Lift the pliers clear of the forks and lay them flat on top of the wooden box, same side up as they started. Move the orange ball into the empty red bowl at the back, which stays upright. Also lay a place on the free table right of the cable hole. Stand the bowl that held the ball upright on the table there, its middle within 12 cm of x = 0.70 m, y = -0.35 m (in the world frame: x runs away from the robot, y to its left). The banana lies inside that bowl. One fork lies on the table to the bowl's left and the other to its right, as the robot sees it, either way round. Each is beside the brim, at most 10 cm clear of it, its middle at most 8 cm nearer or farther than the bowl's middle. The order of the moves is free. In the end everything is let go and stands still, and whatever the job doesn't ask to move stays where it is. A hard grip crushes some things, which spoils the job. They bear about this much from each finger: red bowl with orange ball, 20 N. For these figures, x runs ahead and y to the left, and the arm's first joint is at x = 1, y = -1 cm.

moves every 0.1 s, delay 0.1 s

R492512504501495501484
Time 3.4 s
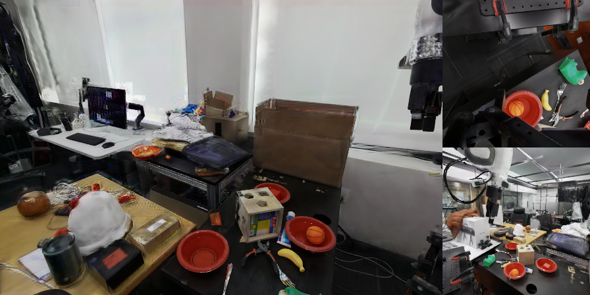C522 R623543373496595470416480450088e663438286

R484524508503490501484
R484524509503491501487
R481532510503489501500
R479535512503487502500
R476539514504485503500
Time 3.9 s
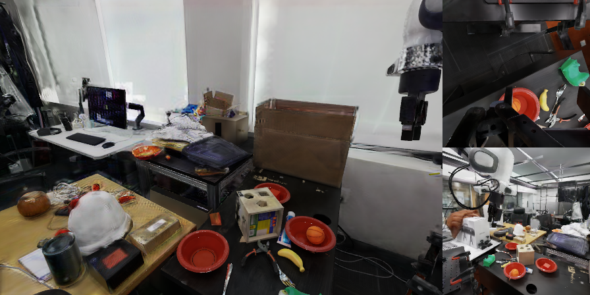C522 R619550376498596472421481441072e661437291

R480531510503489502500
R479532511503488502500
R477533512504487503500
R474537514504485503500
R480529510503489503500
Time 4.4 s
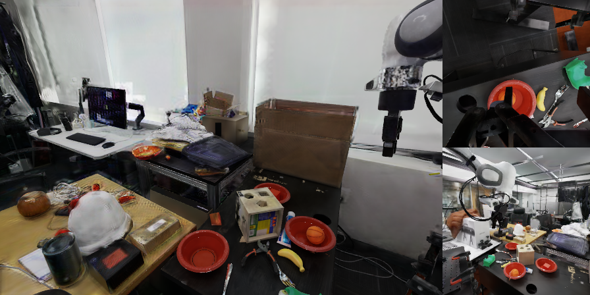C522 R612562380501597476433483428072e654436301

R479532510503488502500
R477533513504487503500
R473537515504485503500
R478529512503489502500
R478531513503488502500
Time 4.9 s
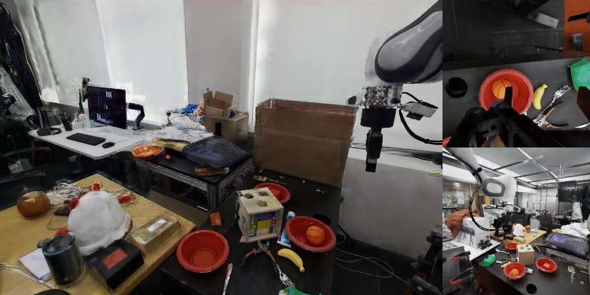C522 R605574383502598481446485417072e645437310

R476532516504487503500
R472536518504485503500
R478529515503488502500
R477531516503488502500
R475533517504487502500
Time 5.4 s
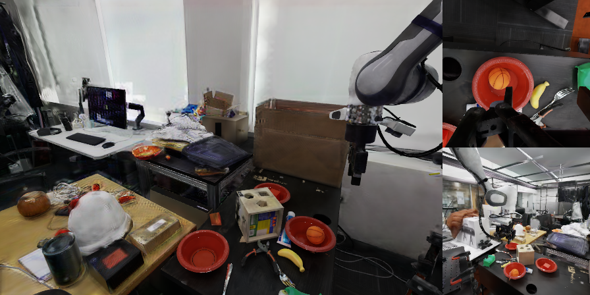C522 R597585387503599485459488409072e635440319

R472537519505485503500
R477530515504489502500
R476532515503488502500
R475534516504487503500
R472537518504485503500
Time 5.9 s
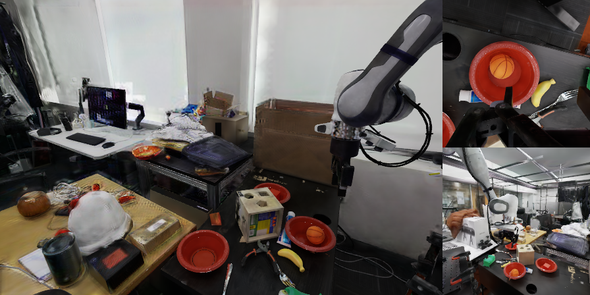C522 R590597391504599490474491404072e625446328

R478530515503489503500
R478532516503488503500
R477533518504488503500
R477533518504487503500
R478530516503489503500
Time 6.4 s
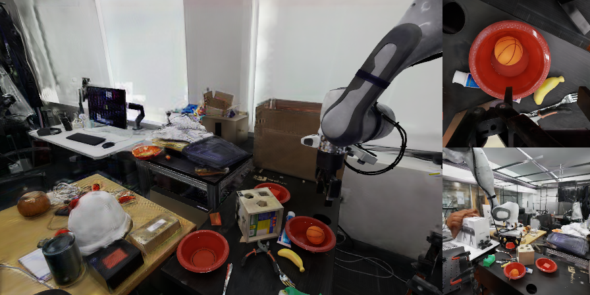C522 R582608395503600495491495401072e617453335

R481527514503490503500
R484522514503492503500
R486518512502493503500
R488514511502494502500
R489511510502495502500
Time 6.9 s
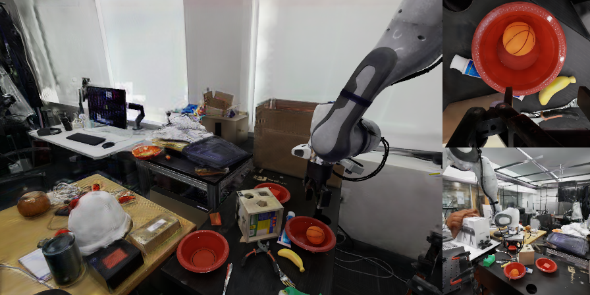C522 R577617398502600498502498400072e611460341

R490509509502496502500
R491509508502496502500
R492509507502496502500
R493508507502496502500
R494506507501497502500
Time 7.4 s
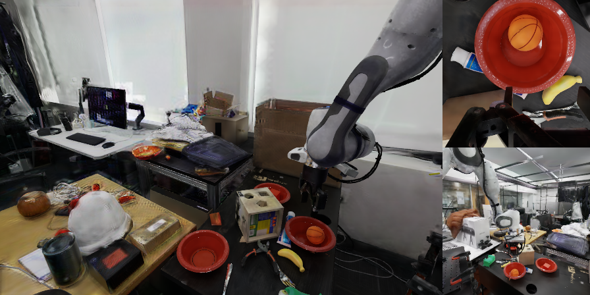C522 R574620400502600499506499400072e609463343

R496503506501497502500
R497501506
R497500505
R497500504
R497500504
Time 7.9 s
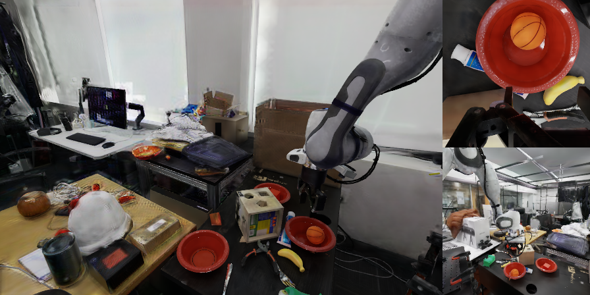C522 R574622401501600499508499400072e609464344

R498500503
R499501503
R500501502
hold
hold
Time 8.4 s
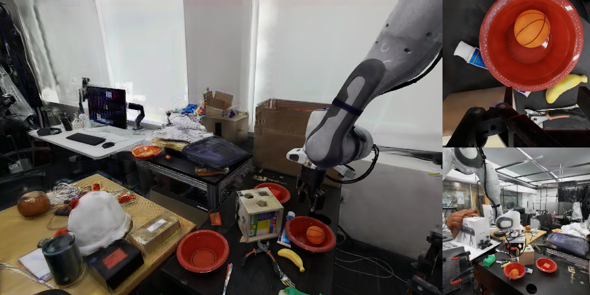C522 R573622402500600500509500400072e610465345

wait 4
R508511501500502500500
R516523502500503500500
R523535503500505500500
R528542503500506500500
R527544504500506500500
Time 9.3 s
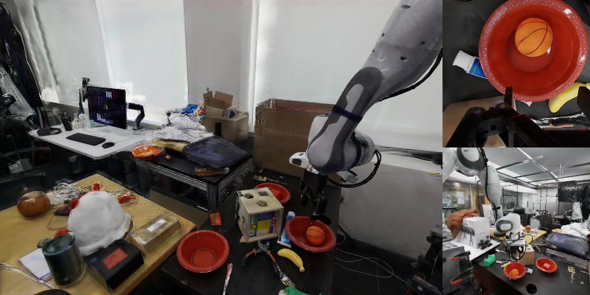C522 R578627402500600501506501400072e610468349

R522545504499505500500
R516542504499504501500
R511538504500504501500
R507530504500503501500
R503525503
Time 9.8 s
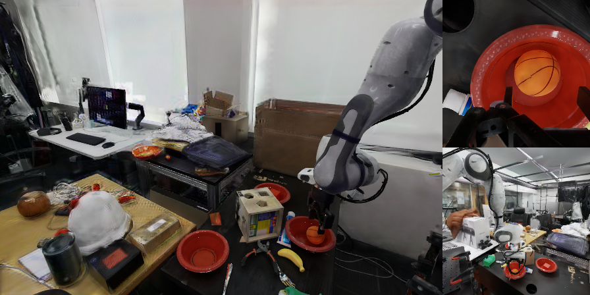C522 R586643403501600500501500400072e610479357

R500521502
R498518502
R498516501
R499513501
R500512501
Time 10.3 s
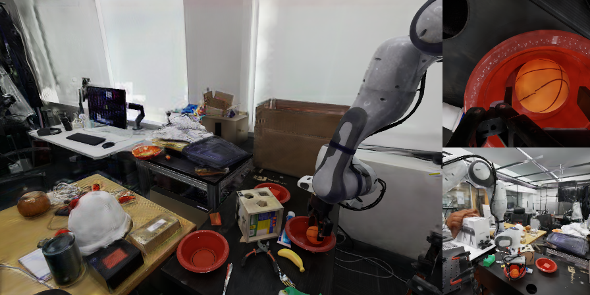C522 R587650403501600500501500400072e610485361

R500511502
R501511502
R501510501
R501507501
R500504501
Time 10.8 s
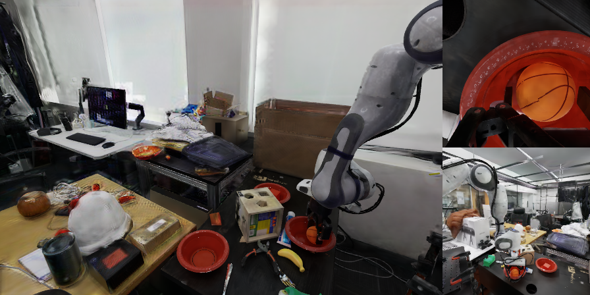C522 R587654403500600500501500400072e609489362

R500502501
hold
hold
hold
hold
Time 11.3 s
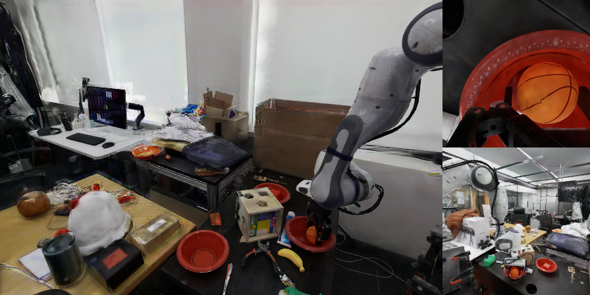C522 R586655404500600500501500400072e609490362

hold
hold
hold
hold
R500500500500500500460
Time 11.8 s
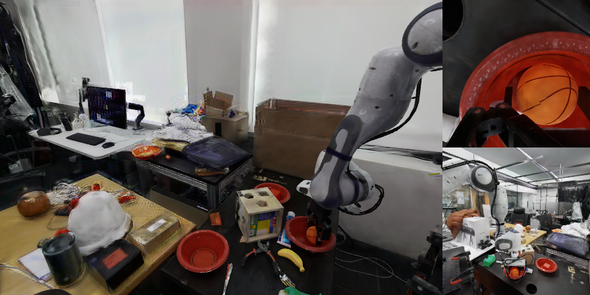C522 R587655404500600500500500400072e609490362

R500500500500500500460
R500500500500500500460
R500500500500500500470
R500500500500500500478
R500500500500500500478
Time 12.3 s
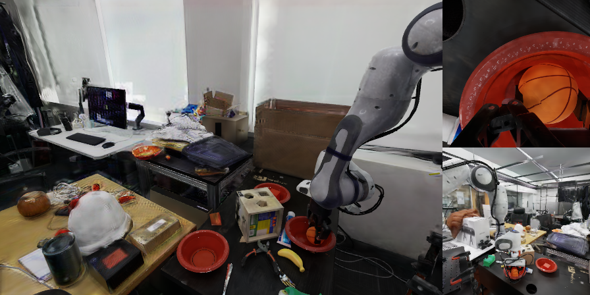C522 R587655404500600500500500400053e609489362

R500500500500500500478
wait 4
R500483500
R500467500
R496446497
R493427491499502500490
R484432479498509499490
R476443468497517499490
R481462468497516498490
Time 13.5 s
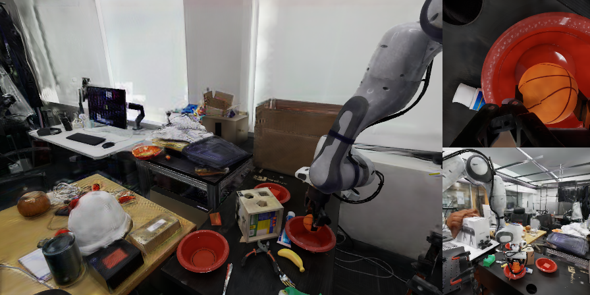C522 R582640406497600502496502400053e610479357

R479476465497517498490
R477483467497519498490
R480486472497519498490
R475485472497520499490
R472484471497521499490
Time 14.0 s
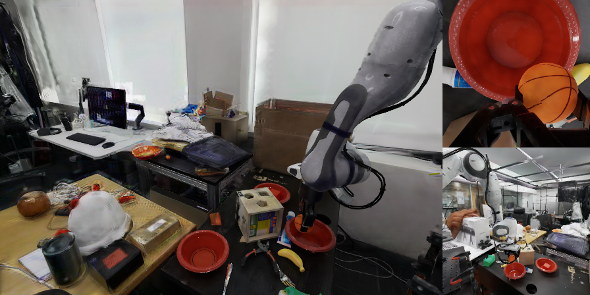C522 R570635397496600502476501403053e604473349

R474484474497519499490
R470484475497520499490
R467484475497522499490
R471485479498520499490
R467486480498520499490
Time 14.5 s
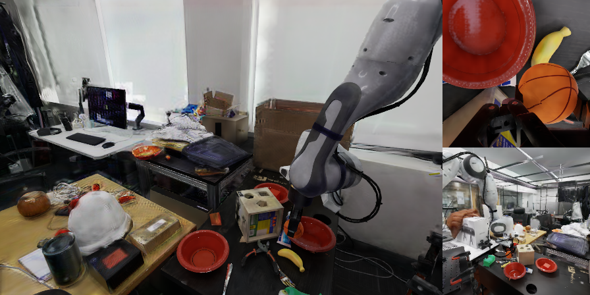C522 R557632388495600501454499411053e597473341

R464487480498522499490
R469489484497519499490
R465491485497520500490
R462494487497522500490
R468497491498520499490
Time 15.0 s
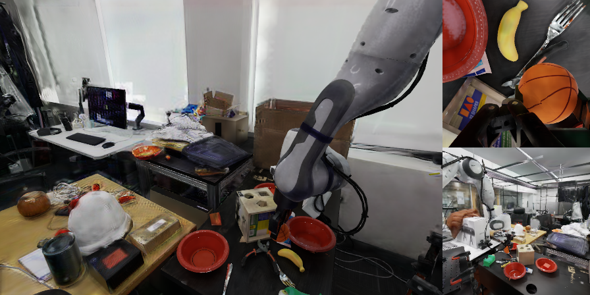C522 R543629382493600501435497424053e591473333

R464500492498520499490
R460502493498522499490
R465502495498519499490
R462503497498520499490
R459504499498521499490
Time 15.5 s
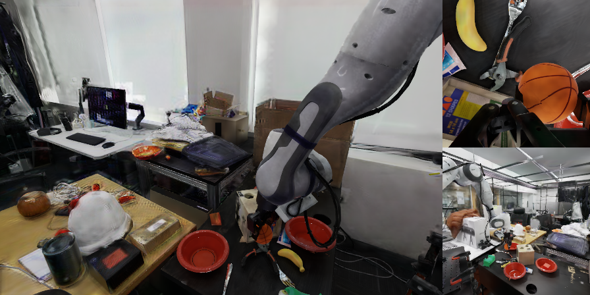C522 R529629380492600502419494441053e585476327

R463504500498519499490
R460505502499520499490
R457507503499521499490
R461506504499519499490
R457507505499519499490
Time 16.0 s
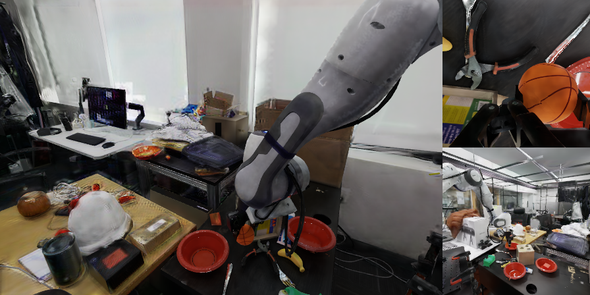C522 R515630381491600503408492462053e579484322

R455508507498520499490
R458507507499519499490
R457507508499519499490
R459507507499518498490
R461507506499517498490
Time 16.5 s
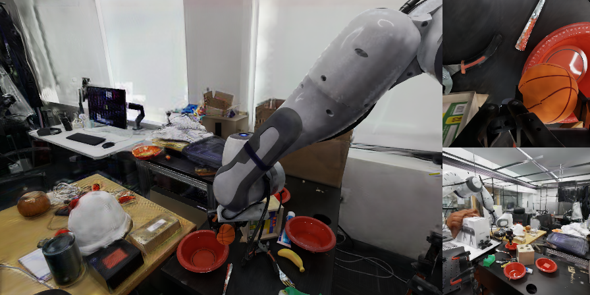C522 R501633384490599504402490483053e574494320

R467505504499514498490
R472504503500512498490
R477503502500510498490
R480502501500509498490
R483501500500508498490
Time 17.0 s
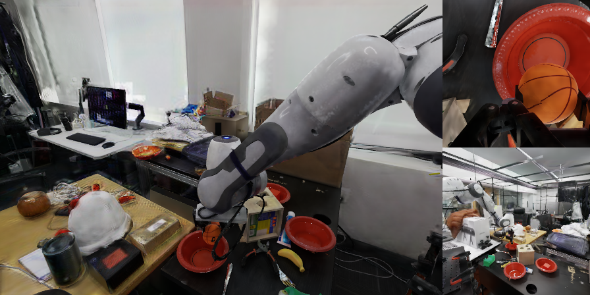C522 R491635387489599504401489498053e572504320

R485500499500507497490
R487499499500506497490
R488498498500506497490
R488498498500506497490
R491498497500505497490
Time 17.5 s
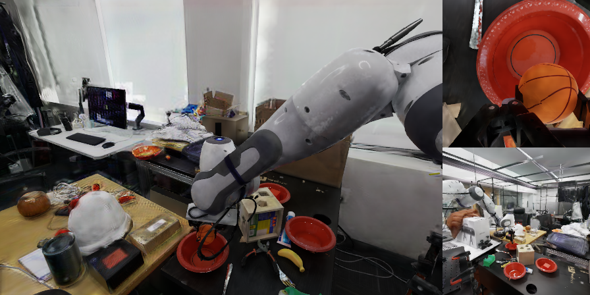C522 R486636388489599504401488505053e571509321

R494497497500503497490
R497497497500502497490
R499496497500502497490
R499496496500502497490
R499495496500502497490
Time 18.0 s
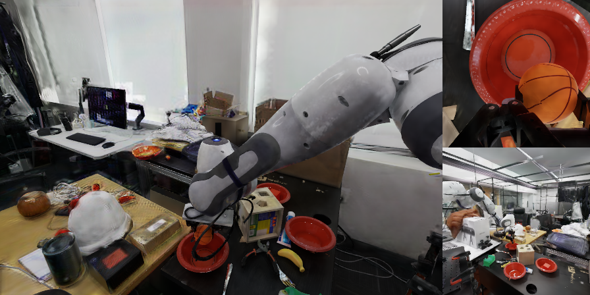C522 R484637388489599505401488507053e571511321

R499496497500501497490
R500497497
hold
R502501500
R502501501
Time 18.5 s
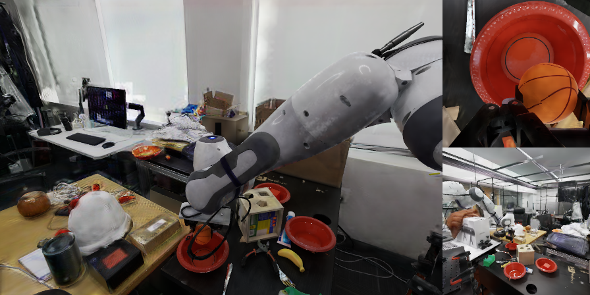C522 R484635387491599504401491508053e570511320

R501501501
hold
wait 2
R499513500
R498526499
R498539499
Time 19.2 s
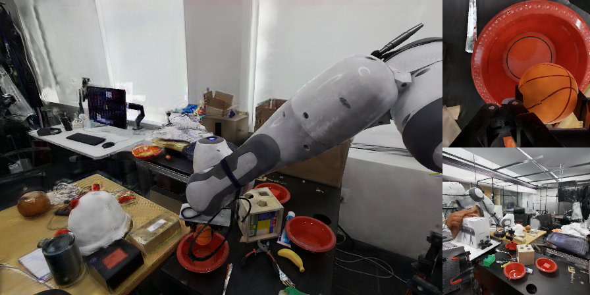C522 R484637387492600505401491508053e570513320

R498548500
R496544501
R494537502
R492522503500500503490
R491510503500500503490
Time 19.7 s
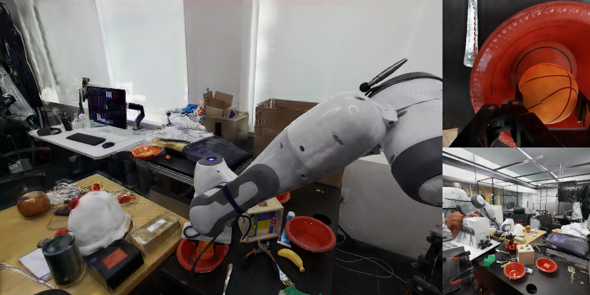C522 R486651386494600505401494508053e571524321

R491502503500501503520
R492499502500501503520
R494499501499501503520
R496500501499500502512
R497501501
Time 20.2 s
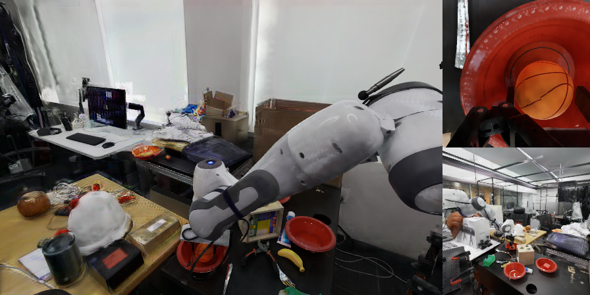C522 R484653386493600505401492508070e572527322

R498502501
hold
hold
hold
hold
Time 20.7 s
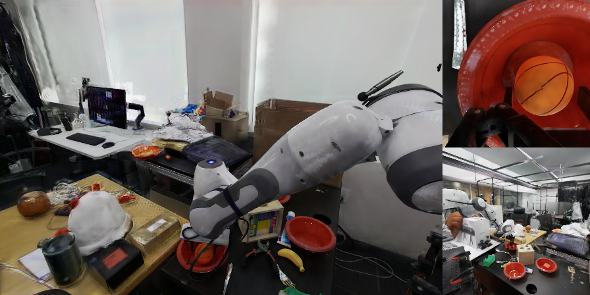C522 R484653387492600504401492509072e572528323

hold
hold
R501483500
R501467500
R507448499501501499500
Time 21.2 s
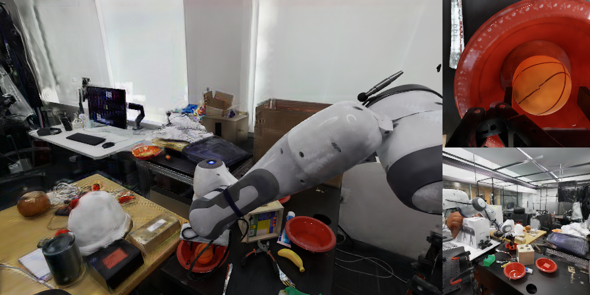C522 R483652387491599505401490509072e572527323

R515433498500503498500
R528441496502510495500
R539456493503517493500
R550475491504523491500
R556489491504526490500
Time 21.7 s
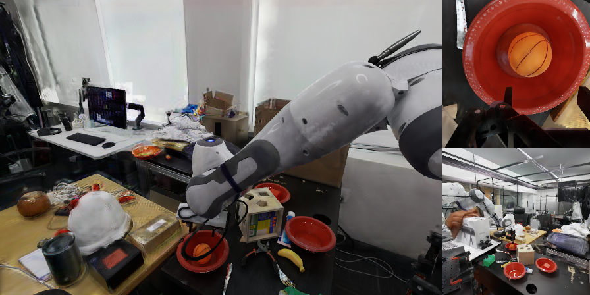C522 R484636390492599509402490517072e570513319

R558494493505528490460
R557494496505528491460
R555491497506529492462
R553489497505529492471
R552487496505529492480
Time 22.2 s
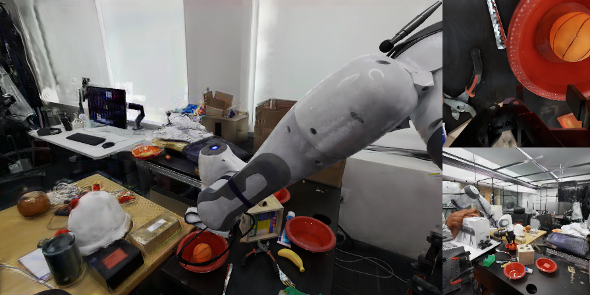C522 R500638389506598517411497545046e568509310

R551487495504529492490
R540487495503522494500
R536487496503520495500
R533488496503518495500
R532488496502518495500
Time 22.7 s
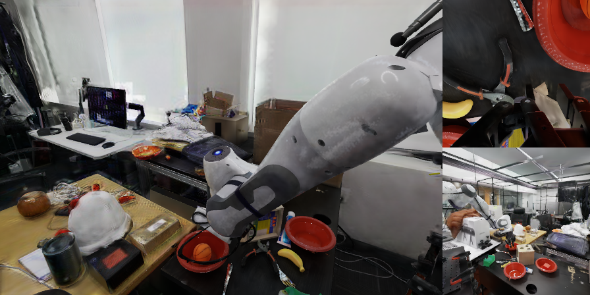C522 R513638389517596520426499567031e568508304

R527489496502516496500
R524489496502514496500
R521489497502512497500
R520490497501511497500
R520490497501511497500
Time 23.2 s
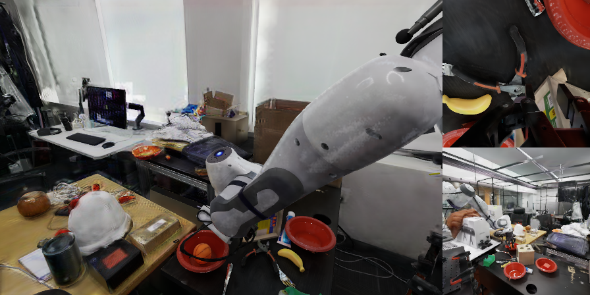C522 R519637389523595520436500577031e568507302

R520491497501511496500
R518490497502510497500
R514490497501508497500
R512491497501506498500
R510491497501505498500
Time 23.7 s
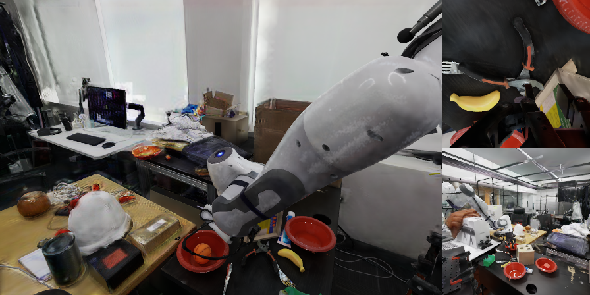C522 R522637389526595519442500582031e568507301

R509491498501504498500
R509491498501504498500
R508491498500504498500
R507492497500503499500
R504494497
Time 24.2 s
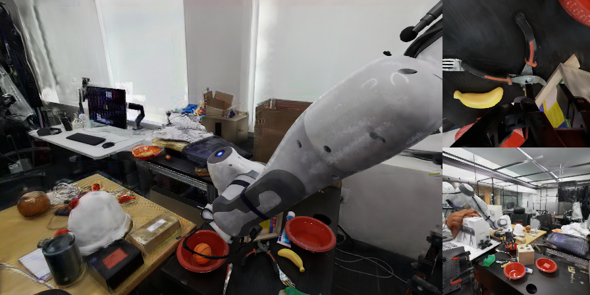C522 R524636389528594519444500583031e568507300

R502496497
R501497496
R499498497
R499498497
R498498498
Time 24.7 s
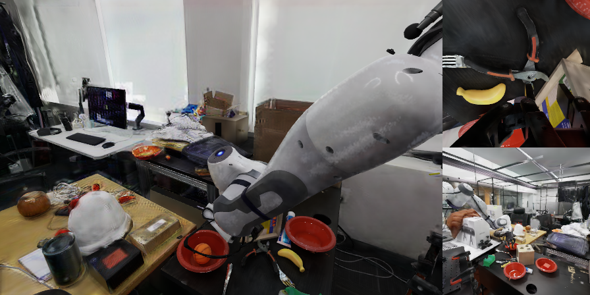C522 R525635388529594520445500584031e568507299

R499499498
hold
hold
R500502499
R499502499
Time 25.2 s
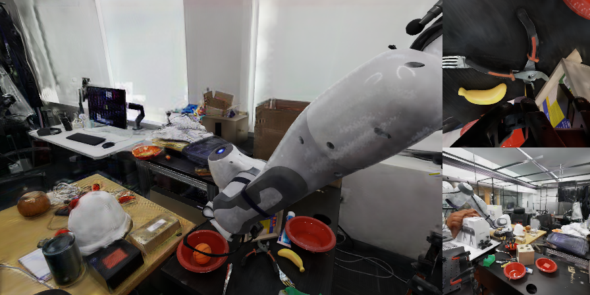C522 R525634388529594519446500584031e568506299

R499502499
hold
hold
hold
hold
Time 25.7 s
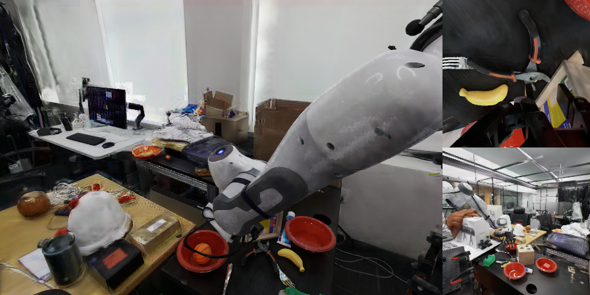C522 R525635387529594518445500584031e568506299

hold
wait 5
R501515501500496500500
R503530502500493500500
R502529504501493500500
R504534507502495500500
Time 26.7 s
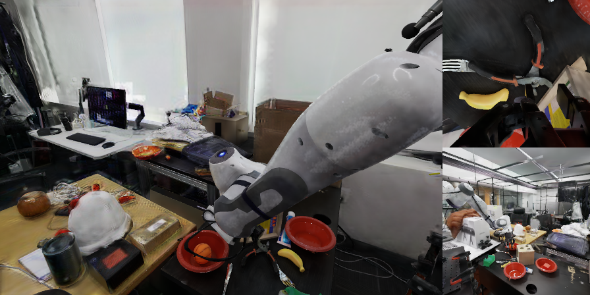C522 R525638386528595517443502582031e568506300

R503535509503496499500
R501536509503496499500
R499532509504497499500
R498529510504497500500
R498526509504498500500
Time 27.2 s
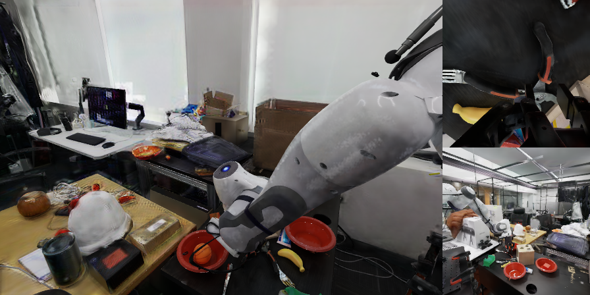C522 R527648386527595517440503580031e567512302

R497522509503499500500
R498519508503499500500
R498518508503500500500
R498517508503500500500
R498518507503500500500
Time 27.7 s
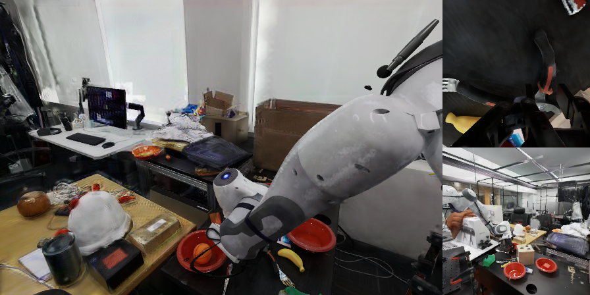C522 R527652386527595518439503579031e567516303

R499519507503500500500
R499518507504500500500
R499515507504500500500
R499513507504500500500
R499511507504500500500
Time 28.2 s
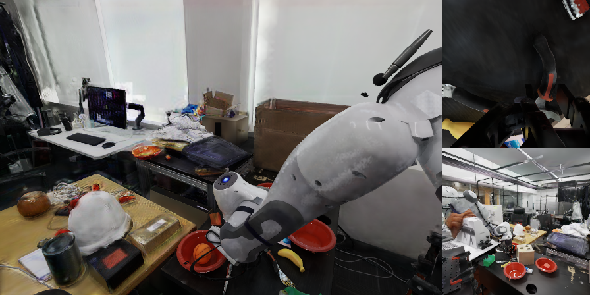C522 R526655387527595518439503579031e567518304

R500510507504501500500
R500510507504501500500
R501509506503501500500
R501506505
R500502504
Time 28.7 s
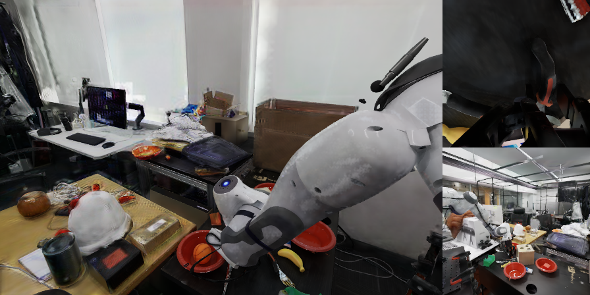C522 R526657387527594519439501579031e567520304

R499499503
R499497501
R500497500
R501498499
R502498498
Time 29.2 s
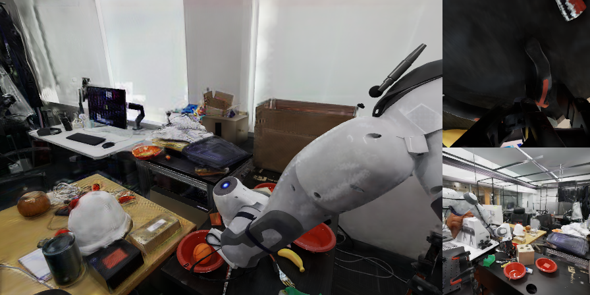C522 R526658389527594521439500579031e567522305

R502499498
R502499498
R502499498
R502499498
R502499498
R502499498
R502499498
R502499498
R502499498
R502499498
R501498498
R501498498
R500498499
R500498499
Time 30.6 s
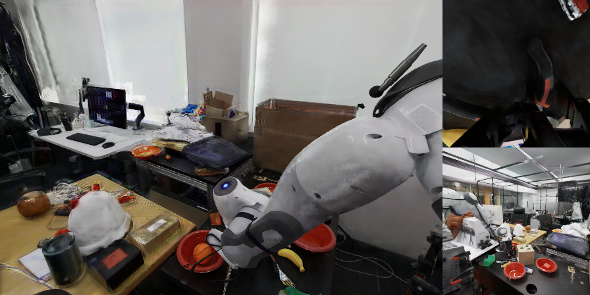C522 R526658388527594521439500579031e567522304

R500498499
R500498500
hold
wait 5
R500500500500499499469
R500500500500499499469
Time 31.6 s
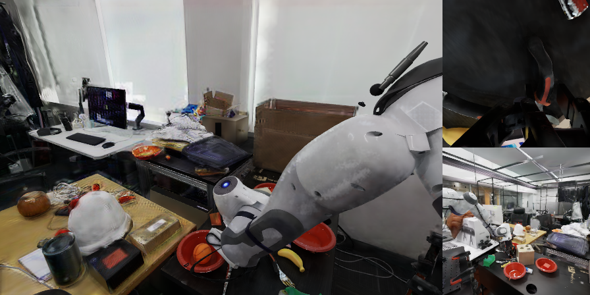C522 R526657388527594520439500580030e567521304

R499500500500499500471
R499500501500499500481
R499500501500499500484
R499500501500500500484
R499500501500500500484
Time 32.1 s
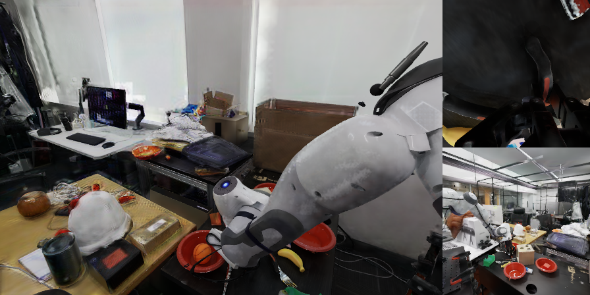C522 R526657388527594520439501579016e567520304

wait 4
R499491498
R500482495
R500470491
R503460487
R506445481
R508433476
R510423476500497499490
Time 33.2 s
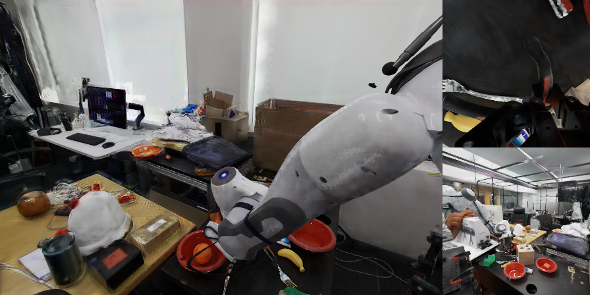C522 R524647386526594521439500579016e567513300

R511417478499495499490
R512415484499492499490
R513415490498490499490
R512433507498488499490
R512452522498487500490
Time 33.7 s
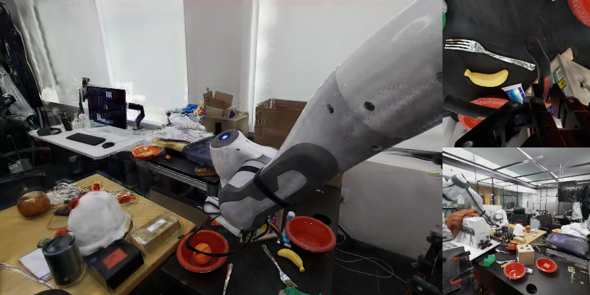C522 R524619382525594524432500573016e571492291

R510468532499486500490
R507484542500486501490
R502495548501487501490
R499501551501487502490
R494503539501490502490
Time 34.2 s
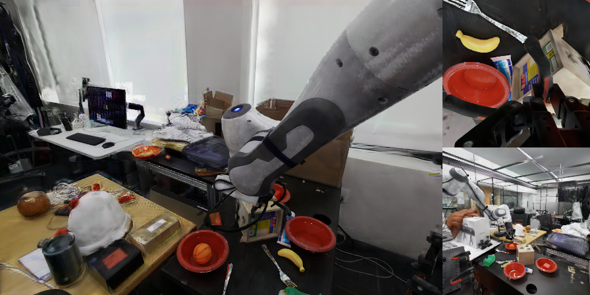C522 R529609394523594525421503561016e574484296

R490503541501489503490
R488503542502489503490
R487504543502489503490
R488505542503490502490
R489505532503492502490
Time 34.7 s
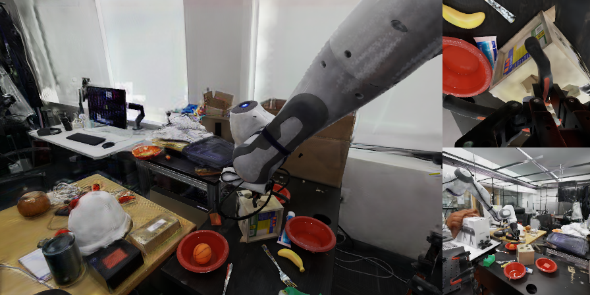C522 R531609407519595526415503552016e574485306

R489505528503493501490
R488506525503494501490
R488506524504494501490
R489506523504494501490
R490506522504495502490
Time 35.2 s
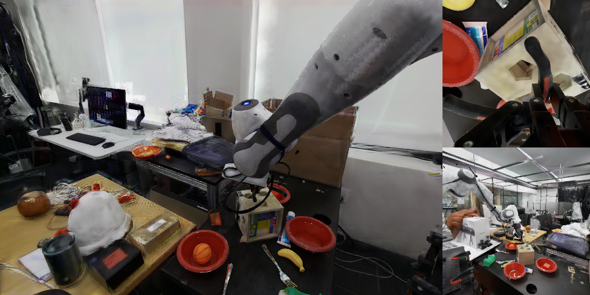C522 R531610414518595527412503547016e574486312

R490505521503495502490
R490505520503495502490
R490504520503496501490
R490504518503496501490
R490505515503497501490
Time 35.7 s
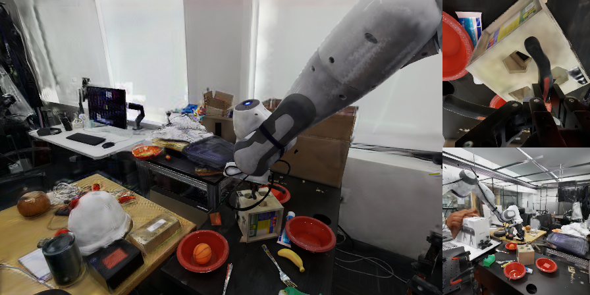C522 R531610419516595528410503543016e575488315

R491505512503497501490
R491505510503498501490
R491504509503498501490
R491504509503498501490
R492504509503498501490
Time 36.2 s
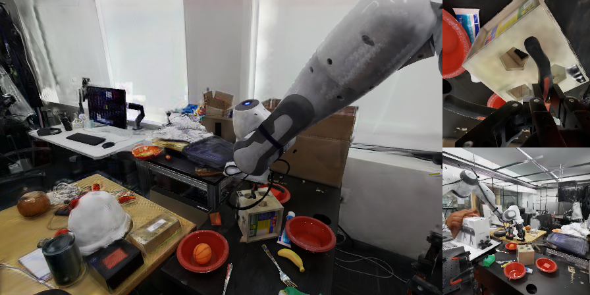C522 R530611420516595528409503542016e575488316

R493504508503499501490
R496503506
R498502504
hold
hold
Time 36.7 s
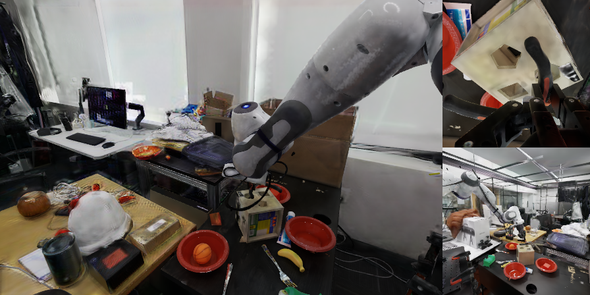C522 R529612422515594531409501541016e574490317

R500498499
R500498498
R500499498
R501499498
R501499498
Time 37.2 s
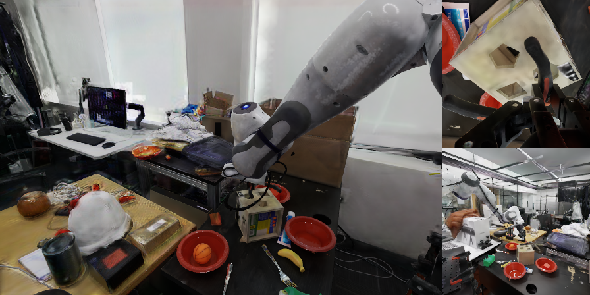C522 R528612422515594531409501541016e574491317

R501499498
R501499498
R501499498
R501499498
R501499498
R501499498
R501499498
R501499498
R501499498
R500509499
R499520499
R499524500
R500525504
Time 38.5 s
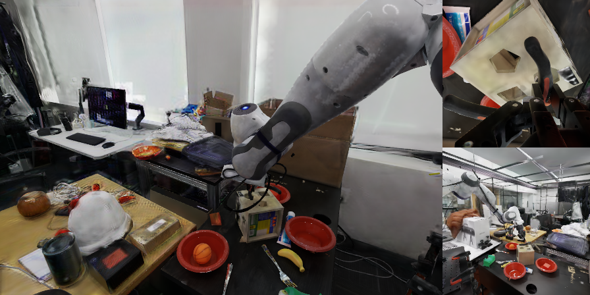C522 R528613421515594530409501541016e574491317

R500523508
R499521509
R497519510
R495519510
R495515510
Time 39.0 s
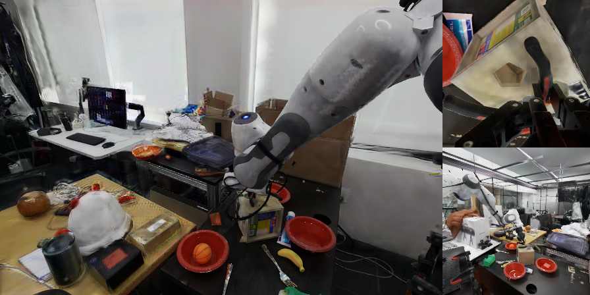C522 R529619420516594530409502542016e573494317

R495512510
R495510509501500501526
R495508509501500501526
R495508509501500501526
R497508507501500501518
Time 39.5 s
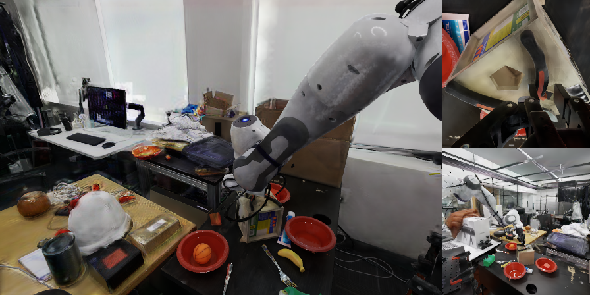C522 R528621421515594530409501541029e573496318

R499508504500500501509
R499507501
R499504499
hold
R499498499
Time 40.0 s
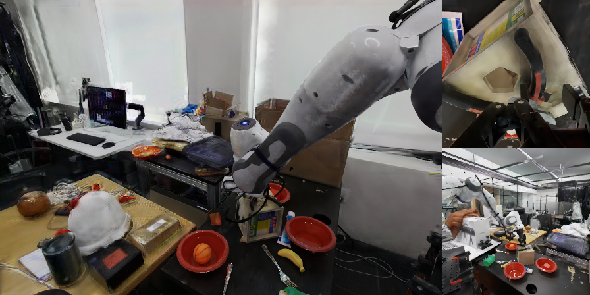C522 R528623423515594531409500542042e572498320

R500497499
R501498499
R502498499
R500483496
R499467492
R505448486499498499518
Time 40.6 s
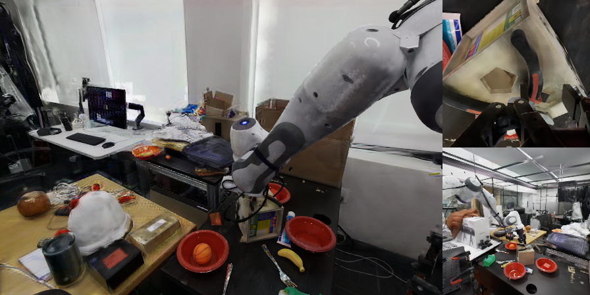C522 R527622423514594531409500542042e573497319

R513435478497497499518
R532448472494495498516
R548467469491493498506
R560485470490492498500
R550494476492493499500
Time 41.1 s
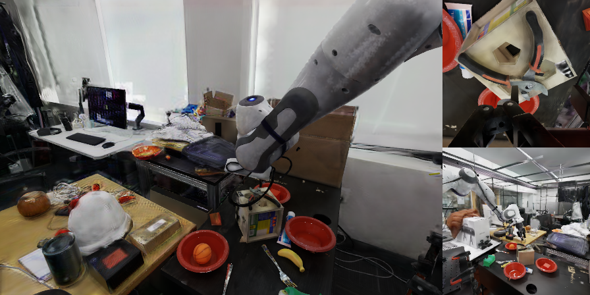C522 R531607420511595530407499537060e576484316

R547498477492492500500
R545498476492491501500
R548498476491491502500
R539496479493493502500
R539496480492493502500
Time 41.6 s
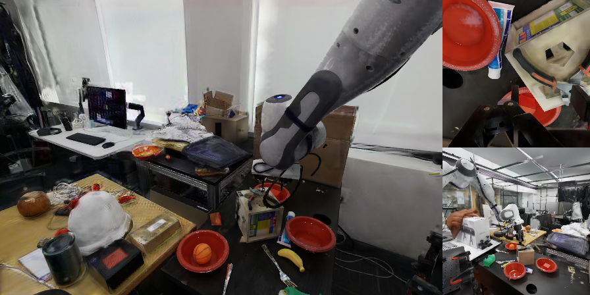C522 R547608415510597523404503529060e583474318

R541498479492491503500
R545501478491490503500
R537500481493493503500
R536505482493493502500
R535511482492492503500
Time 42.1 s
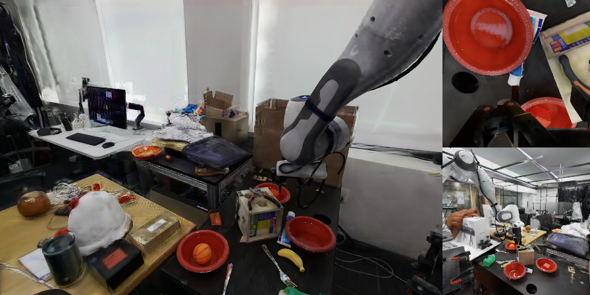C522 R561611411506599516402503519060e591467325

R538518481492491503500
R531514485494493502500
R529519488494494502500
R524522488494494502500
R523526488494493502500
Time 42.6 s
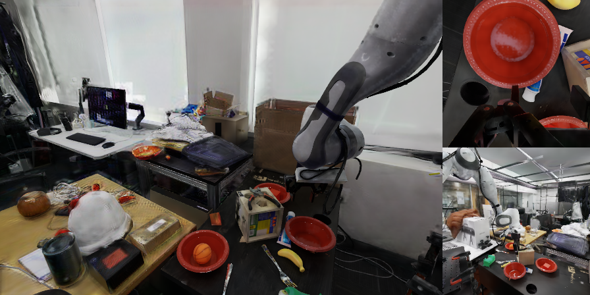C522 R572618408503600508401502510060e597466333

R522526491496494501500
R521526494497495500500
R517524494497496500500
R514521494497497500500
R511518496498497500500
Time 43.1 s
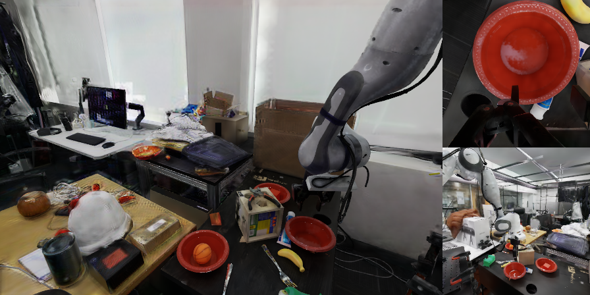C522 R578626405501600503400500504060e600469341

R509515498
R508514498499498500500
R507514498
R508514499498498499500
R508514499
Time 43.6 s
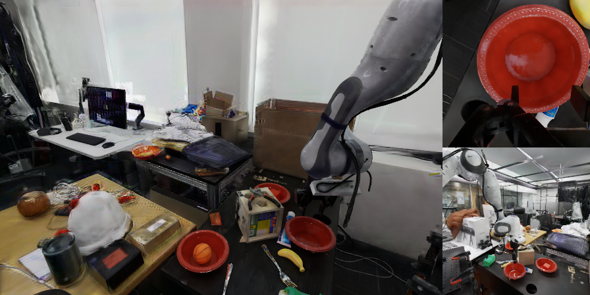C522 R581630404500600501400500501060e602471344

R506511500
R505509499
R504507499
R503506499
R503506499
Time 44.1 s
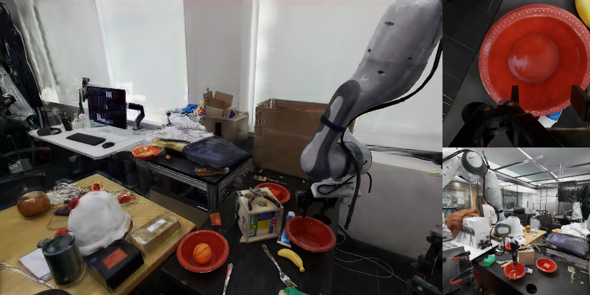C522 R581632405500600500400500501060e602472346

R504505498
R504505498
R503504499
R501502500
hold
hold
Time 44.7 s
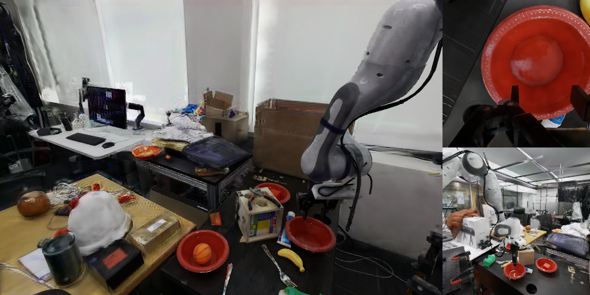C522 R583633404501600500400501500060e601474347

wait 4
R499514499
R499529499
R499531500
R500541502
R499546503
R498537504
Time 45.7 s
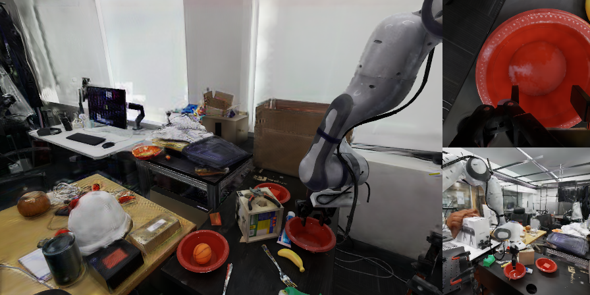C522 R582641403501600499400501500060e600479350

R498535505
R498532505
R503527510
R508524515
R514516522
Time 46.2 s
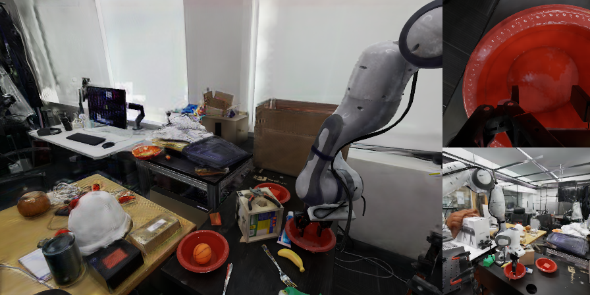C522 R582653403501600499400501500060e599489355

R517509526
R520504534
R522502538
R518502531
R520502532
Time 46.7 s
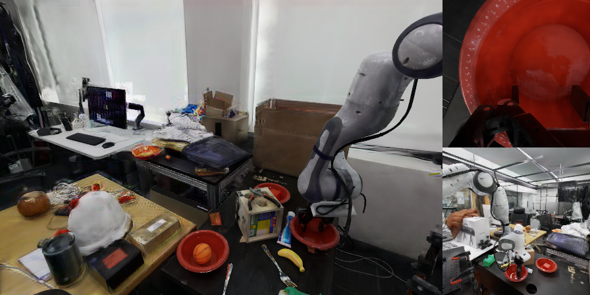C522 R589656414500600501400500502060e603494360

R521503533
R519503529
R520503532
R522504535
R519504531
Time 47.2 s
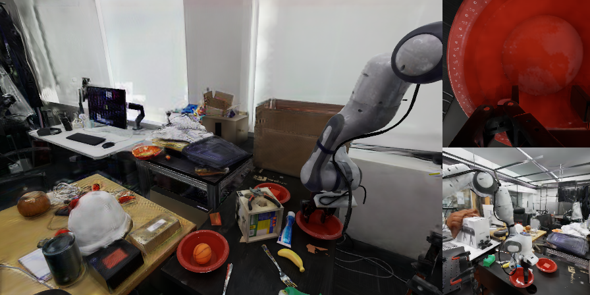C522 R597656426499600501400499502060e609496364

R519504535
R518504538
R515504533
R514504537
R513504539499498499500
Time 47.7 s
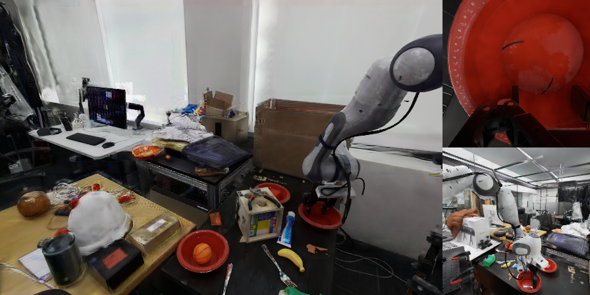C522 R603655439499600501400499502060e613501368

R511504536499498498500
R511505540499498498500
R510505543498498498500
R508506539498498498500
R506506540499498498500
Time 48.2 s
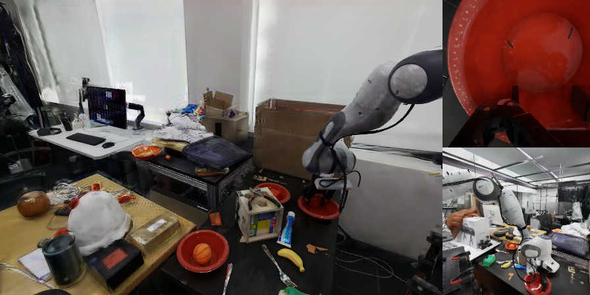C522 R607655453498600501400498502060e617507371

R505506537499498497500
R503506533499499497500
R502506529499499497500
R501506521499500497500
R502506517499500496500
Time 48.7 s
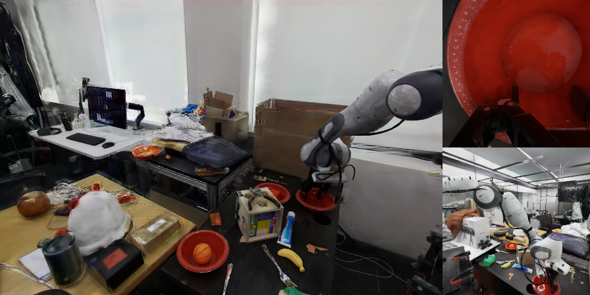C522 R609655465497600501400497500060e621516373

R502505514499500496500
R502504513499500496500
R502503512499501496500
R503503511499501496500
R503503510499501496500
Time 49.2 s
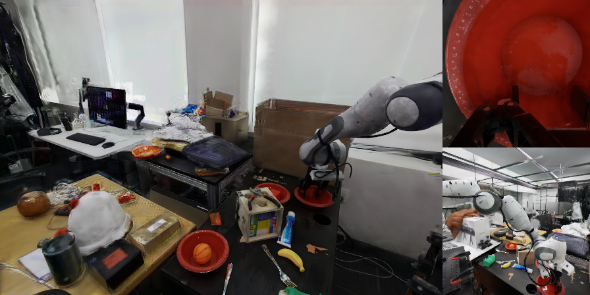C522 R609656471497600501400497499060e623522374

R503503510499501496500
R503503507499501496500
R502503504499501496500
R502503501499501496500
R502502499498501496500
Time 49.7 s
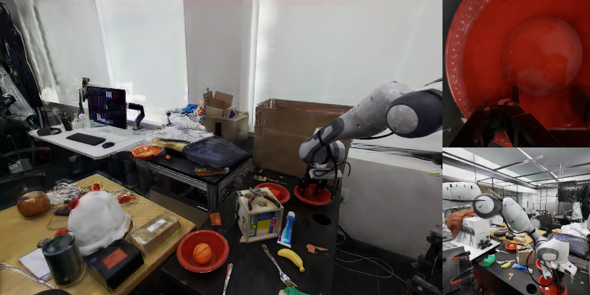C522 R609656474497600501400497500060e624526374

R502502498498500496500
R503501498498500496500
R502501499499501497500
hold
hold
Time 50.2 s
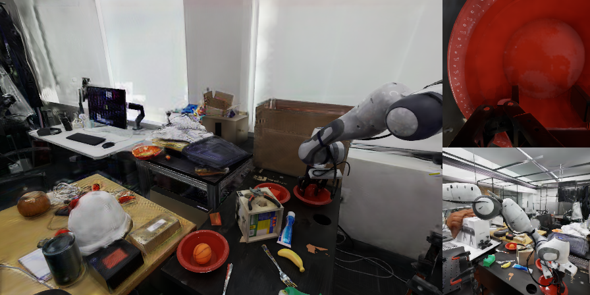C522 R610656474499600500400499500060e624527374

hold
hold
hold
hold
hold
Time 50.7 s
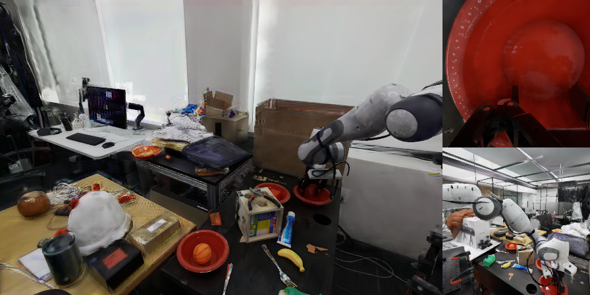C522 R610657474500600500400500500060e624526373

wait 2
R500485496
R500470492
R499450483
R498433474
R493439460500496500488
R489450448499492501488
R487465440499489501491
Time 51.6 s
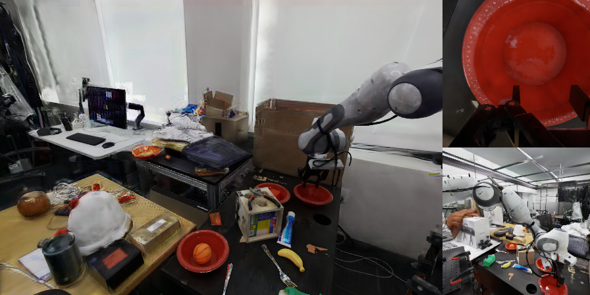C522 R608642472501600500400501500053e621512373

R486479436499487501500
R485486435500486501500
R484489436500486501500
R489489452501489501500
R489488454501489502500
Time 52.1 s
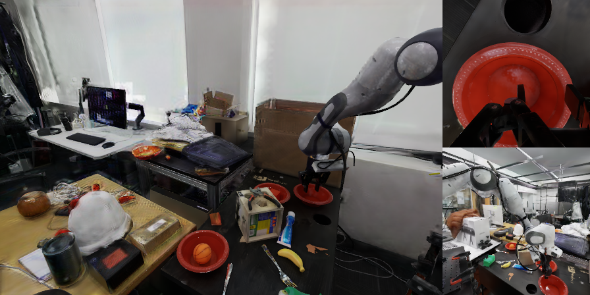C522 R601638454502600499401502487048e615495367

R488487454501488502500
R486487449501486502500
R489487460501489502500
R487487458502489502500
R485487457502488502500
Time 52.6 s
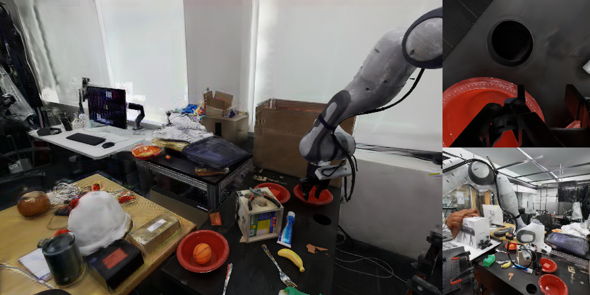C522 R596638440502600498403501477048e612488363

R483487452502486501500
R487488461502489501500
R485487460502489501500
R484488459502488502500
R481488455502486502500
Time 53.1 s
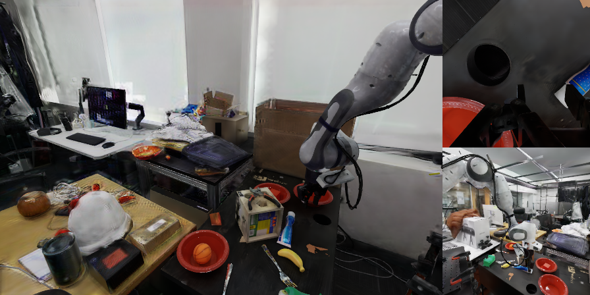C522 R589638427502600498406501466048e609483359

R486488465502489502500
R485488464502489502500
R482488463502488502500
R479489458502487502500
R484489467502489501500
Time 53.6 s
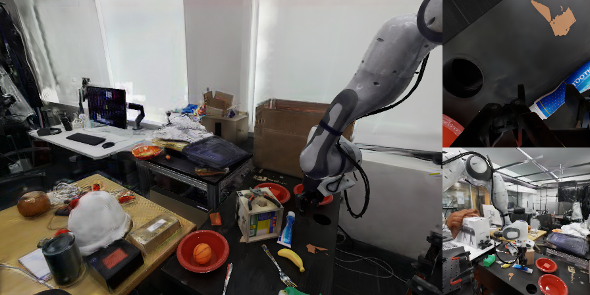C522 R582638415502600498411501455048e606479355

R482489466502490501500
R479490466502490502500
R475490462502489502500
R482490470502491502500
R480490469502491502500
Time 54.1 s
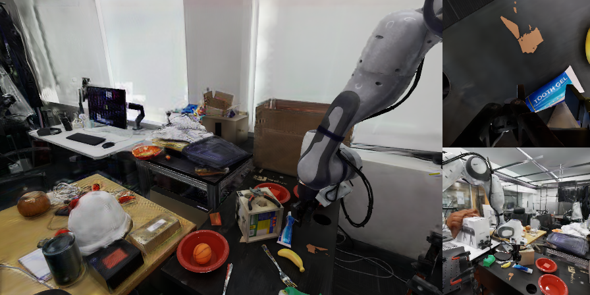C522 R573638403502600498416500446048e602478351

R479490470502492502500
R477491470502492502500
R479491472502493502500
R482491475502494502500
R485491480502495502500
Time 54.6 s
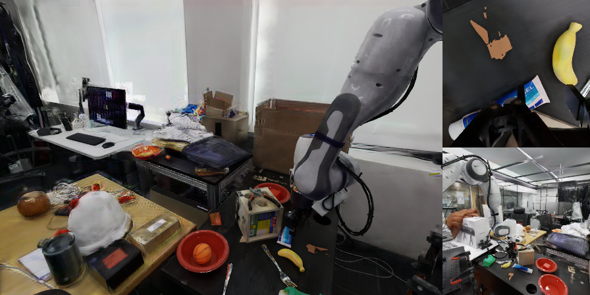C522 R564639393502600498421500438048e598477346

R488491483502496502500
R490491486502496502500
R492491488502497502500
R493491489502497502500
R493491489502498502500
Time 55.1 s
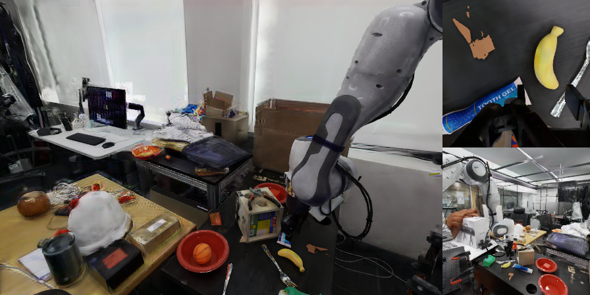C522 R560639388502600498424500435048e595477344

R493492489502498502500
R494492490502498502500
R496492492502498502500
R498492494502499502500
R499492495502499502500
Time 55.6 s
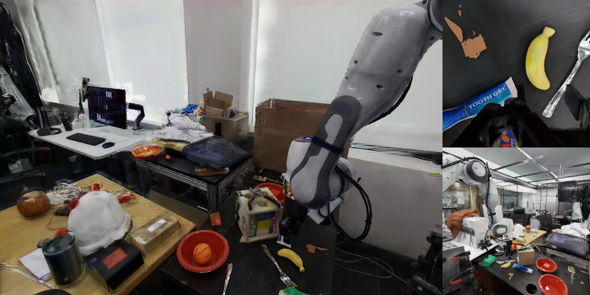C522 R558639386502600498426500433048e594477342

R500492496502499502500
R500492496502499502500
R500492495
R500493496
R500494498
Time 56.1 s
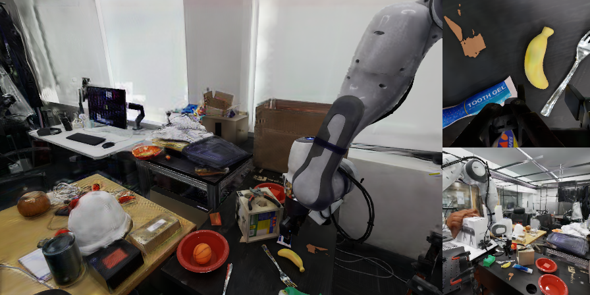C522 R557638386501600500426501433048e594476342

R500497499
hold
hold
R500502501
R500502501
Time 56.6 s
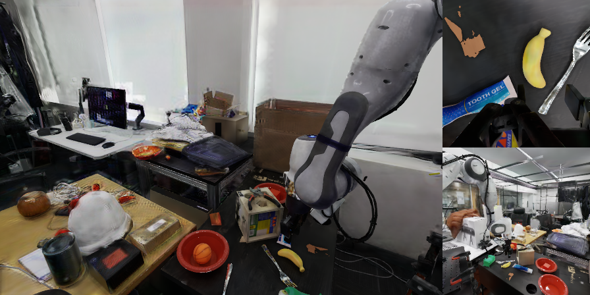C522 R558636385501600500426500432048e595475341

R500502501
R500502501
R500502501
R499502501
R499502501
R499502501
R499502501
R499502501
R499502501
R499502501
R499502501
R499502501
R503515499500502500500
R507528497500504500500
R508538497500504500500
R507541498501503500500
R503537500
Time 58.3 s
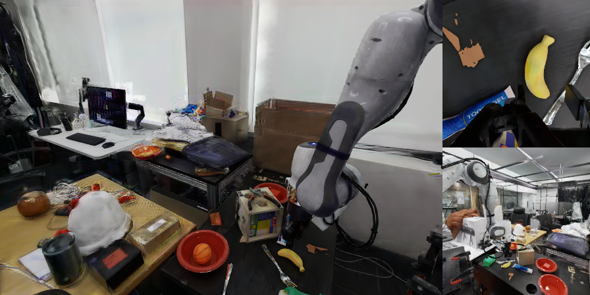C522 R560643384501600499425500434048e594479344

R500530501
R498519502
R497514503
R497511503
R498510503
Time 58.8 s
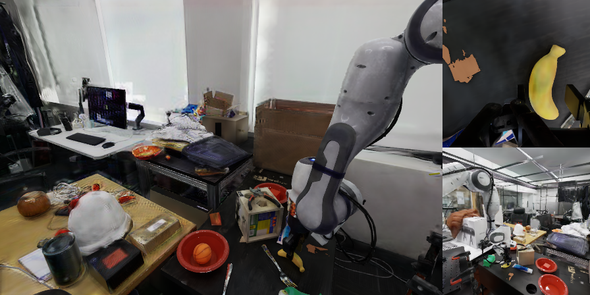C522 R561653383501600500424501435048e591488347

R499510502
R500511502
R500511502
R499511502
R499508502
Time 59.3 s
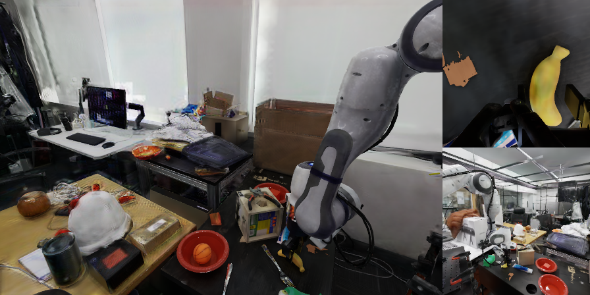C522 R561656383501600500424501435048e591491348

R499505502
R499502502
hold
hold
hold
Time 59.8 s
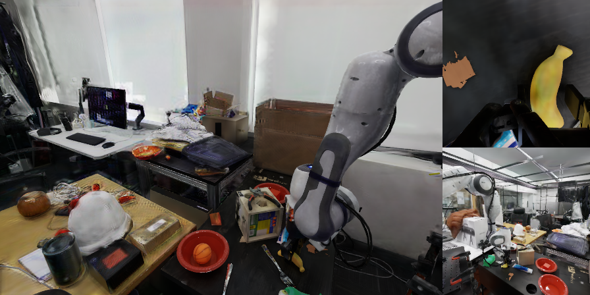C522 R560658384501600500424501435048e590493348

hold
hold
hold
hold
hold
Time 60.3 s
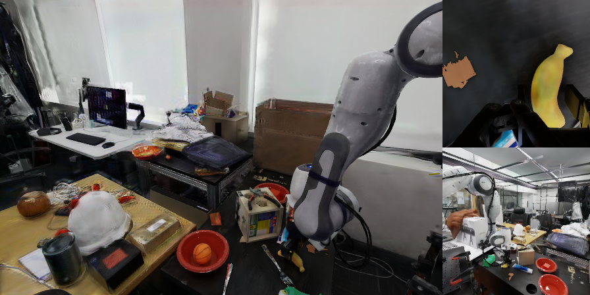C522 R560658384501600500423501436048e590493348

R501500499500500500460
R501500499500500500460
R501500499500500500460
R501500499500499500464
R501500500500499500472
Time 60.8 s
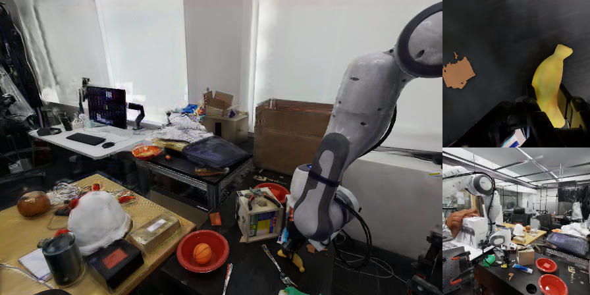C522 R560658384500600500423501436027e590493348

R501500500500500500475
R501500500500500500475
R501500500500500500475
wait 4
R501483499
R501466499
R507444506
R513426513
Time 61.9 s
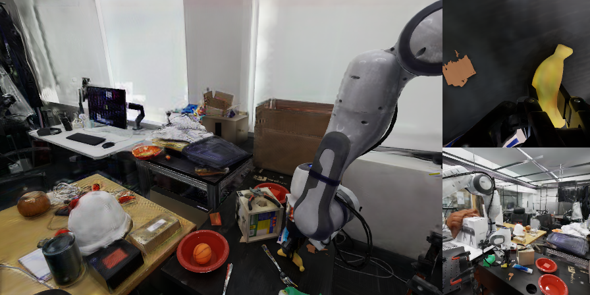C522 R560656384500600501423501436025e591491348

R523433521498502499490
R532446524497503498490
R537462527497504498490
R532477519497503498490
R530485520497503498490
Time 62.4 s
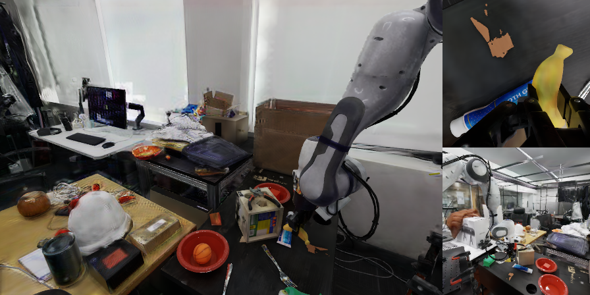C522 R567639395499600503421501439025e599477348

R528489522497502498490
R529489528497502499490
R523489525497502499490
R521488529497502499490
R520488532497502499490
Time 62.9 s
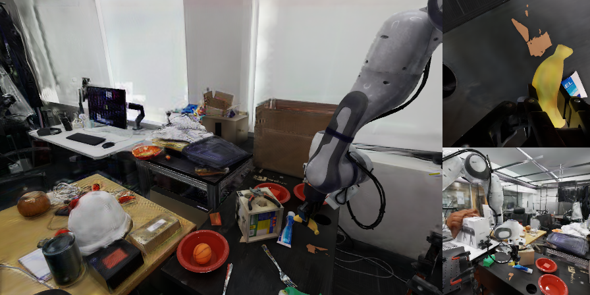C522 R579637404500600502418501442025e606476353

R520489536497502499490
R517490531497501499490
R518492533498501499490
R518494536498502499490
R519496540498502498490
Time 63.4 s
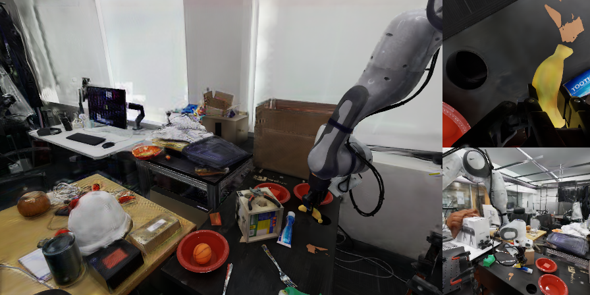C522 R587635416499600502416500445025e612477357

R516498534497502498490
R516500536497502498490
R516501539498502499490
R517501544498502499490
R514501537
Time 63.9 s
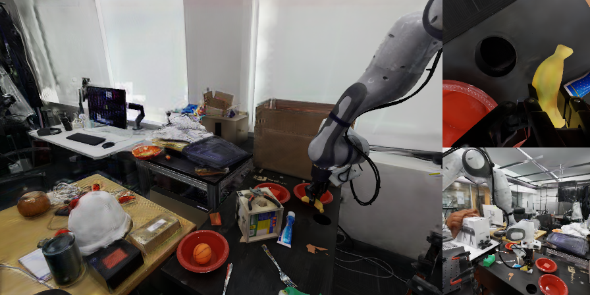C522 R594634429499600502414500449025e616479361

R515501539498502498490
R515501541498502498490
R516501545498502498490
R513501538498501498490
R514502540498501498490
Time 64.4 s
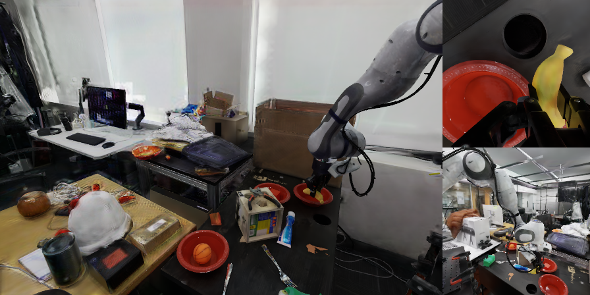C522 R601634443499600502412500453025e620484365

R515502541498502498490
R515502542498502498490
R514501539498501498490
R512501534498501498490
R509501529498501498490
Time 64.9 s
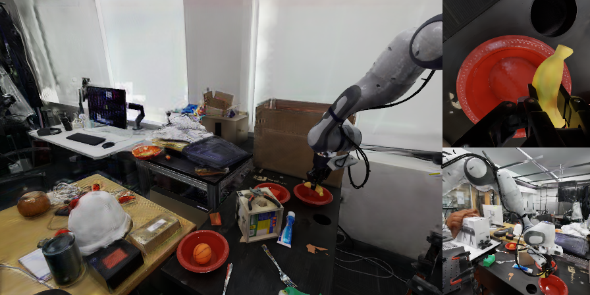C522 R607634456498600502410499456025e623490369

R507501524498500497490
R506501520498500497490
R505500516498500497490
R505499514498500497490
R505499513498500497490
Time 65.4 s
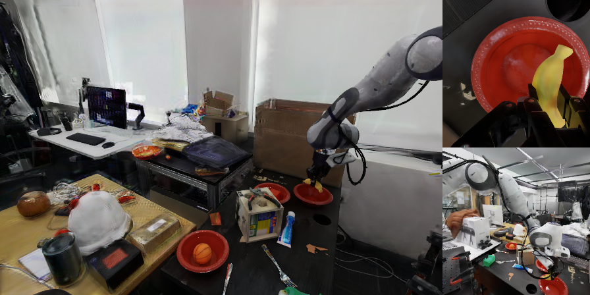C522 R609635463498600502410499457025e625495371

R505498513498500497490
R505498512498500497490
R505498510498500497490
R504498507498500497490
R503498504497500497490
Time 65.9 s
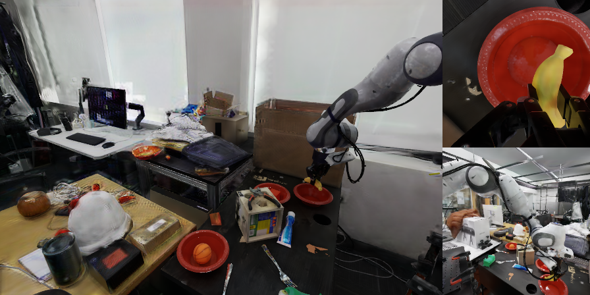C522 R611635467498600502409499458025e626498372

R502498502497500497490
R502498502498500497490
R501498502
R501499501
hold
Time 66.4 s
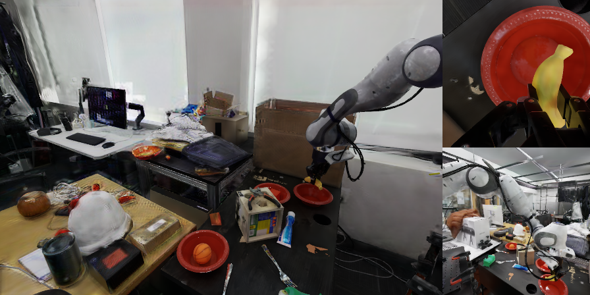C522 R611634468500600500410500457025e626499373

hold
hold
hold
hold
hold
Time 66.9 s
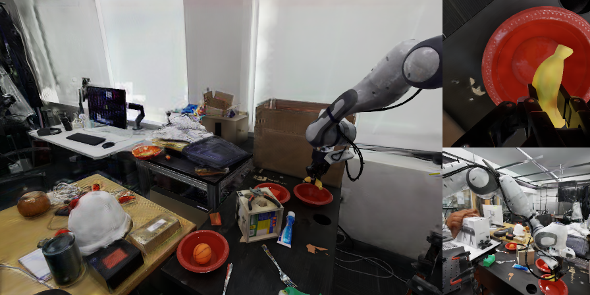C522 R611635468501600500409501458025e626499373

hold
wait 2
R500513500
R500527500
R500541501
R499550504
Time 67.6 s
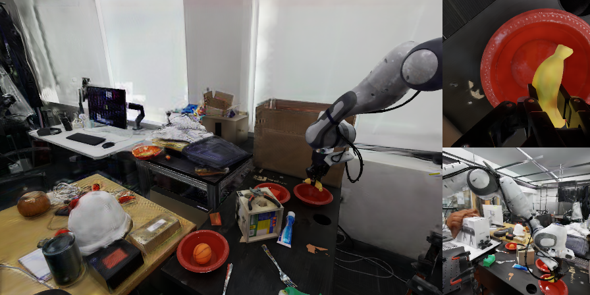C522 R612638467501600499409501458025e625502373

R499543507
R498537509502500502490
R498529511503500502490
R498523512503501503490
R498520511503501503490
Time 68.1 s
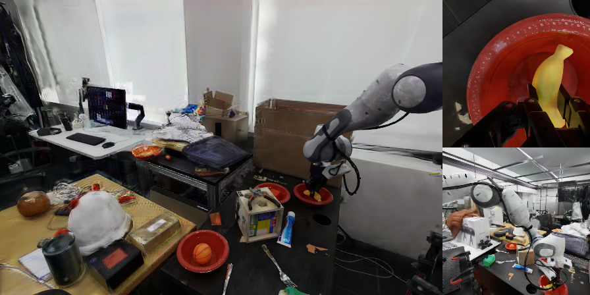C522 R612652465503600497410501457025e625513374

R497514510503501503490
R497508509503501503490
R496504508503501503525
R497502508502501503525
R497501507502501503525
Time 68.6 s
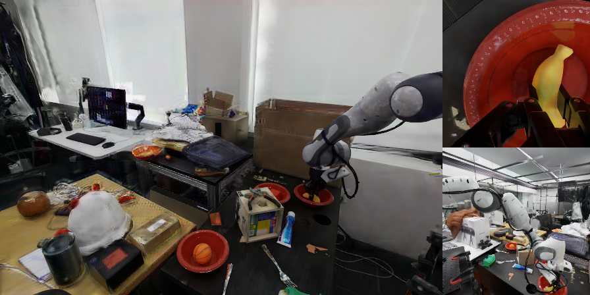C522 R612656466503600498410502457029e625518375

R498502506502501503518
R498502504502501502509
R498502502
R498501501
hold
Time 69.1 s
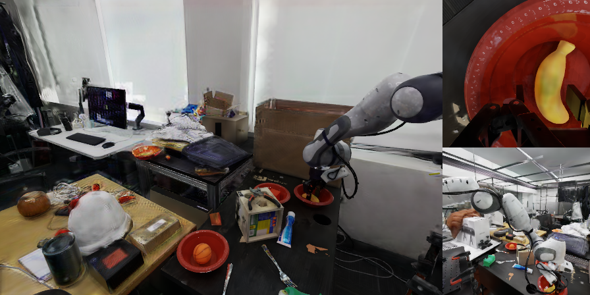C522 R612656468501600500409501458051e626519375

hold
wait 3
R500483499
R500467499
R498446492
R496430482
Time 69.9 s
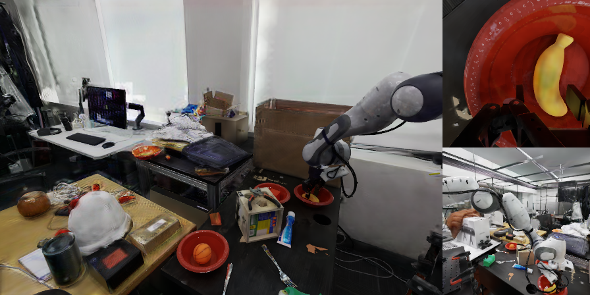C522 R611653470500600502409501458051e626516375

R492438463
R488453448497500499500
R487469437497501499500
R492482444497502499500
R492488444497502499500
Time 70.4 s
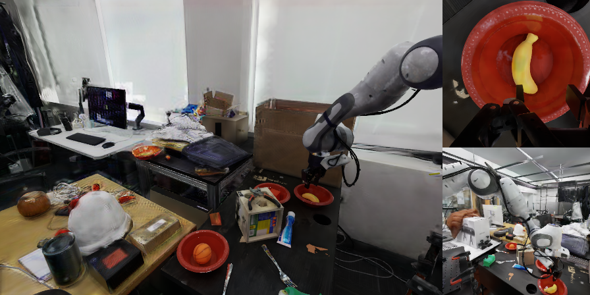C522 R605638463500600502409500458051e623499372

R492489445498503499500
R490488443499503499500
R492487452
R491485450
R490485449
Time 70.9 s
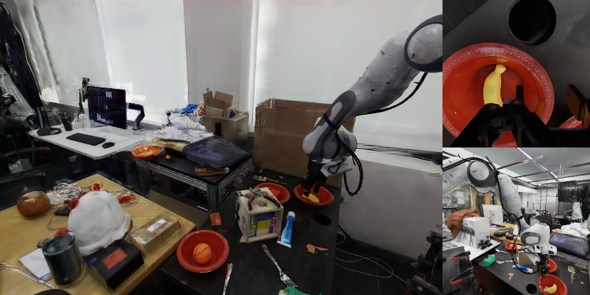C522 R599638448500600501409501459051e618490367

R489485445499503500500
R492486454499503500500
R491486453499503500500
R490485452499503499500
R488486448499503499500
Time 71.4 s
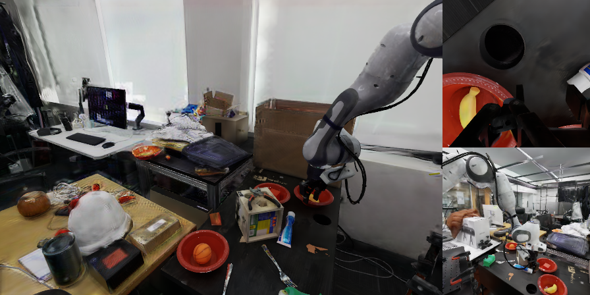C522 R593637434500600501408500460051e614484363

R491486456
R489486455
R488486455
R486487451499503500500
R490487459
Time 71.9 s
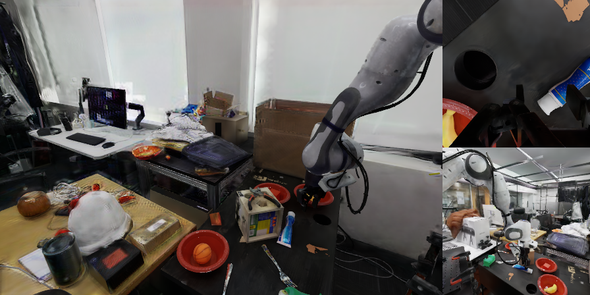C522 R586636421500600500408500462051e610480357

R488487459
R487487458
R484487454500503500500
R488488461
R486488460
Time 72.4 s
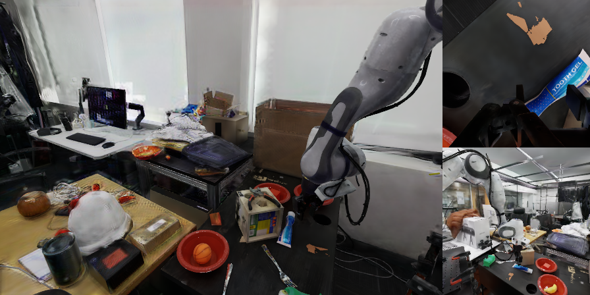C522 R577636408500600500407500463051e605476352

R485488460
R482488457500503499500
R487488464500503499500
R485489463500503499500
R485489464
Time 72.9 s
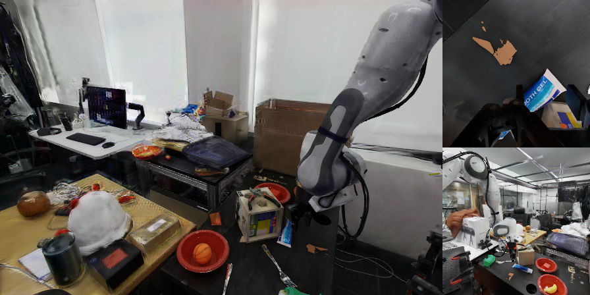C522 R568636395500600500407500464051e599475346

R483489461
R489489469
R487489468500503499500
R486489468500503499500
R486489468501503499500
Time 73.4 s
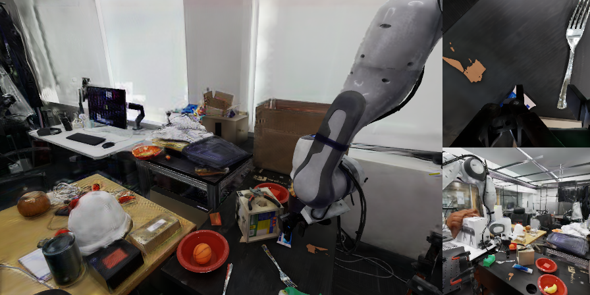C522 R558636383500600499406499465051e594474339

R488489470
R491490474
R495490479
R498490484
R500490488
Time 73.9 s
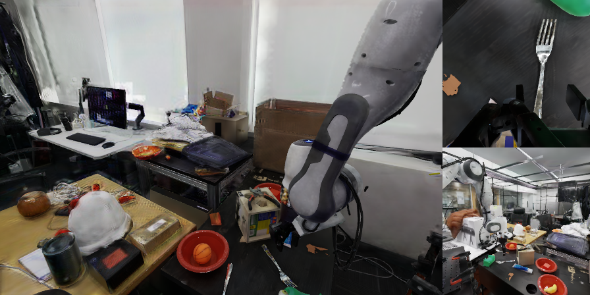C522 R550635374500600500406499466051e589474332

R502490490
R502491490
R502491490500502499500
R502491490
R502491490
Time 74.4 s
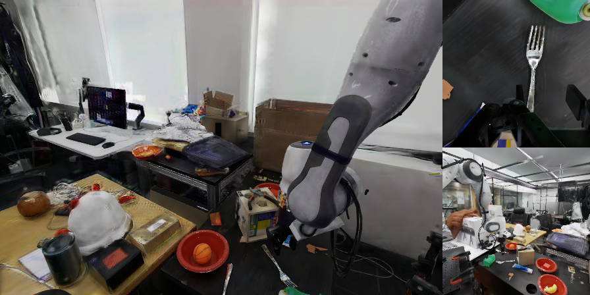C522 R547635370499600500406500466051e588474330

R504491493
R505491495
R507491497
R507491498
R507491498
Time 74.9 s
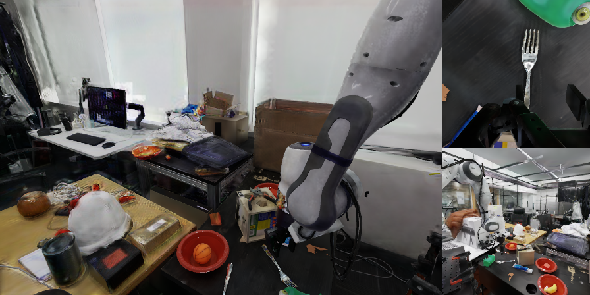C522 R546635369499600500406500466051e587474329

R507491498
R507492497
R506493496
R504495496
R503497497
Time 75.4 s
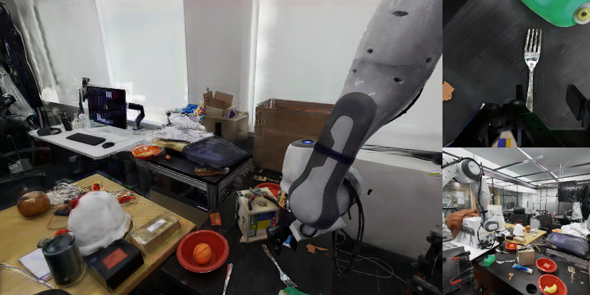C522 R547633369500600501405500468051e588472327

R502500498
R500501500
hold
R499502501
R498501501
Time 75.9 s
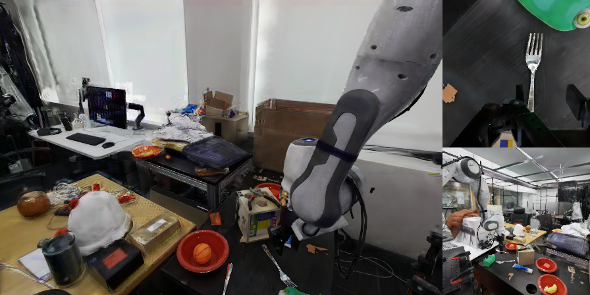C522 R548633368500600500405501468051e588471327

R498501501
R498501501
R498501501
R498501501
R498501501
R499502501
R499502501
R500502501
R500502500
R500502500
R502514494
R505525488
R506538484
R505545484
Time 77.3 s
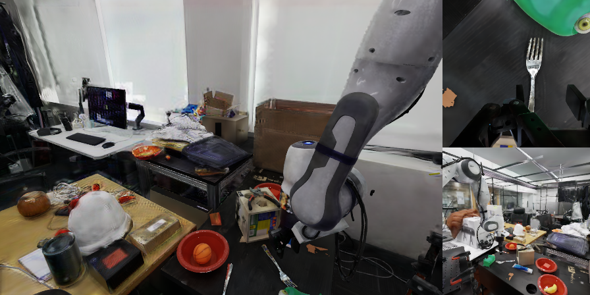C522 R549635366502600499405501468051e587473327

R504545488
R501541494
R498535499
R496529502502501502500
R495521504502501503500
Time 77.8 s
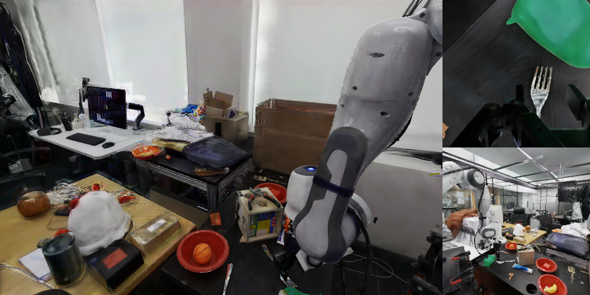C522 R552649360503600498406502467051e583483330

R495517504502501503500
R495514503502501503500
R496511503
R496510502
R497511502
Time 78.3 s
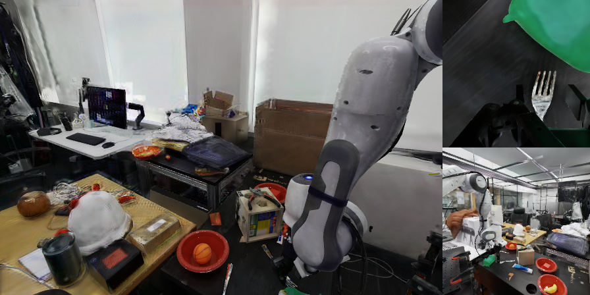C522 R551654361502600499405502468051e581488332

R497510502
R497511502
R497511502
R497510502
R497508502
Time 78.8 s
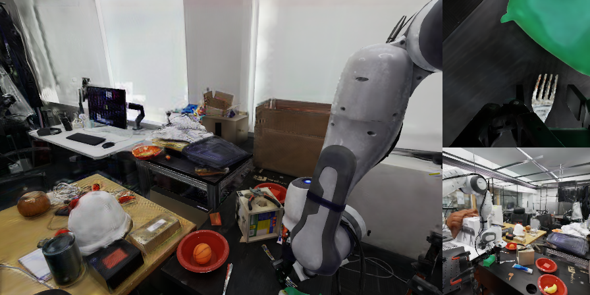C522 R551657361502600499405502468051e580490333

R497505502
R497504502
R498503502
R499502501
R500502501
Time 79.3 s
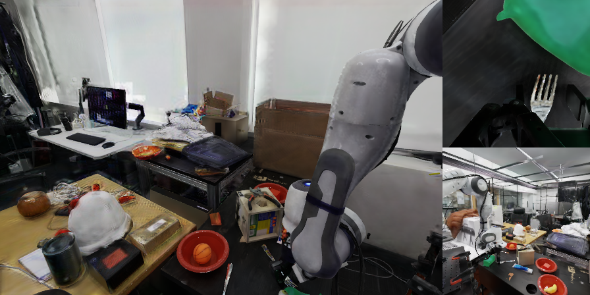C522 R550658361501600500405501468051e580492333

hold
hold
hold
hold
R500499500499499500460
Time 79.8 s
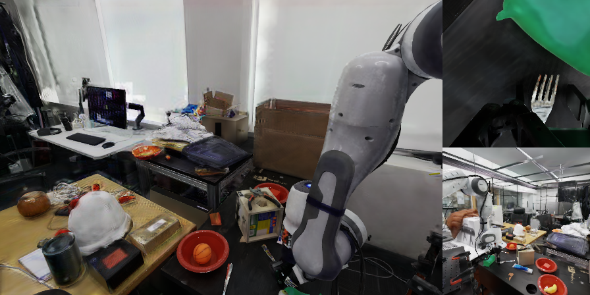C522 R550659361500600500405500469051e580493334

R500499500499499500460
R500499500500499500460
R500499500500500499462
R500499499500500499471
R500499499500500499476
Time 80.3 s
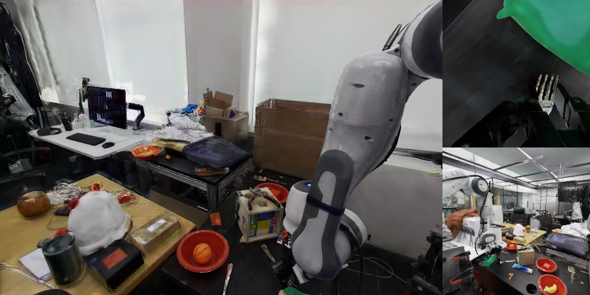C522 R550659362500600500405500468025e580493334

R501499499500500499476
R501499499500500499476
hold
hold
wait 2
R503483501
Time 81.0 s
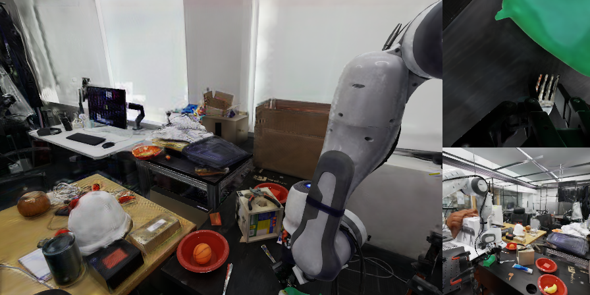C522 R550659361500600501405501468025e580492333

R505467501499502500490
R518450502499504500490
R532436501499506500490
R546446500499506500490
R554460499498505500490
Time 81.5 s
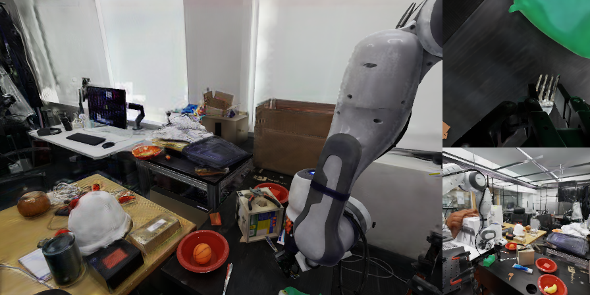C522 R553649364501600501404501472025e583484333

R558475499498504500490
R544485499
R538491508
R533493515501500503490
R534494522501500503490
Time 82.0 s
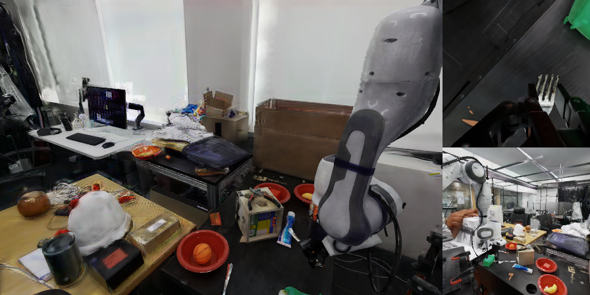C522 R572642365503600499403503477025e592475338

R526494518501500503490
R522494524501498503490
R518494529501496503490
R518495535502494503490
R513495530502495503490
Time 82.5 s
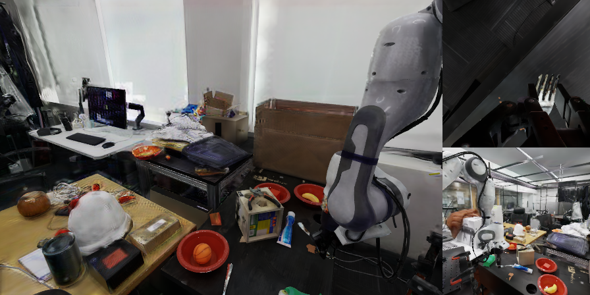C522 R583643374503600498403502478025e600475346

R512497535501495502490
R510499539501495502490
R511500544500494502490
R508502535500495502490
R510504537500495501490
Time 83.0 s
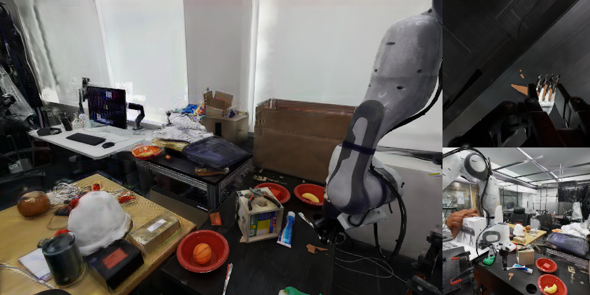C522 R589642387502600500404502474025e606475352

R511506539500495501490
R511508544500495501490
R509508536500496501490
R510511538500495501490
R510513540499495501490
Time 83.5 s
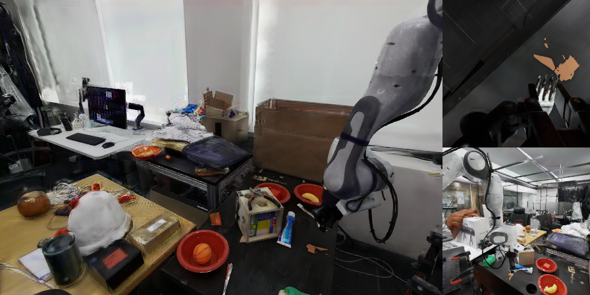C522 R594641400501600500405501470025e611477357

R510515543499494501490
R507523540500495501490
R503528533500497501490
R500532525
R497530518
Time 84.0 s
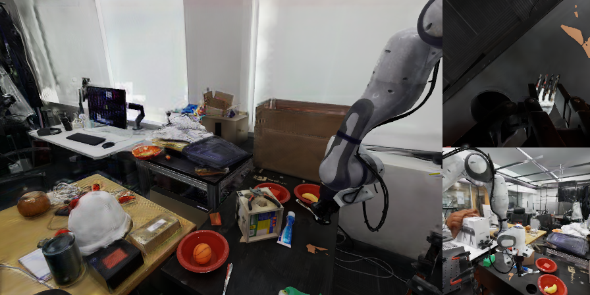C522 R598645413501600500406501467025e615482362

R496527513
R496523510
R497520509
R498517508
R498516506
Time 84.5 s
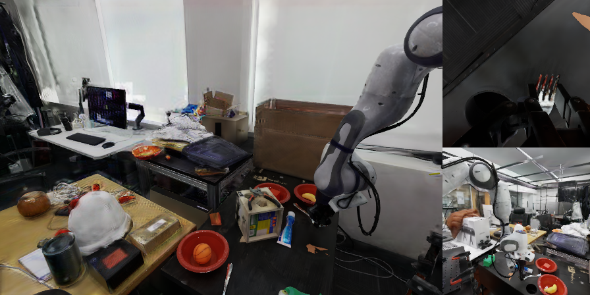C522 R597653416501600500406501467025e614490365

R499515505
R500515504
R500514504
R500511503
R500508504
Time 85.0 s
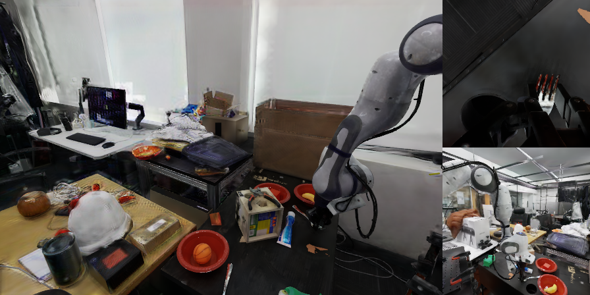C522 R597656417501600499406501467025e614493366

R499506504
R499505504
R500505503
R500505502
R499504501
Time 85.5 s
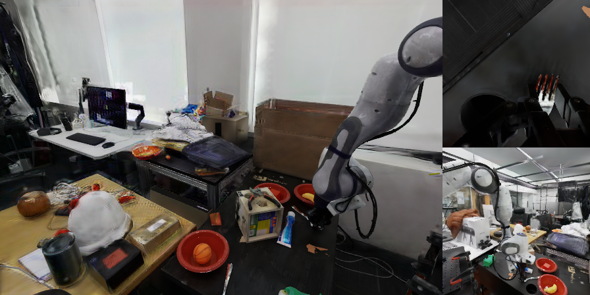C522 R597657417501600499406501466025e614494367

R498503501
R497501500
R498500500
hold
hold
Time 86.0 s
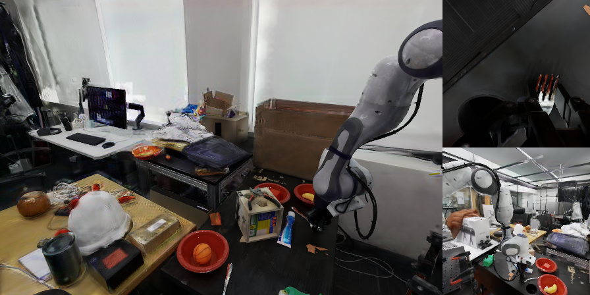C522 R597658418500600499406500465025e615495368

hold
hold
hold
hold
R501499499500500499514
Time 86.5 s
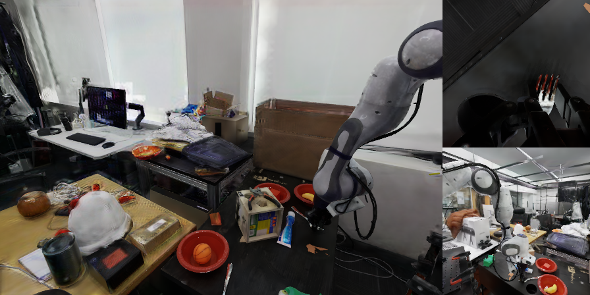C522 R596658418500600500406500465025e615495368

R501499499500500499512
R501499499500500499512
R501499499500500499505
hold
hold
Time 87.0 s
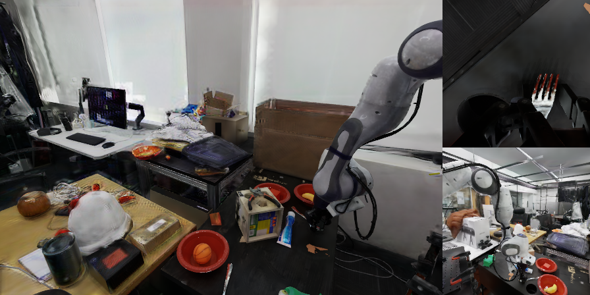C522 R596658418500600500406500465037e615495368

hold
hold
hold
hold
hold
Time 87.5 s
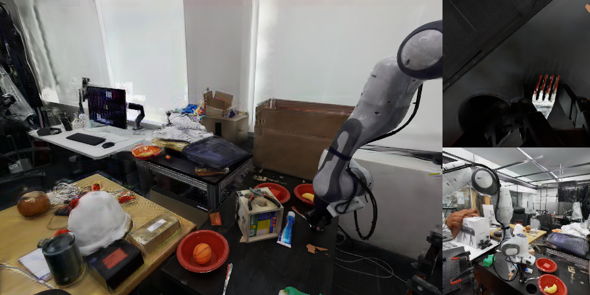C522 R597658418501600500406501465036e615495367

R500483500
R500467500
R497446495
R494429490
R486435476498502500510
R480447464498504500510
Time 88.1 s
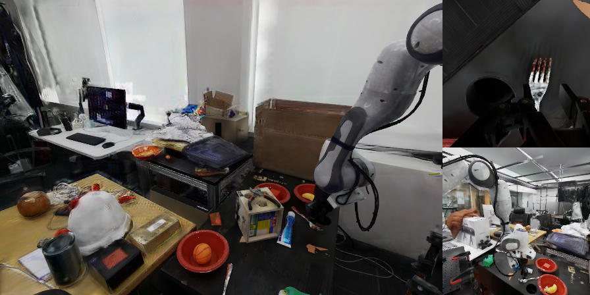C522 R595647419500600502406501465037e614487364

R476462456498506500508
R483478463498505500500
R483485465498506499500
R482488468499506500500
R477489466500507500500
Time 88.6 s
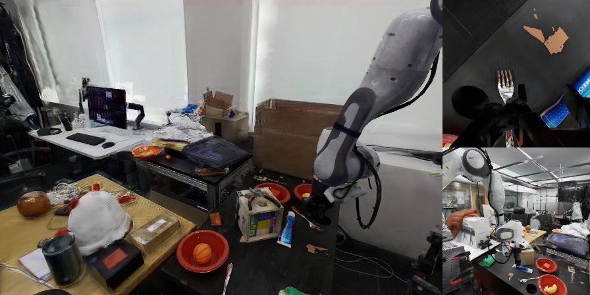C522 R586636407501600500404501471046e610475354

R481490474501505500500
R478489473501505500500
R476489472501506501500
R472488470501507501500
R478489477501505501500
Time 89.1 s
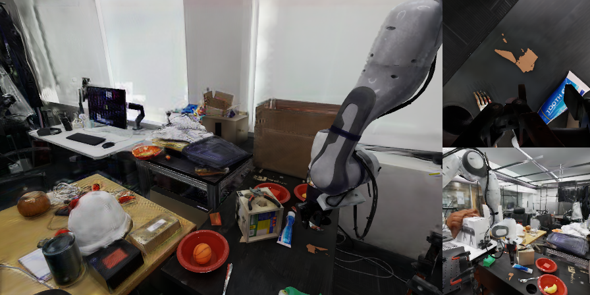C522 R577635395501600500403501477046e603472347

R476489477502505501500
R474490476502505501500
R470490472501506501500
R475492478501504501500
R473492478501505501500
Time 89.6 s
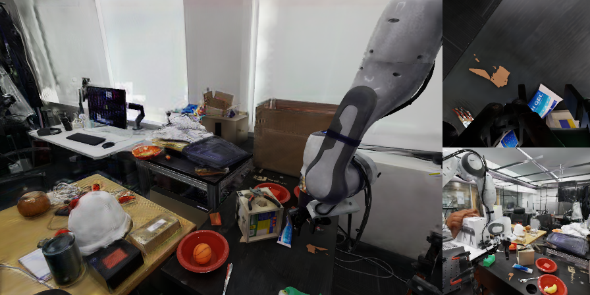C522 R567633385501600501401501483046e597471339

R471492478501507500500
R467492475501508500500
R472493480500506501500
R468494479499506501500
R466495480499507500500
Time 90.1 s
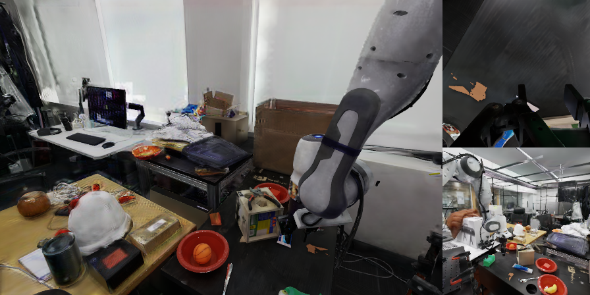C522 R556632376501600503400501490046e591470330

R461495479499508500500
R468497483499507500500
R465499481499507500500
R464501481499507499500
R460503479499508499500
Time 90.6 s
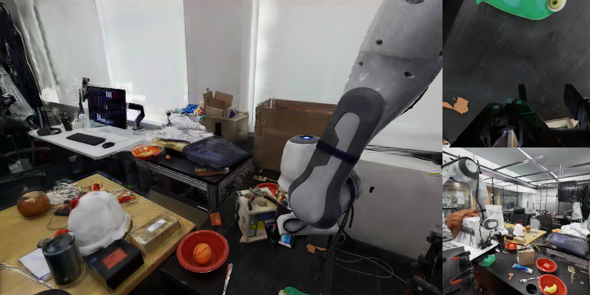C522 R545629368500600504400500499046e586470321

R467504484499506499500
R465506483499506499500
R463507483499506499500
R458507482499507499500
R465507486499506499500
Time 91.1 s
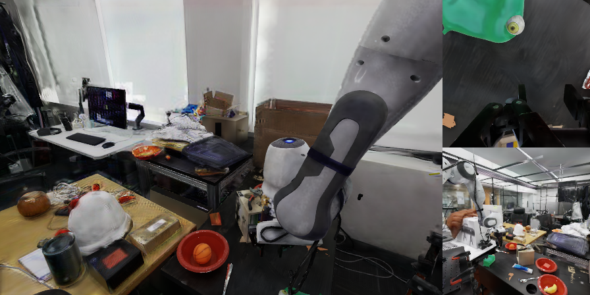C522 R532629361501600505400500507046e582472313

R463507484499506499500
R462507483499506499500
R457507480499507499500
R465507484499505499500
R463508483499506499500
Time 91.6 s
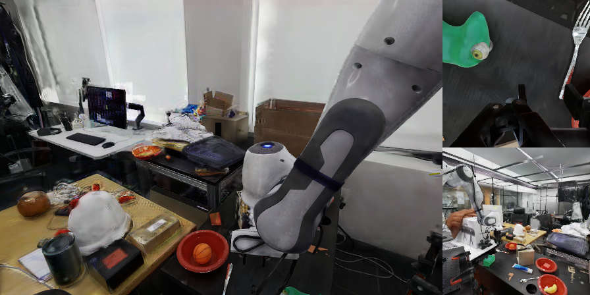C522 R519628354501600505401500515046e579476306

R463508483499506499500
R462507483499506499500
R465507484499506499500
R469507486499505499500
R474508489499504499500
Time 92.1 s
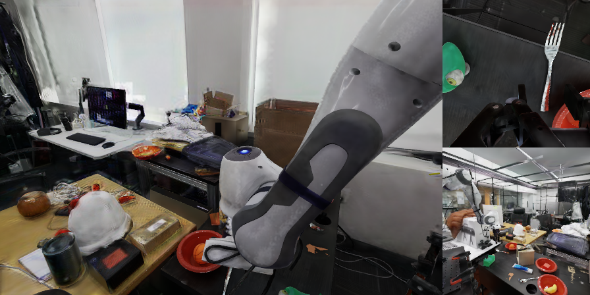C522 R508629347500600505402499522046e576480301

R478508491499503498500
R481508493499503498500
R483507494
R485506494
R487506494499501499500
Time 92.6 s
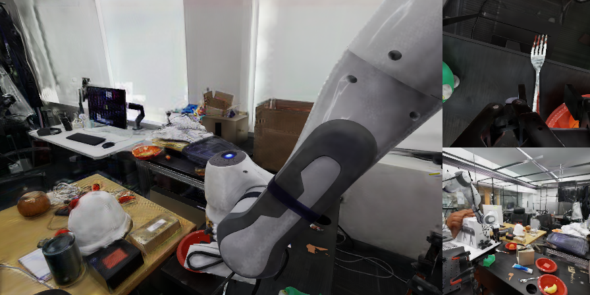C522 R501629344501600506403499526046e574484298

R487506494499502499500
R488506494
R491506495
R493506496
R495506498
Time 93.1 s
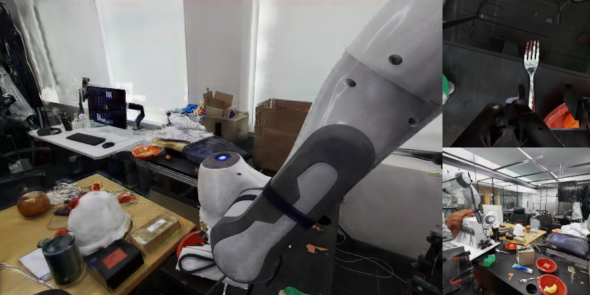C522 R498629343500600506404499527046e573485297

R496505498
R496505498
R496505498
R496505498
R497504499
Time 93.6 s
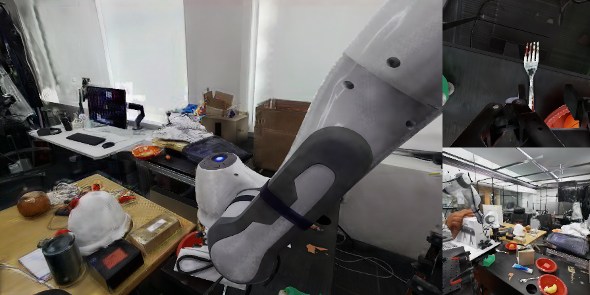C522 R498630343501600506404500527046e573486297

R498503500
hold
hold
hold
R501498500
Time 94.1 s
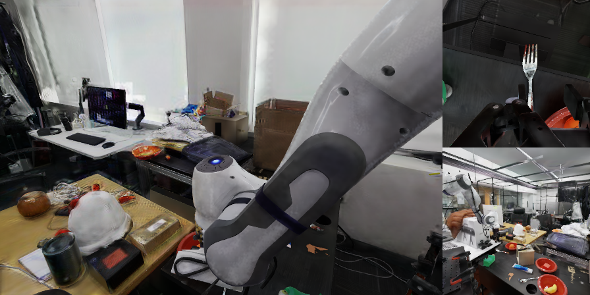C522 R497631342502600505404500528046e572488296

R501498500
R501498500
R501499500
R501499499
R501499499
R501499499
R501499499
R501499499
R501499499
R501499499
R501499499
R501499498
R501506495504499499500
R501514493509498497500
R500525489516497496500
R500535489523497495500
R498541491527497495500
R493542494530496495500
R490542503524496498500
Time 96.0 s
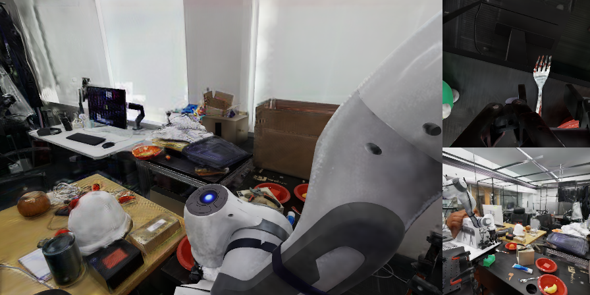C522 R500639336509598520403503525046e571495285

R488538511517497500500
R488533516511498501500
R487522519508499501500
R486517518506499502500
R487514514505499502500
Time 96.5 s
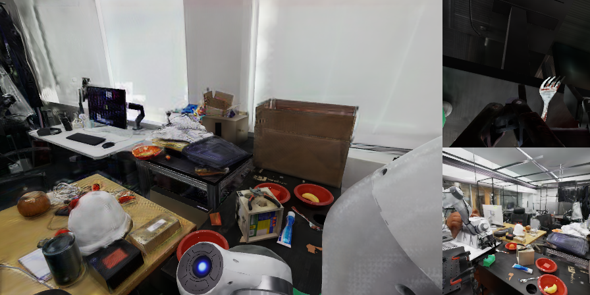C522 R500651337511593534403503524046e570510276

R488511510504499502500
R489511508504499502500
R490512507504499502500
R491511506504499502500
R491512506503498502500
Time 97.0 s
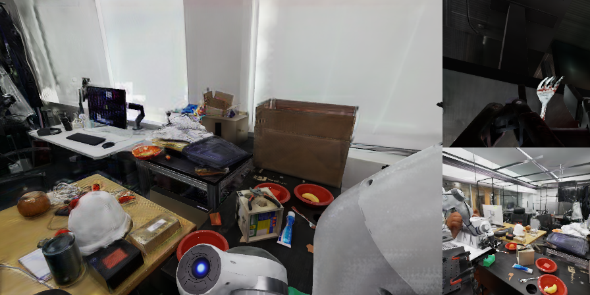C522 R500654339511593535403503524046e569513278

R491513506503498502500
R491512506503498502500
R490510505503498502500
R490508503503498502500
R490507502503498502500
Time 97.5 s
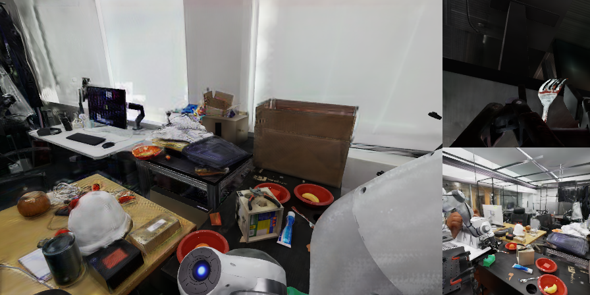C522 R500656341512593535403503524046e569516278

R490506501503498502500
R491506501503499502500
R492505502502499502500
R494504502
R496502503
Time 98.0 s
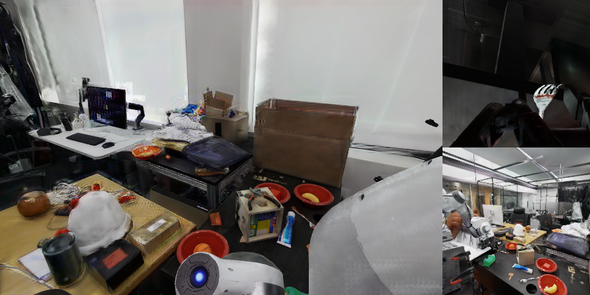C522 R498657341511592537403502523046e569517278

R497500502
hold
hold
hold
hold
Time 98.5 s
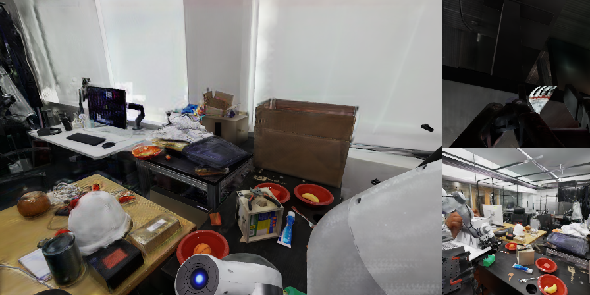C522 R497658341510592538403501523046e569519279

hold
R502499500
R502499500
R502499500
hold
R502499500
R502499500
hold
R502499500
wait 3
R500498499
R500498499
R500498499500500500460
R500498498500500500460
R500499498500500500460
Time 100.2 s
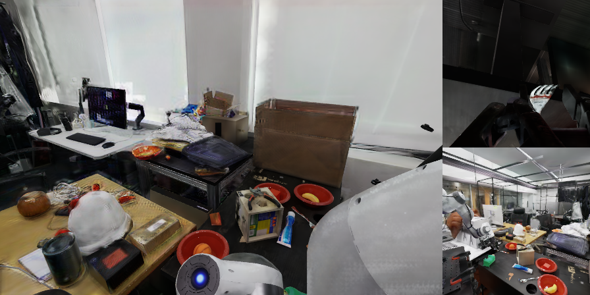C522 R498658342510592538403501523039e569518279

R501499499500500500466
R501499500500500500475
R501499500500500500476
R500500500500500500476
hold
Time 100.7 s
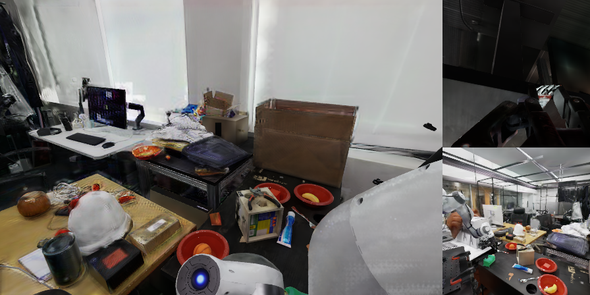C522 R498657341510592538403501523024e569518278

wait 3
R506485498
R513471497
R528454498
R541443499
R550451504
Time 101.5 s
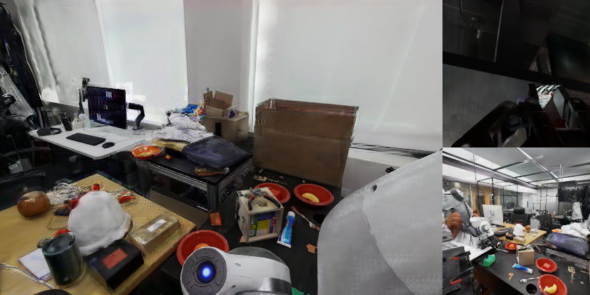C522 R500651342509592539403499523024e570512276

R555463509
R555475513498498499490
R542484512498498499490
R539489513498498499490
R537491514498497500490
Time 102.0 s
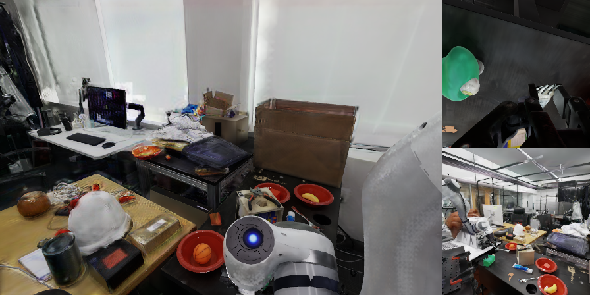C522 R518640346510591539403500523024e573496273

R538492516498497500490
R530493513498498500490
R530493514497498500490
R530493515497498501490
R534493518497498501490
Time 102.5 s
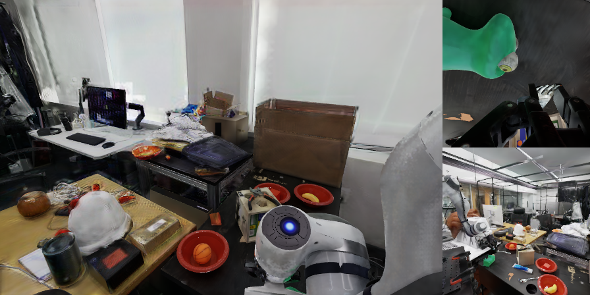C522 R533638351510591541402501521024e574491274

R527495515497499501490
R527495516497499501490
R527494518497499501490
R531494522497498501490
R523495518497499501490
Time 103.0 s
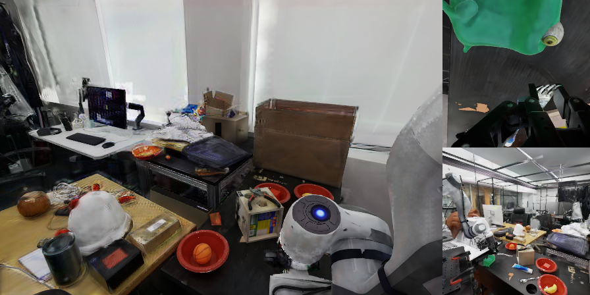C522 R546637358509591541402501520024e575487279

R524495521497499501490
R524495523497498501490
R527495527497498501490
R521496523497498501490
R521496525497495501490
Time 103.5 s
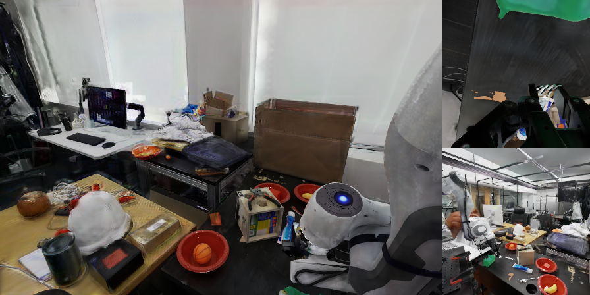C522 R559636365509591540402501520024e574485288

R521496527497492502490
R525496531498489501490
R520497527498491501490
R520497530498491501490
R519497532498490501490
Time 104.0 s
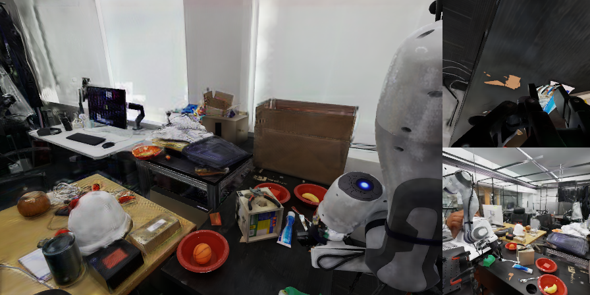C522 R571635374506591540401501511024e574484302

R522497536498488501490
R518497531499491501490
R519498534499491501490
R519499536499489501490
R521499541500488500490
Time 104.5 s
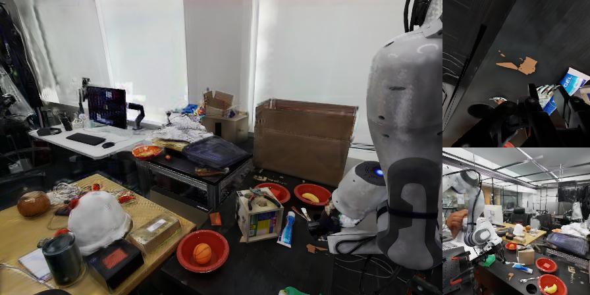C522 R580635384500592539400501499024e577484317

R518500537500490500490
R520500541501490500490
R520501544501489500490
R523502549501488500490
R519502545502490500490
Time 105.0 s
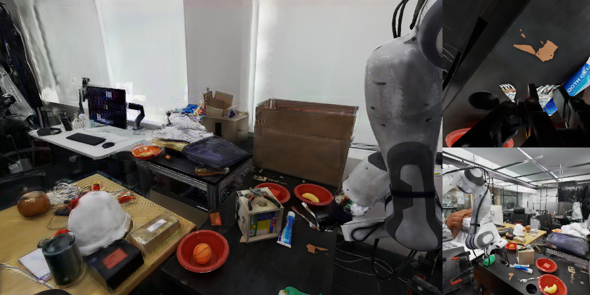C522 R589634393495593537401500486024e584484333

R519502546501490501490
R519500548502489501490
R521498552503489501490
R518497546503491501490
R520498546503491501490
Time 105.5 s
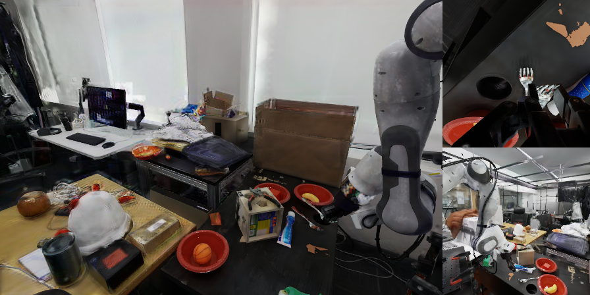C522 R598635406491593536403500474024e601483352

R521500546502490501490
R524501549501488500490
R521502543501491500490
R525504545501492499490
R526506546500492498490
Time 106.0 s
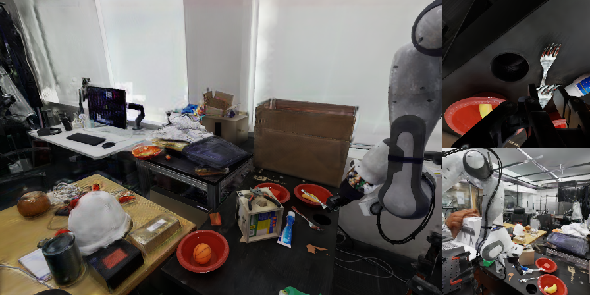C522 R605633418484592536407499463024e617482363

R528508549500492497490
R525508543500494497490
R528509545500494497490e550511519
R528511546500494498490e554514518
R530512550500494498490
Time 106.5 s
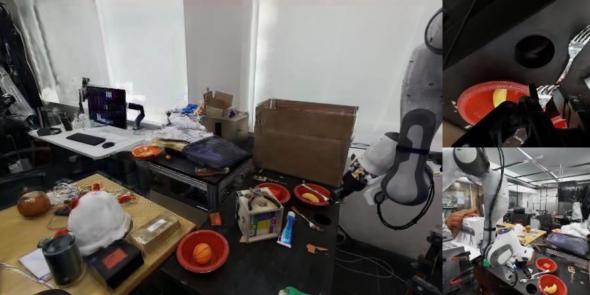C522 R613633429481592535411499455024e632483368

R529511544500496498490
R531513546501496498490
R530515547500495498490
R531516551500494498490
R529515546500496498490
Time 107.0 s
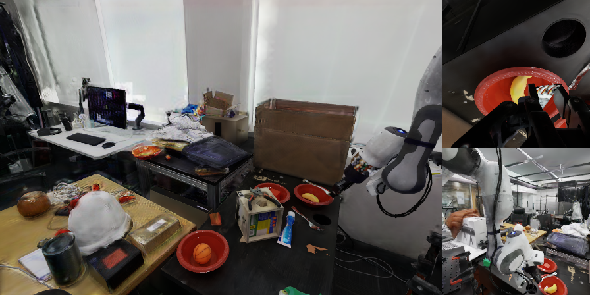C522 R620632441479592533414499448024e650485371

R533515549501497499490
R533517549501496499490
R533517552501496499490e559545500
R529516545e545540500
R531517546500497500490
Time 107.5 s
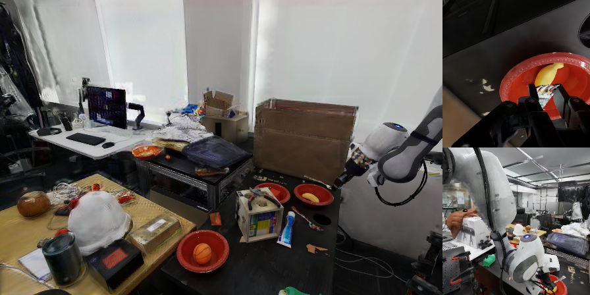C522 R628633455478592532418500443024e671492371

R531518546500497499490
R534517551500496500490e534551497
R532517543
R530526541499499501490
R527535540498499501490
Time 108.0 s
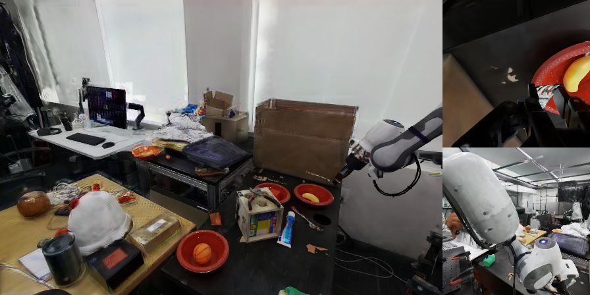C522 R636634468476592531423502437024e682503369

R524537537
R520543531
R517546523
R514547517
R513543513
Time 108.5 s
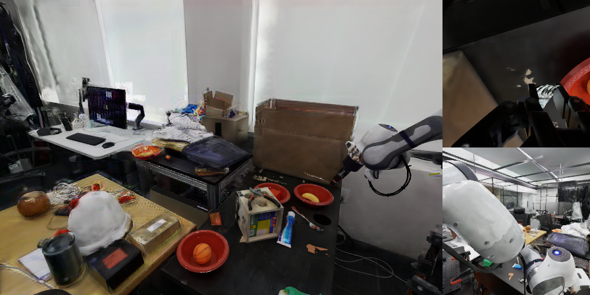C522 R638642477475592530425501434024e683516370

R513538511
R514533510498503499490
R515529509498503499490
R516526507498502499490
R517525505498502499490
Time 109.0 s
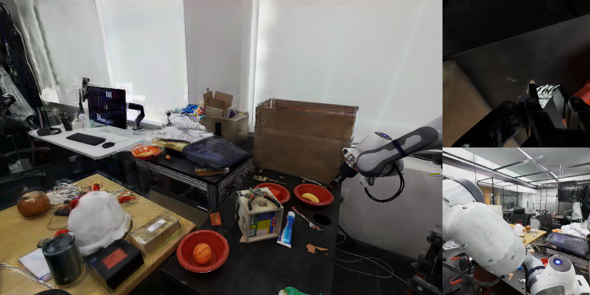C522 R637650479474591531425501434024e681525371

R517525504498503499490e491519501
R517526503498503500490e490519501
R517525503498503499490
R518521504499503499490
R518518504499503498490
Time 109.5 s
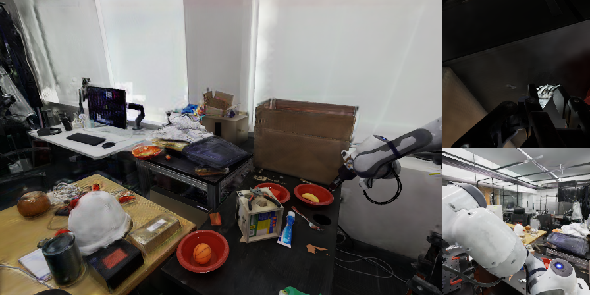C522 R637653479473592530425500434024e679527371

R519516503499503498490
R520516503499503498490
R519516502499503499490
R516514502
R510510502
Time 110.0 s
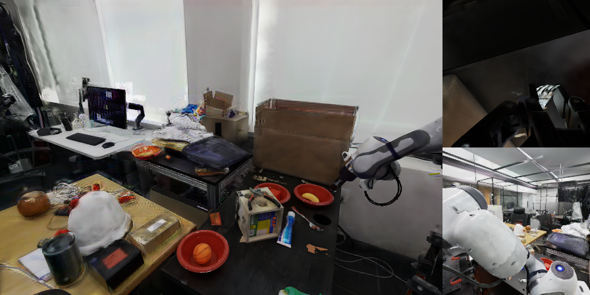C522 R639655480475592530424500435024e678529372

R505505501
hold
hold
hold
R499500498
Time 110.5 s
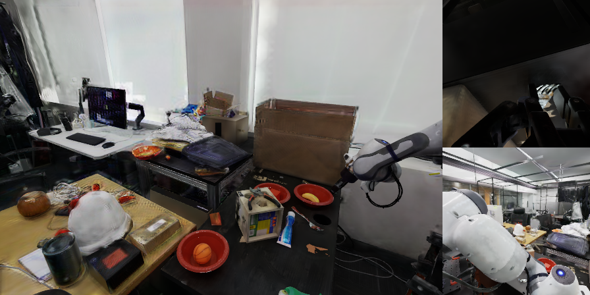C522 R642657481475592531423501436024e678531371

R499500498
R499500498
R499500498
R499500498
R499500498
R499500498
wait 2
R499500499500500500514
R499500499500500500510
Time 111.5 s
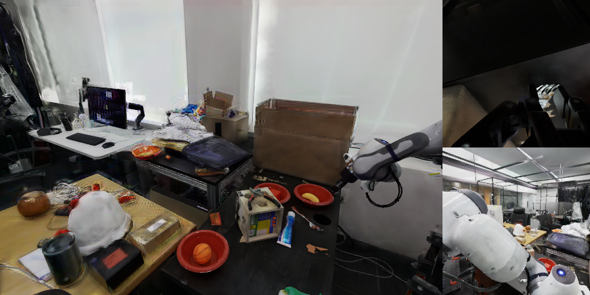C522 R641657480475592530423500436024e677531371

R499500499500500500510
hold
R500498501
R500497502
R501497502
R501497502
R501497502
R501497502
R501497502
R503482499
R506467495
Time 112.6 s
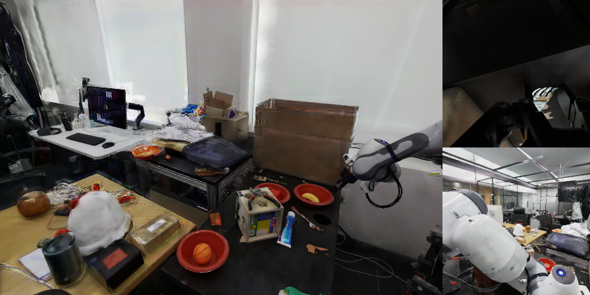C522 R641658480475592530423500436034e678530371

R508447487
R509432479
R501426466494500496516
R492426455489500493516
R480431445485500489514
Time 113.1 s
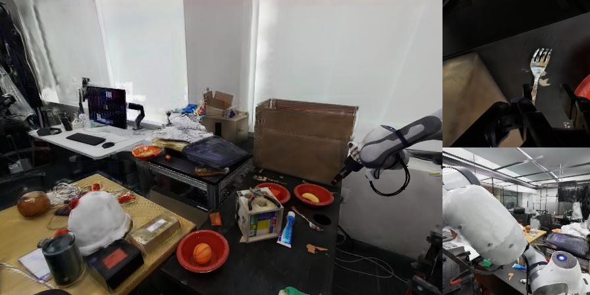C522 R642639480475592532423501436041e681514371

R475436440483500486500e469402487
R474438439483501484500e461408483
R475439441483502483500
R488455456487503487500
R500471471492503491500
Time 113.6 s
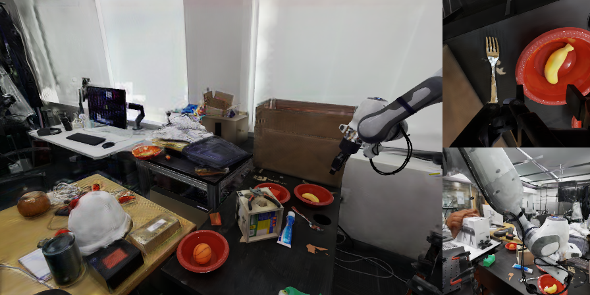C522 R628617464486598514425499434050e674487368

R508487483496503494500
R511499489497503497500
R509502492498502498500
R505501495498502498500
R502498497
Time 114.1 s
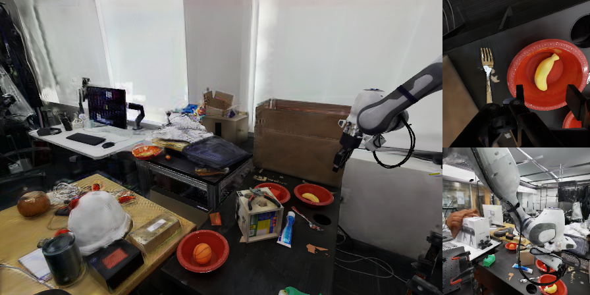C522 R629612458491599510424500435050e670478365

R501496499
R500496500
R499497500
R498498500
R498500500
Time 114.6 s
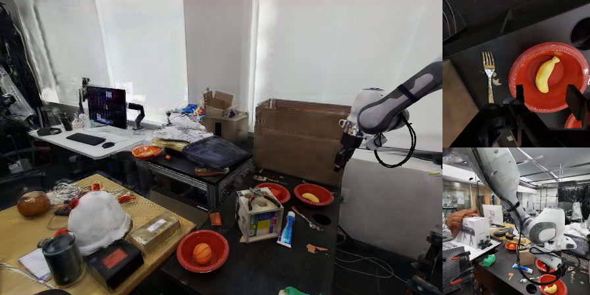C522 R630612458493599509423500436050e670478365

hold
hold
hold
hold
hold
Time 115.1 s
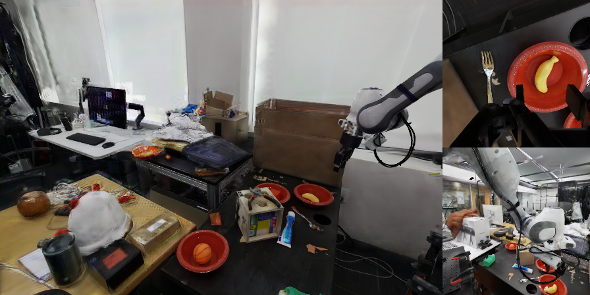C522 R629612458493599509423500436050e669477365

hold
hold
hold
hold
hold
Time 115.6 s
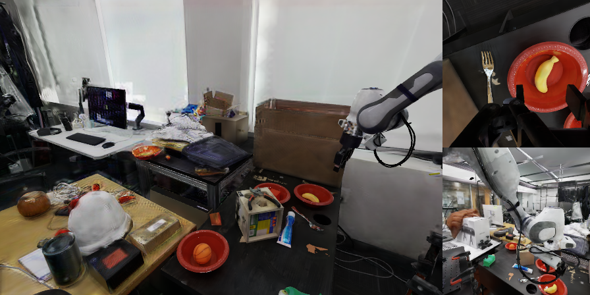C522 R629612458493599509423500436050e669477365

hold
hold
hold
hold
hold
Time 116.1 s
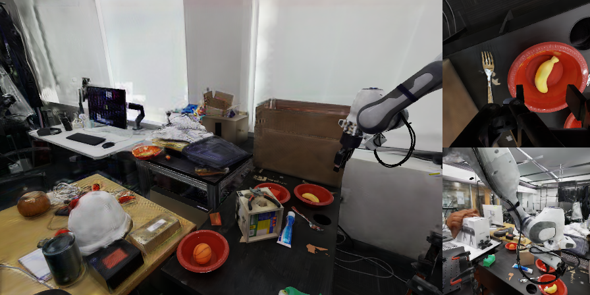C522 R629612458493599509423500436050e669477365

done
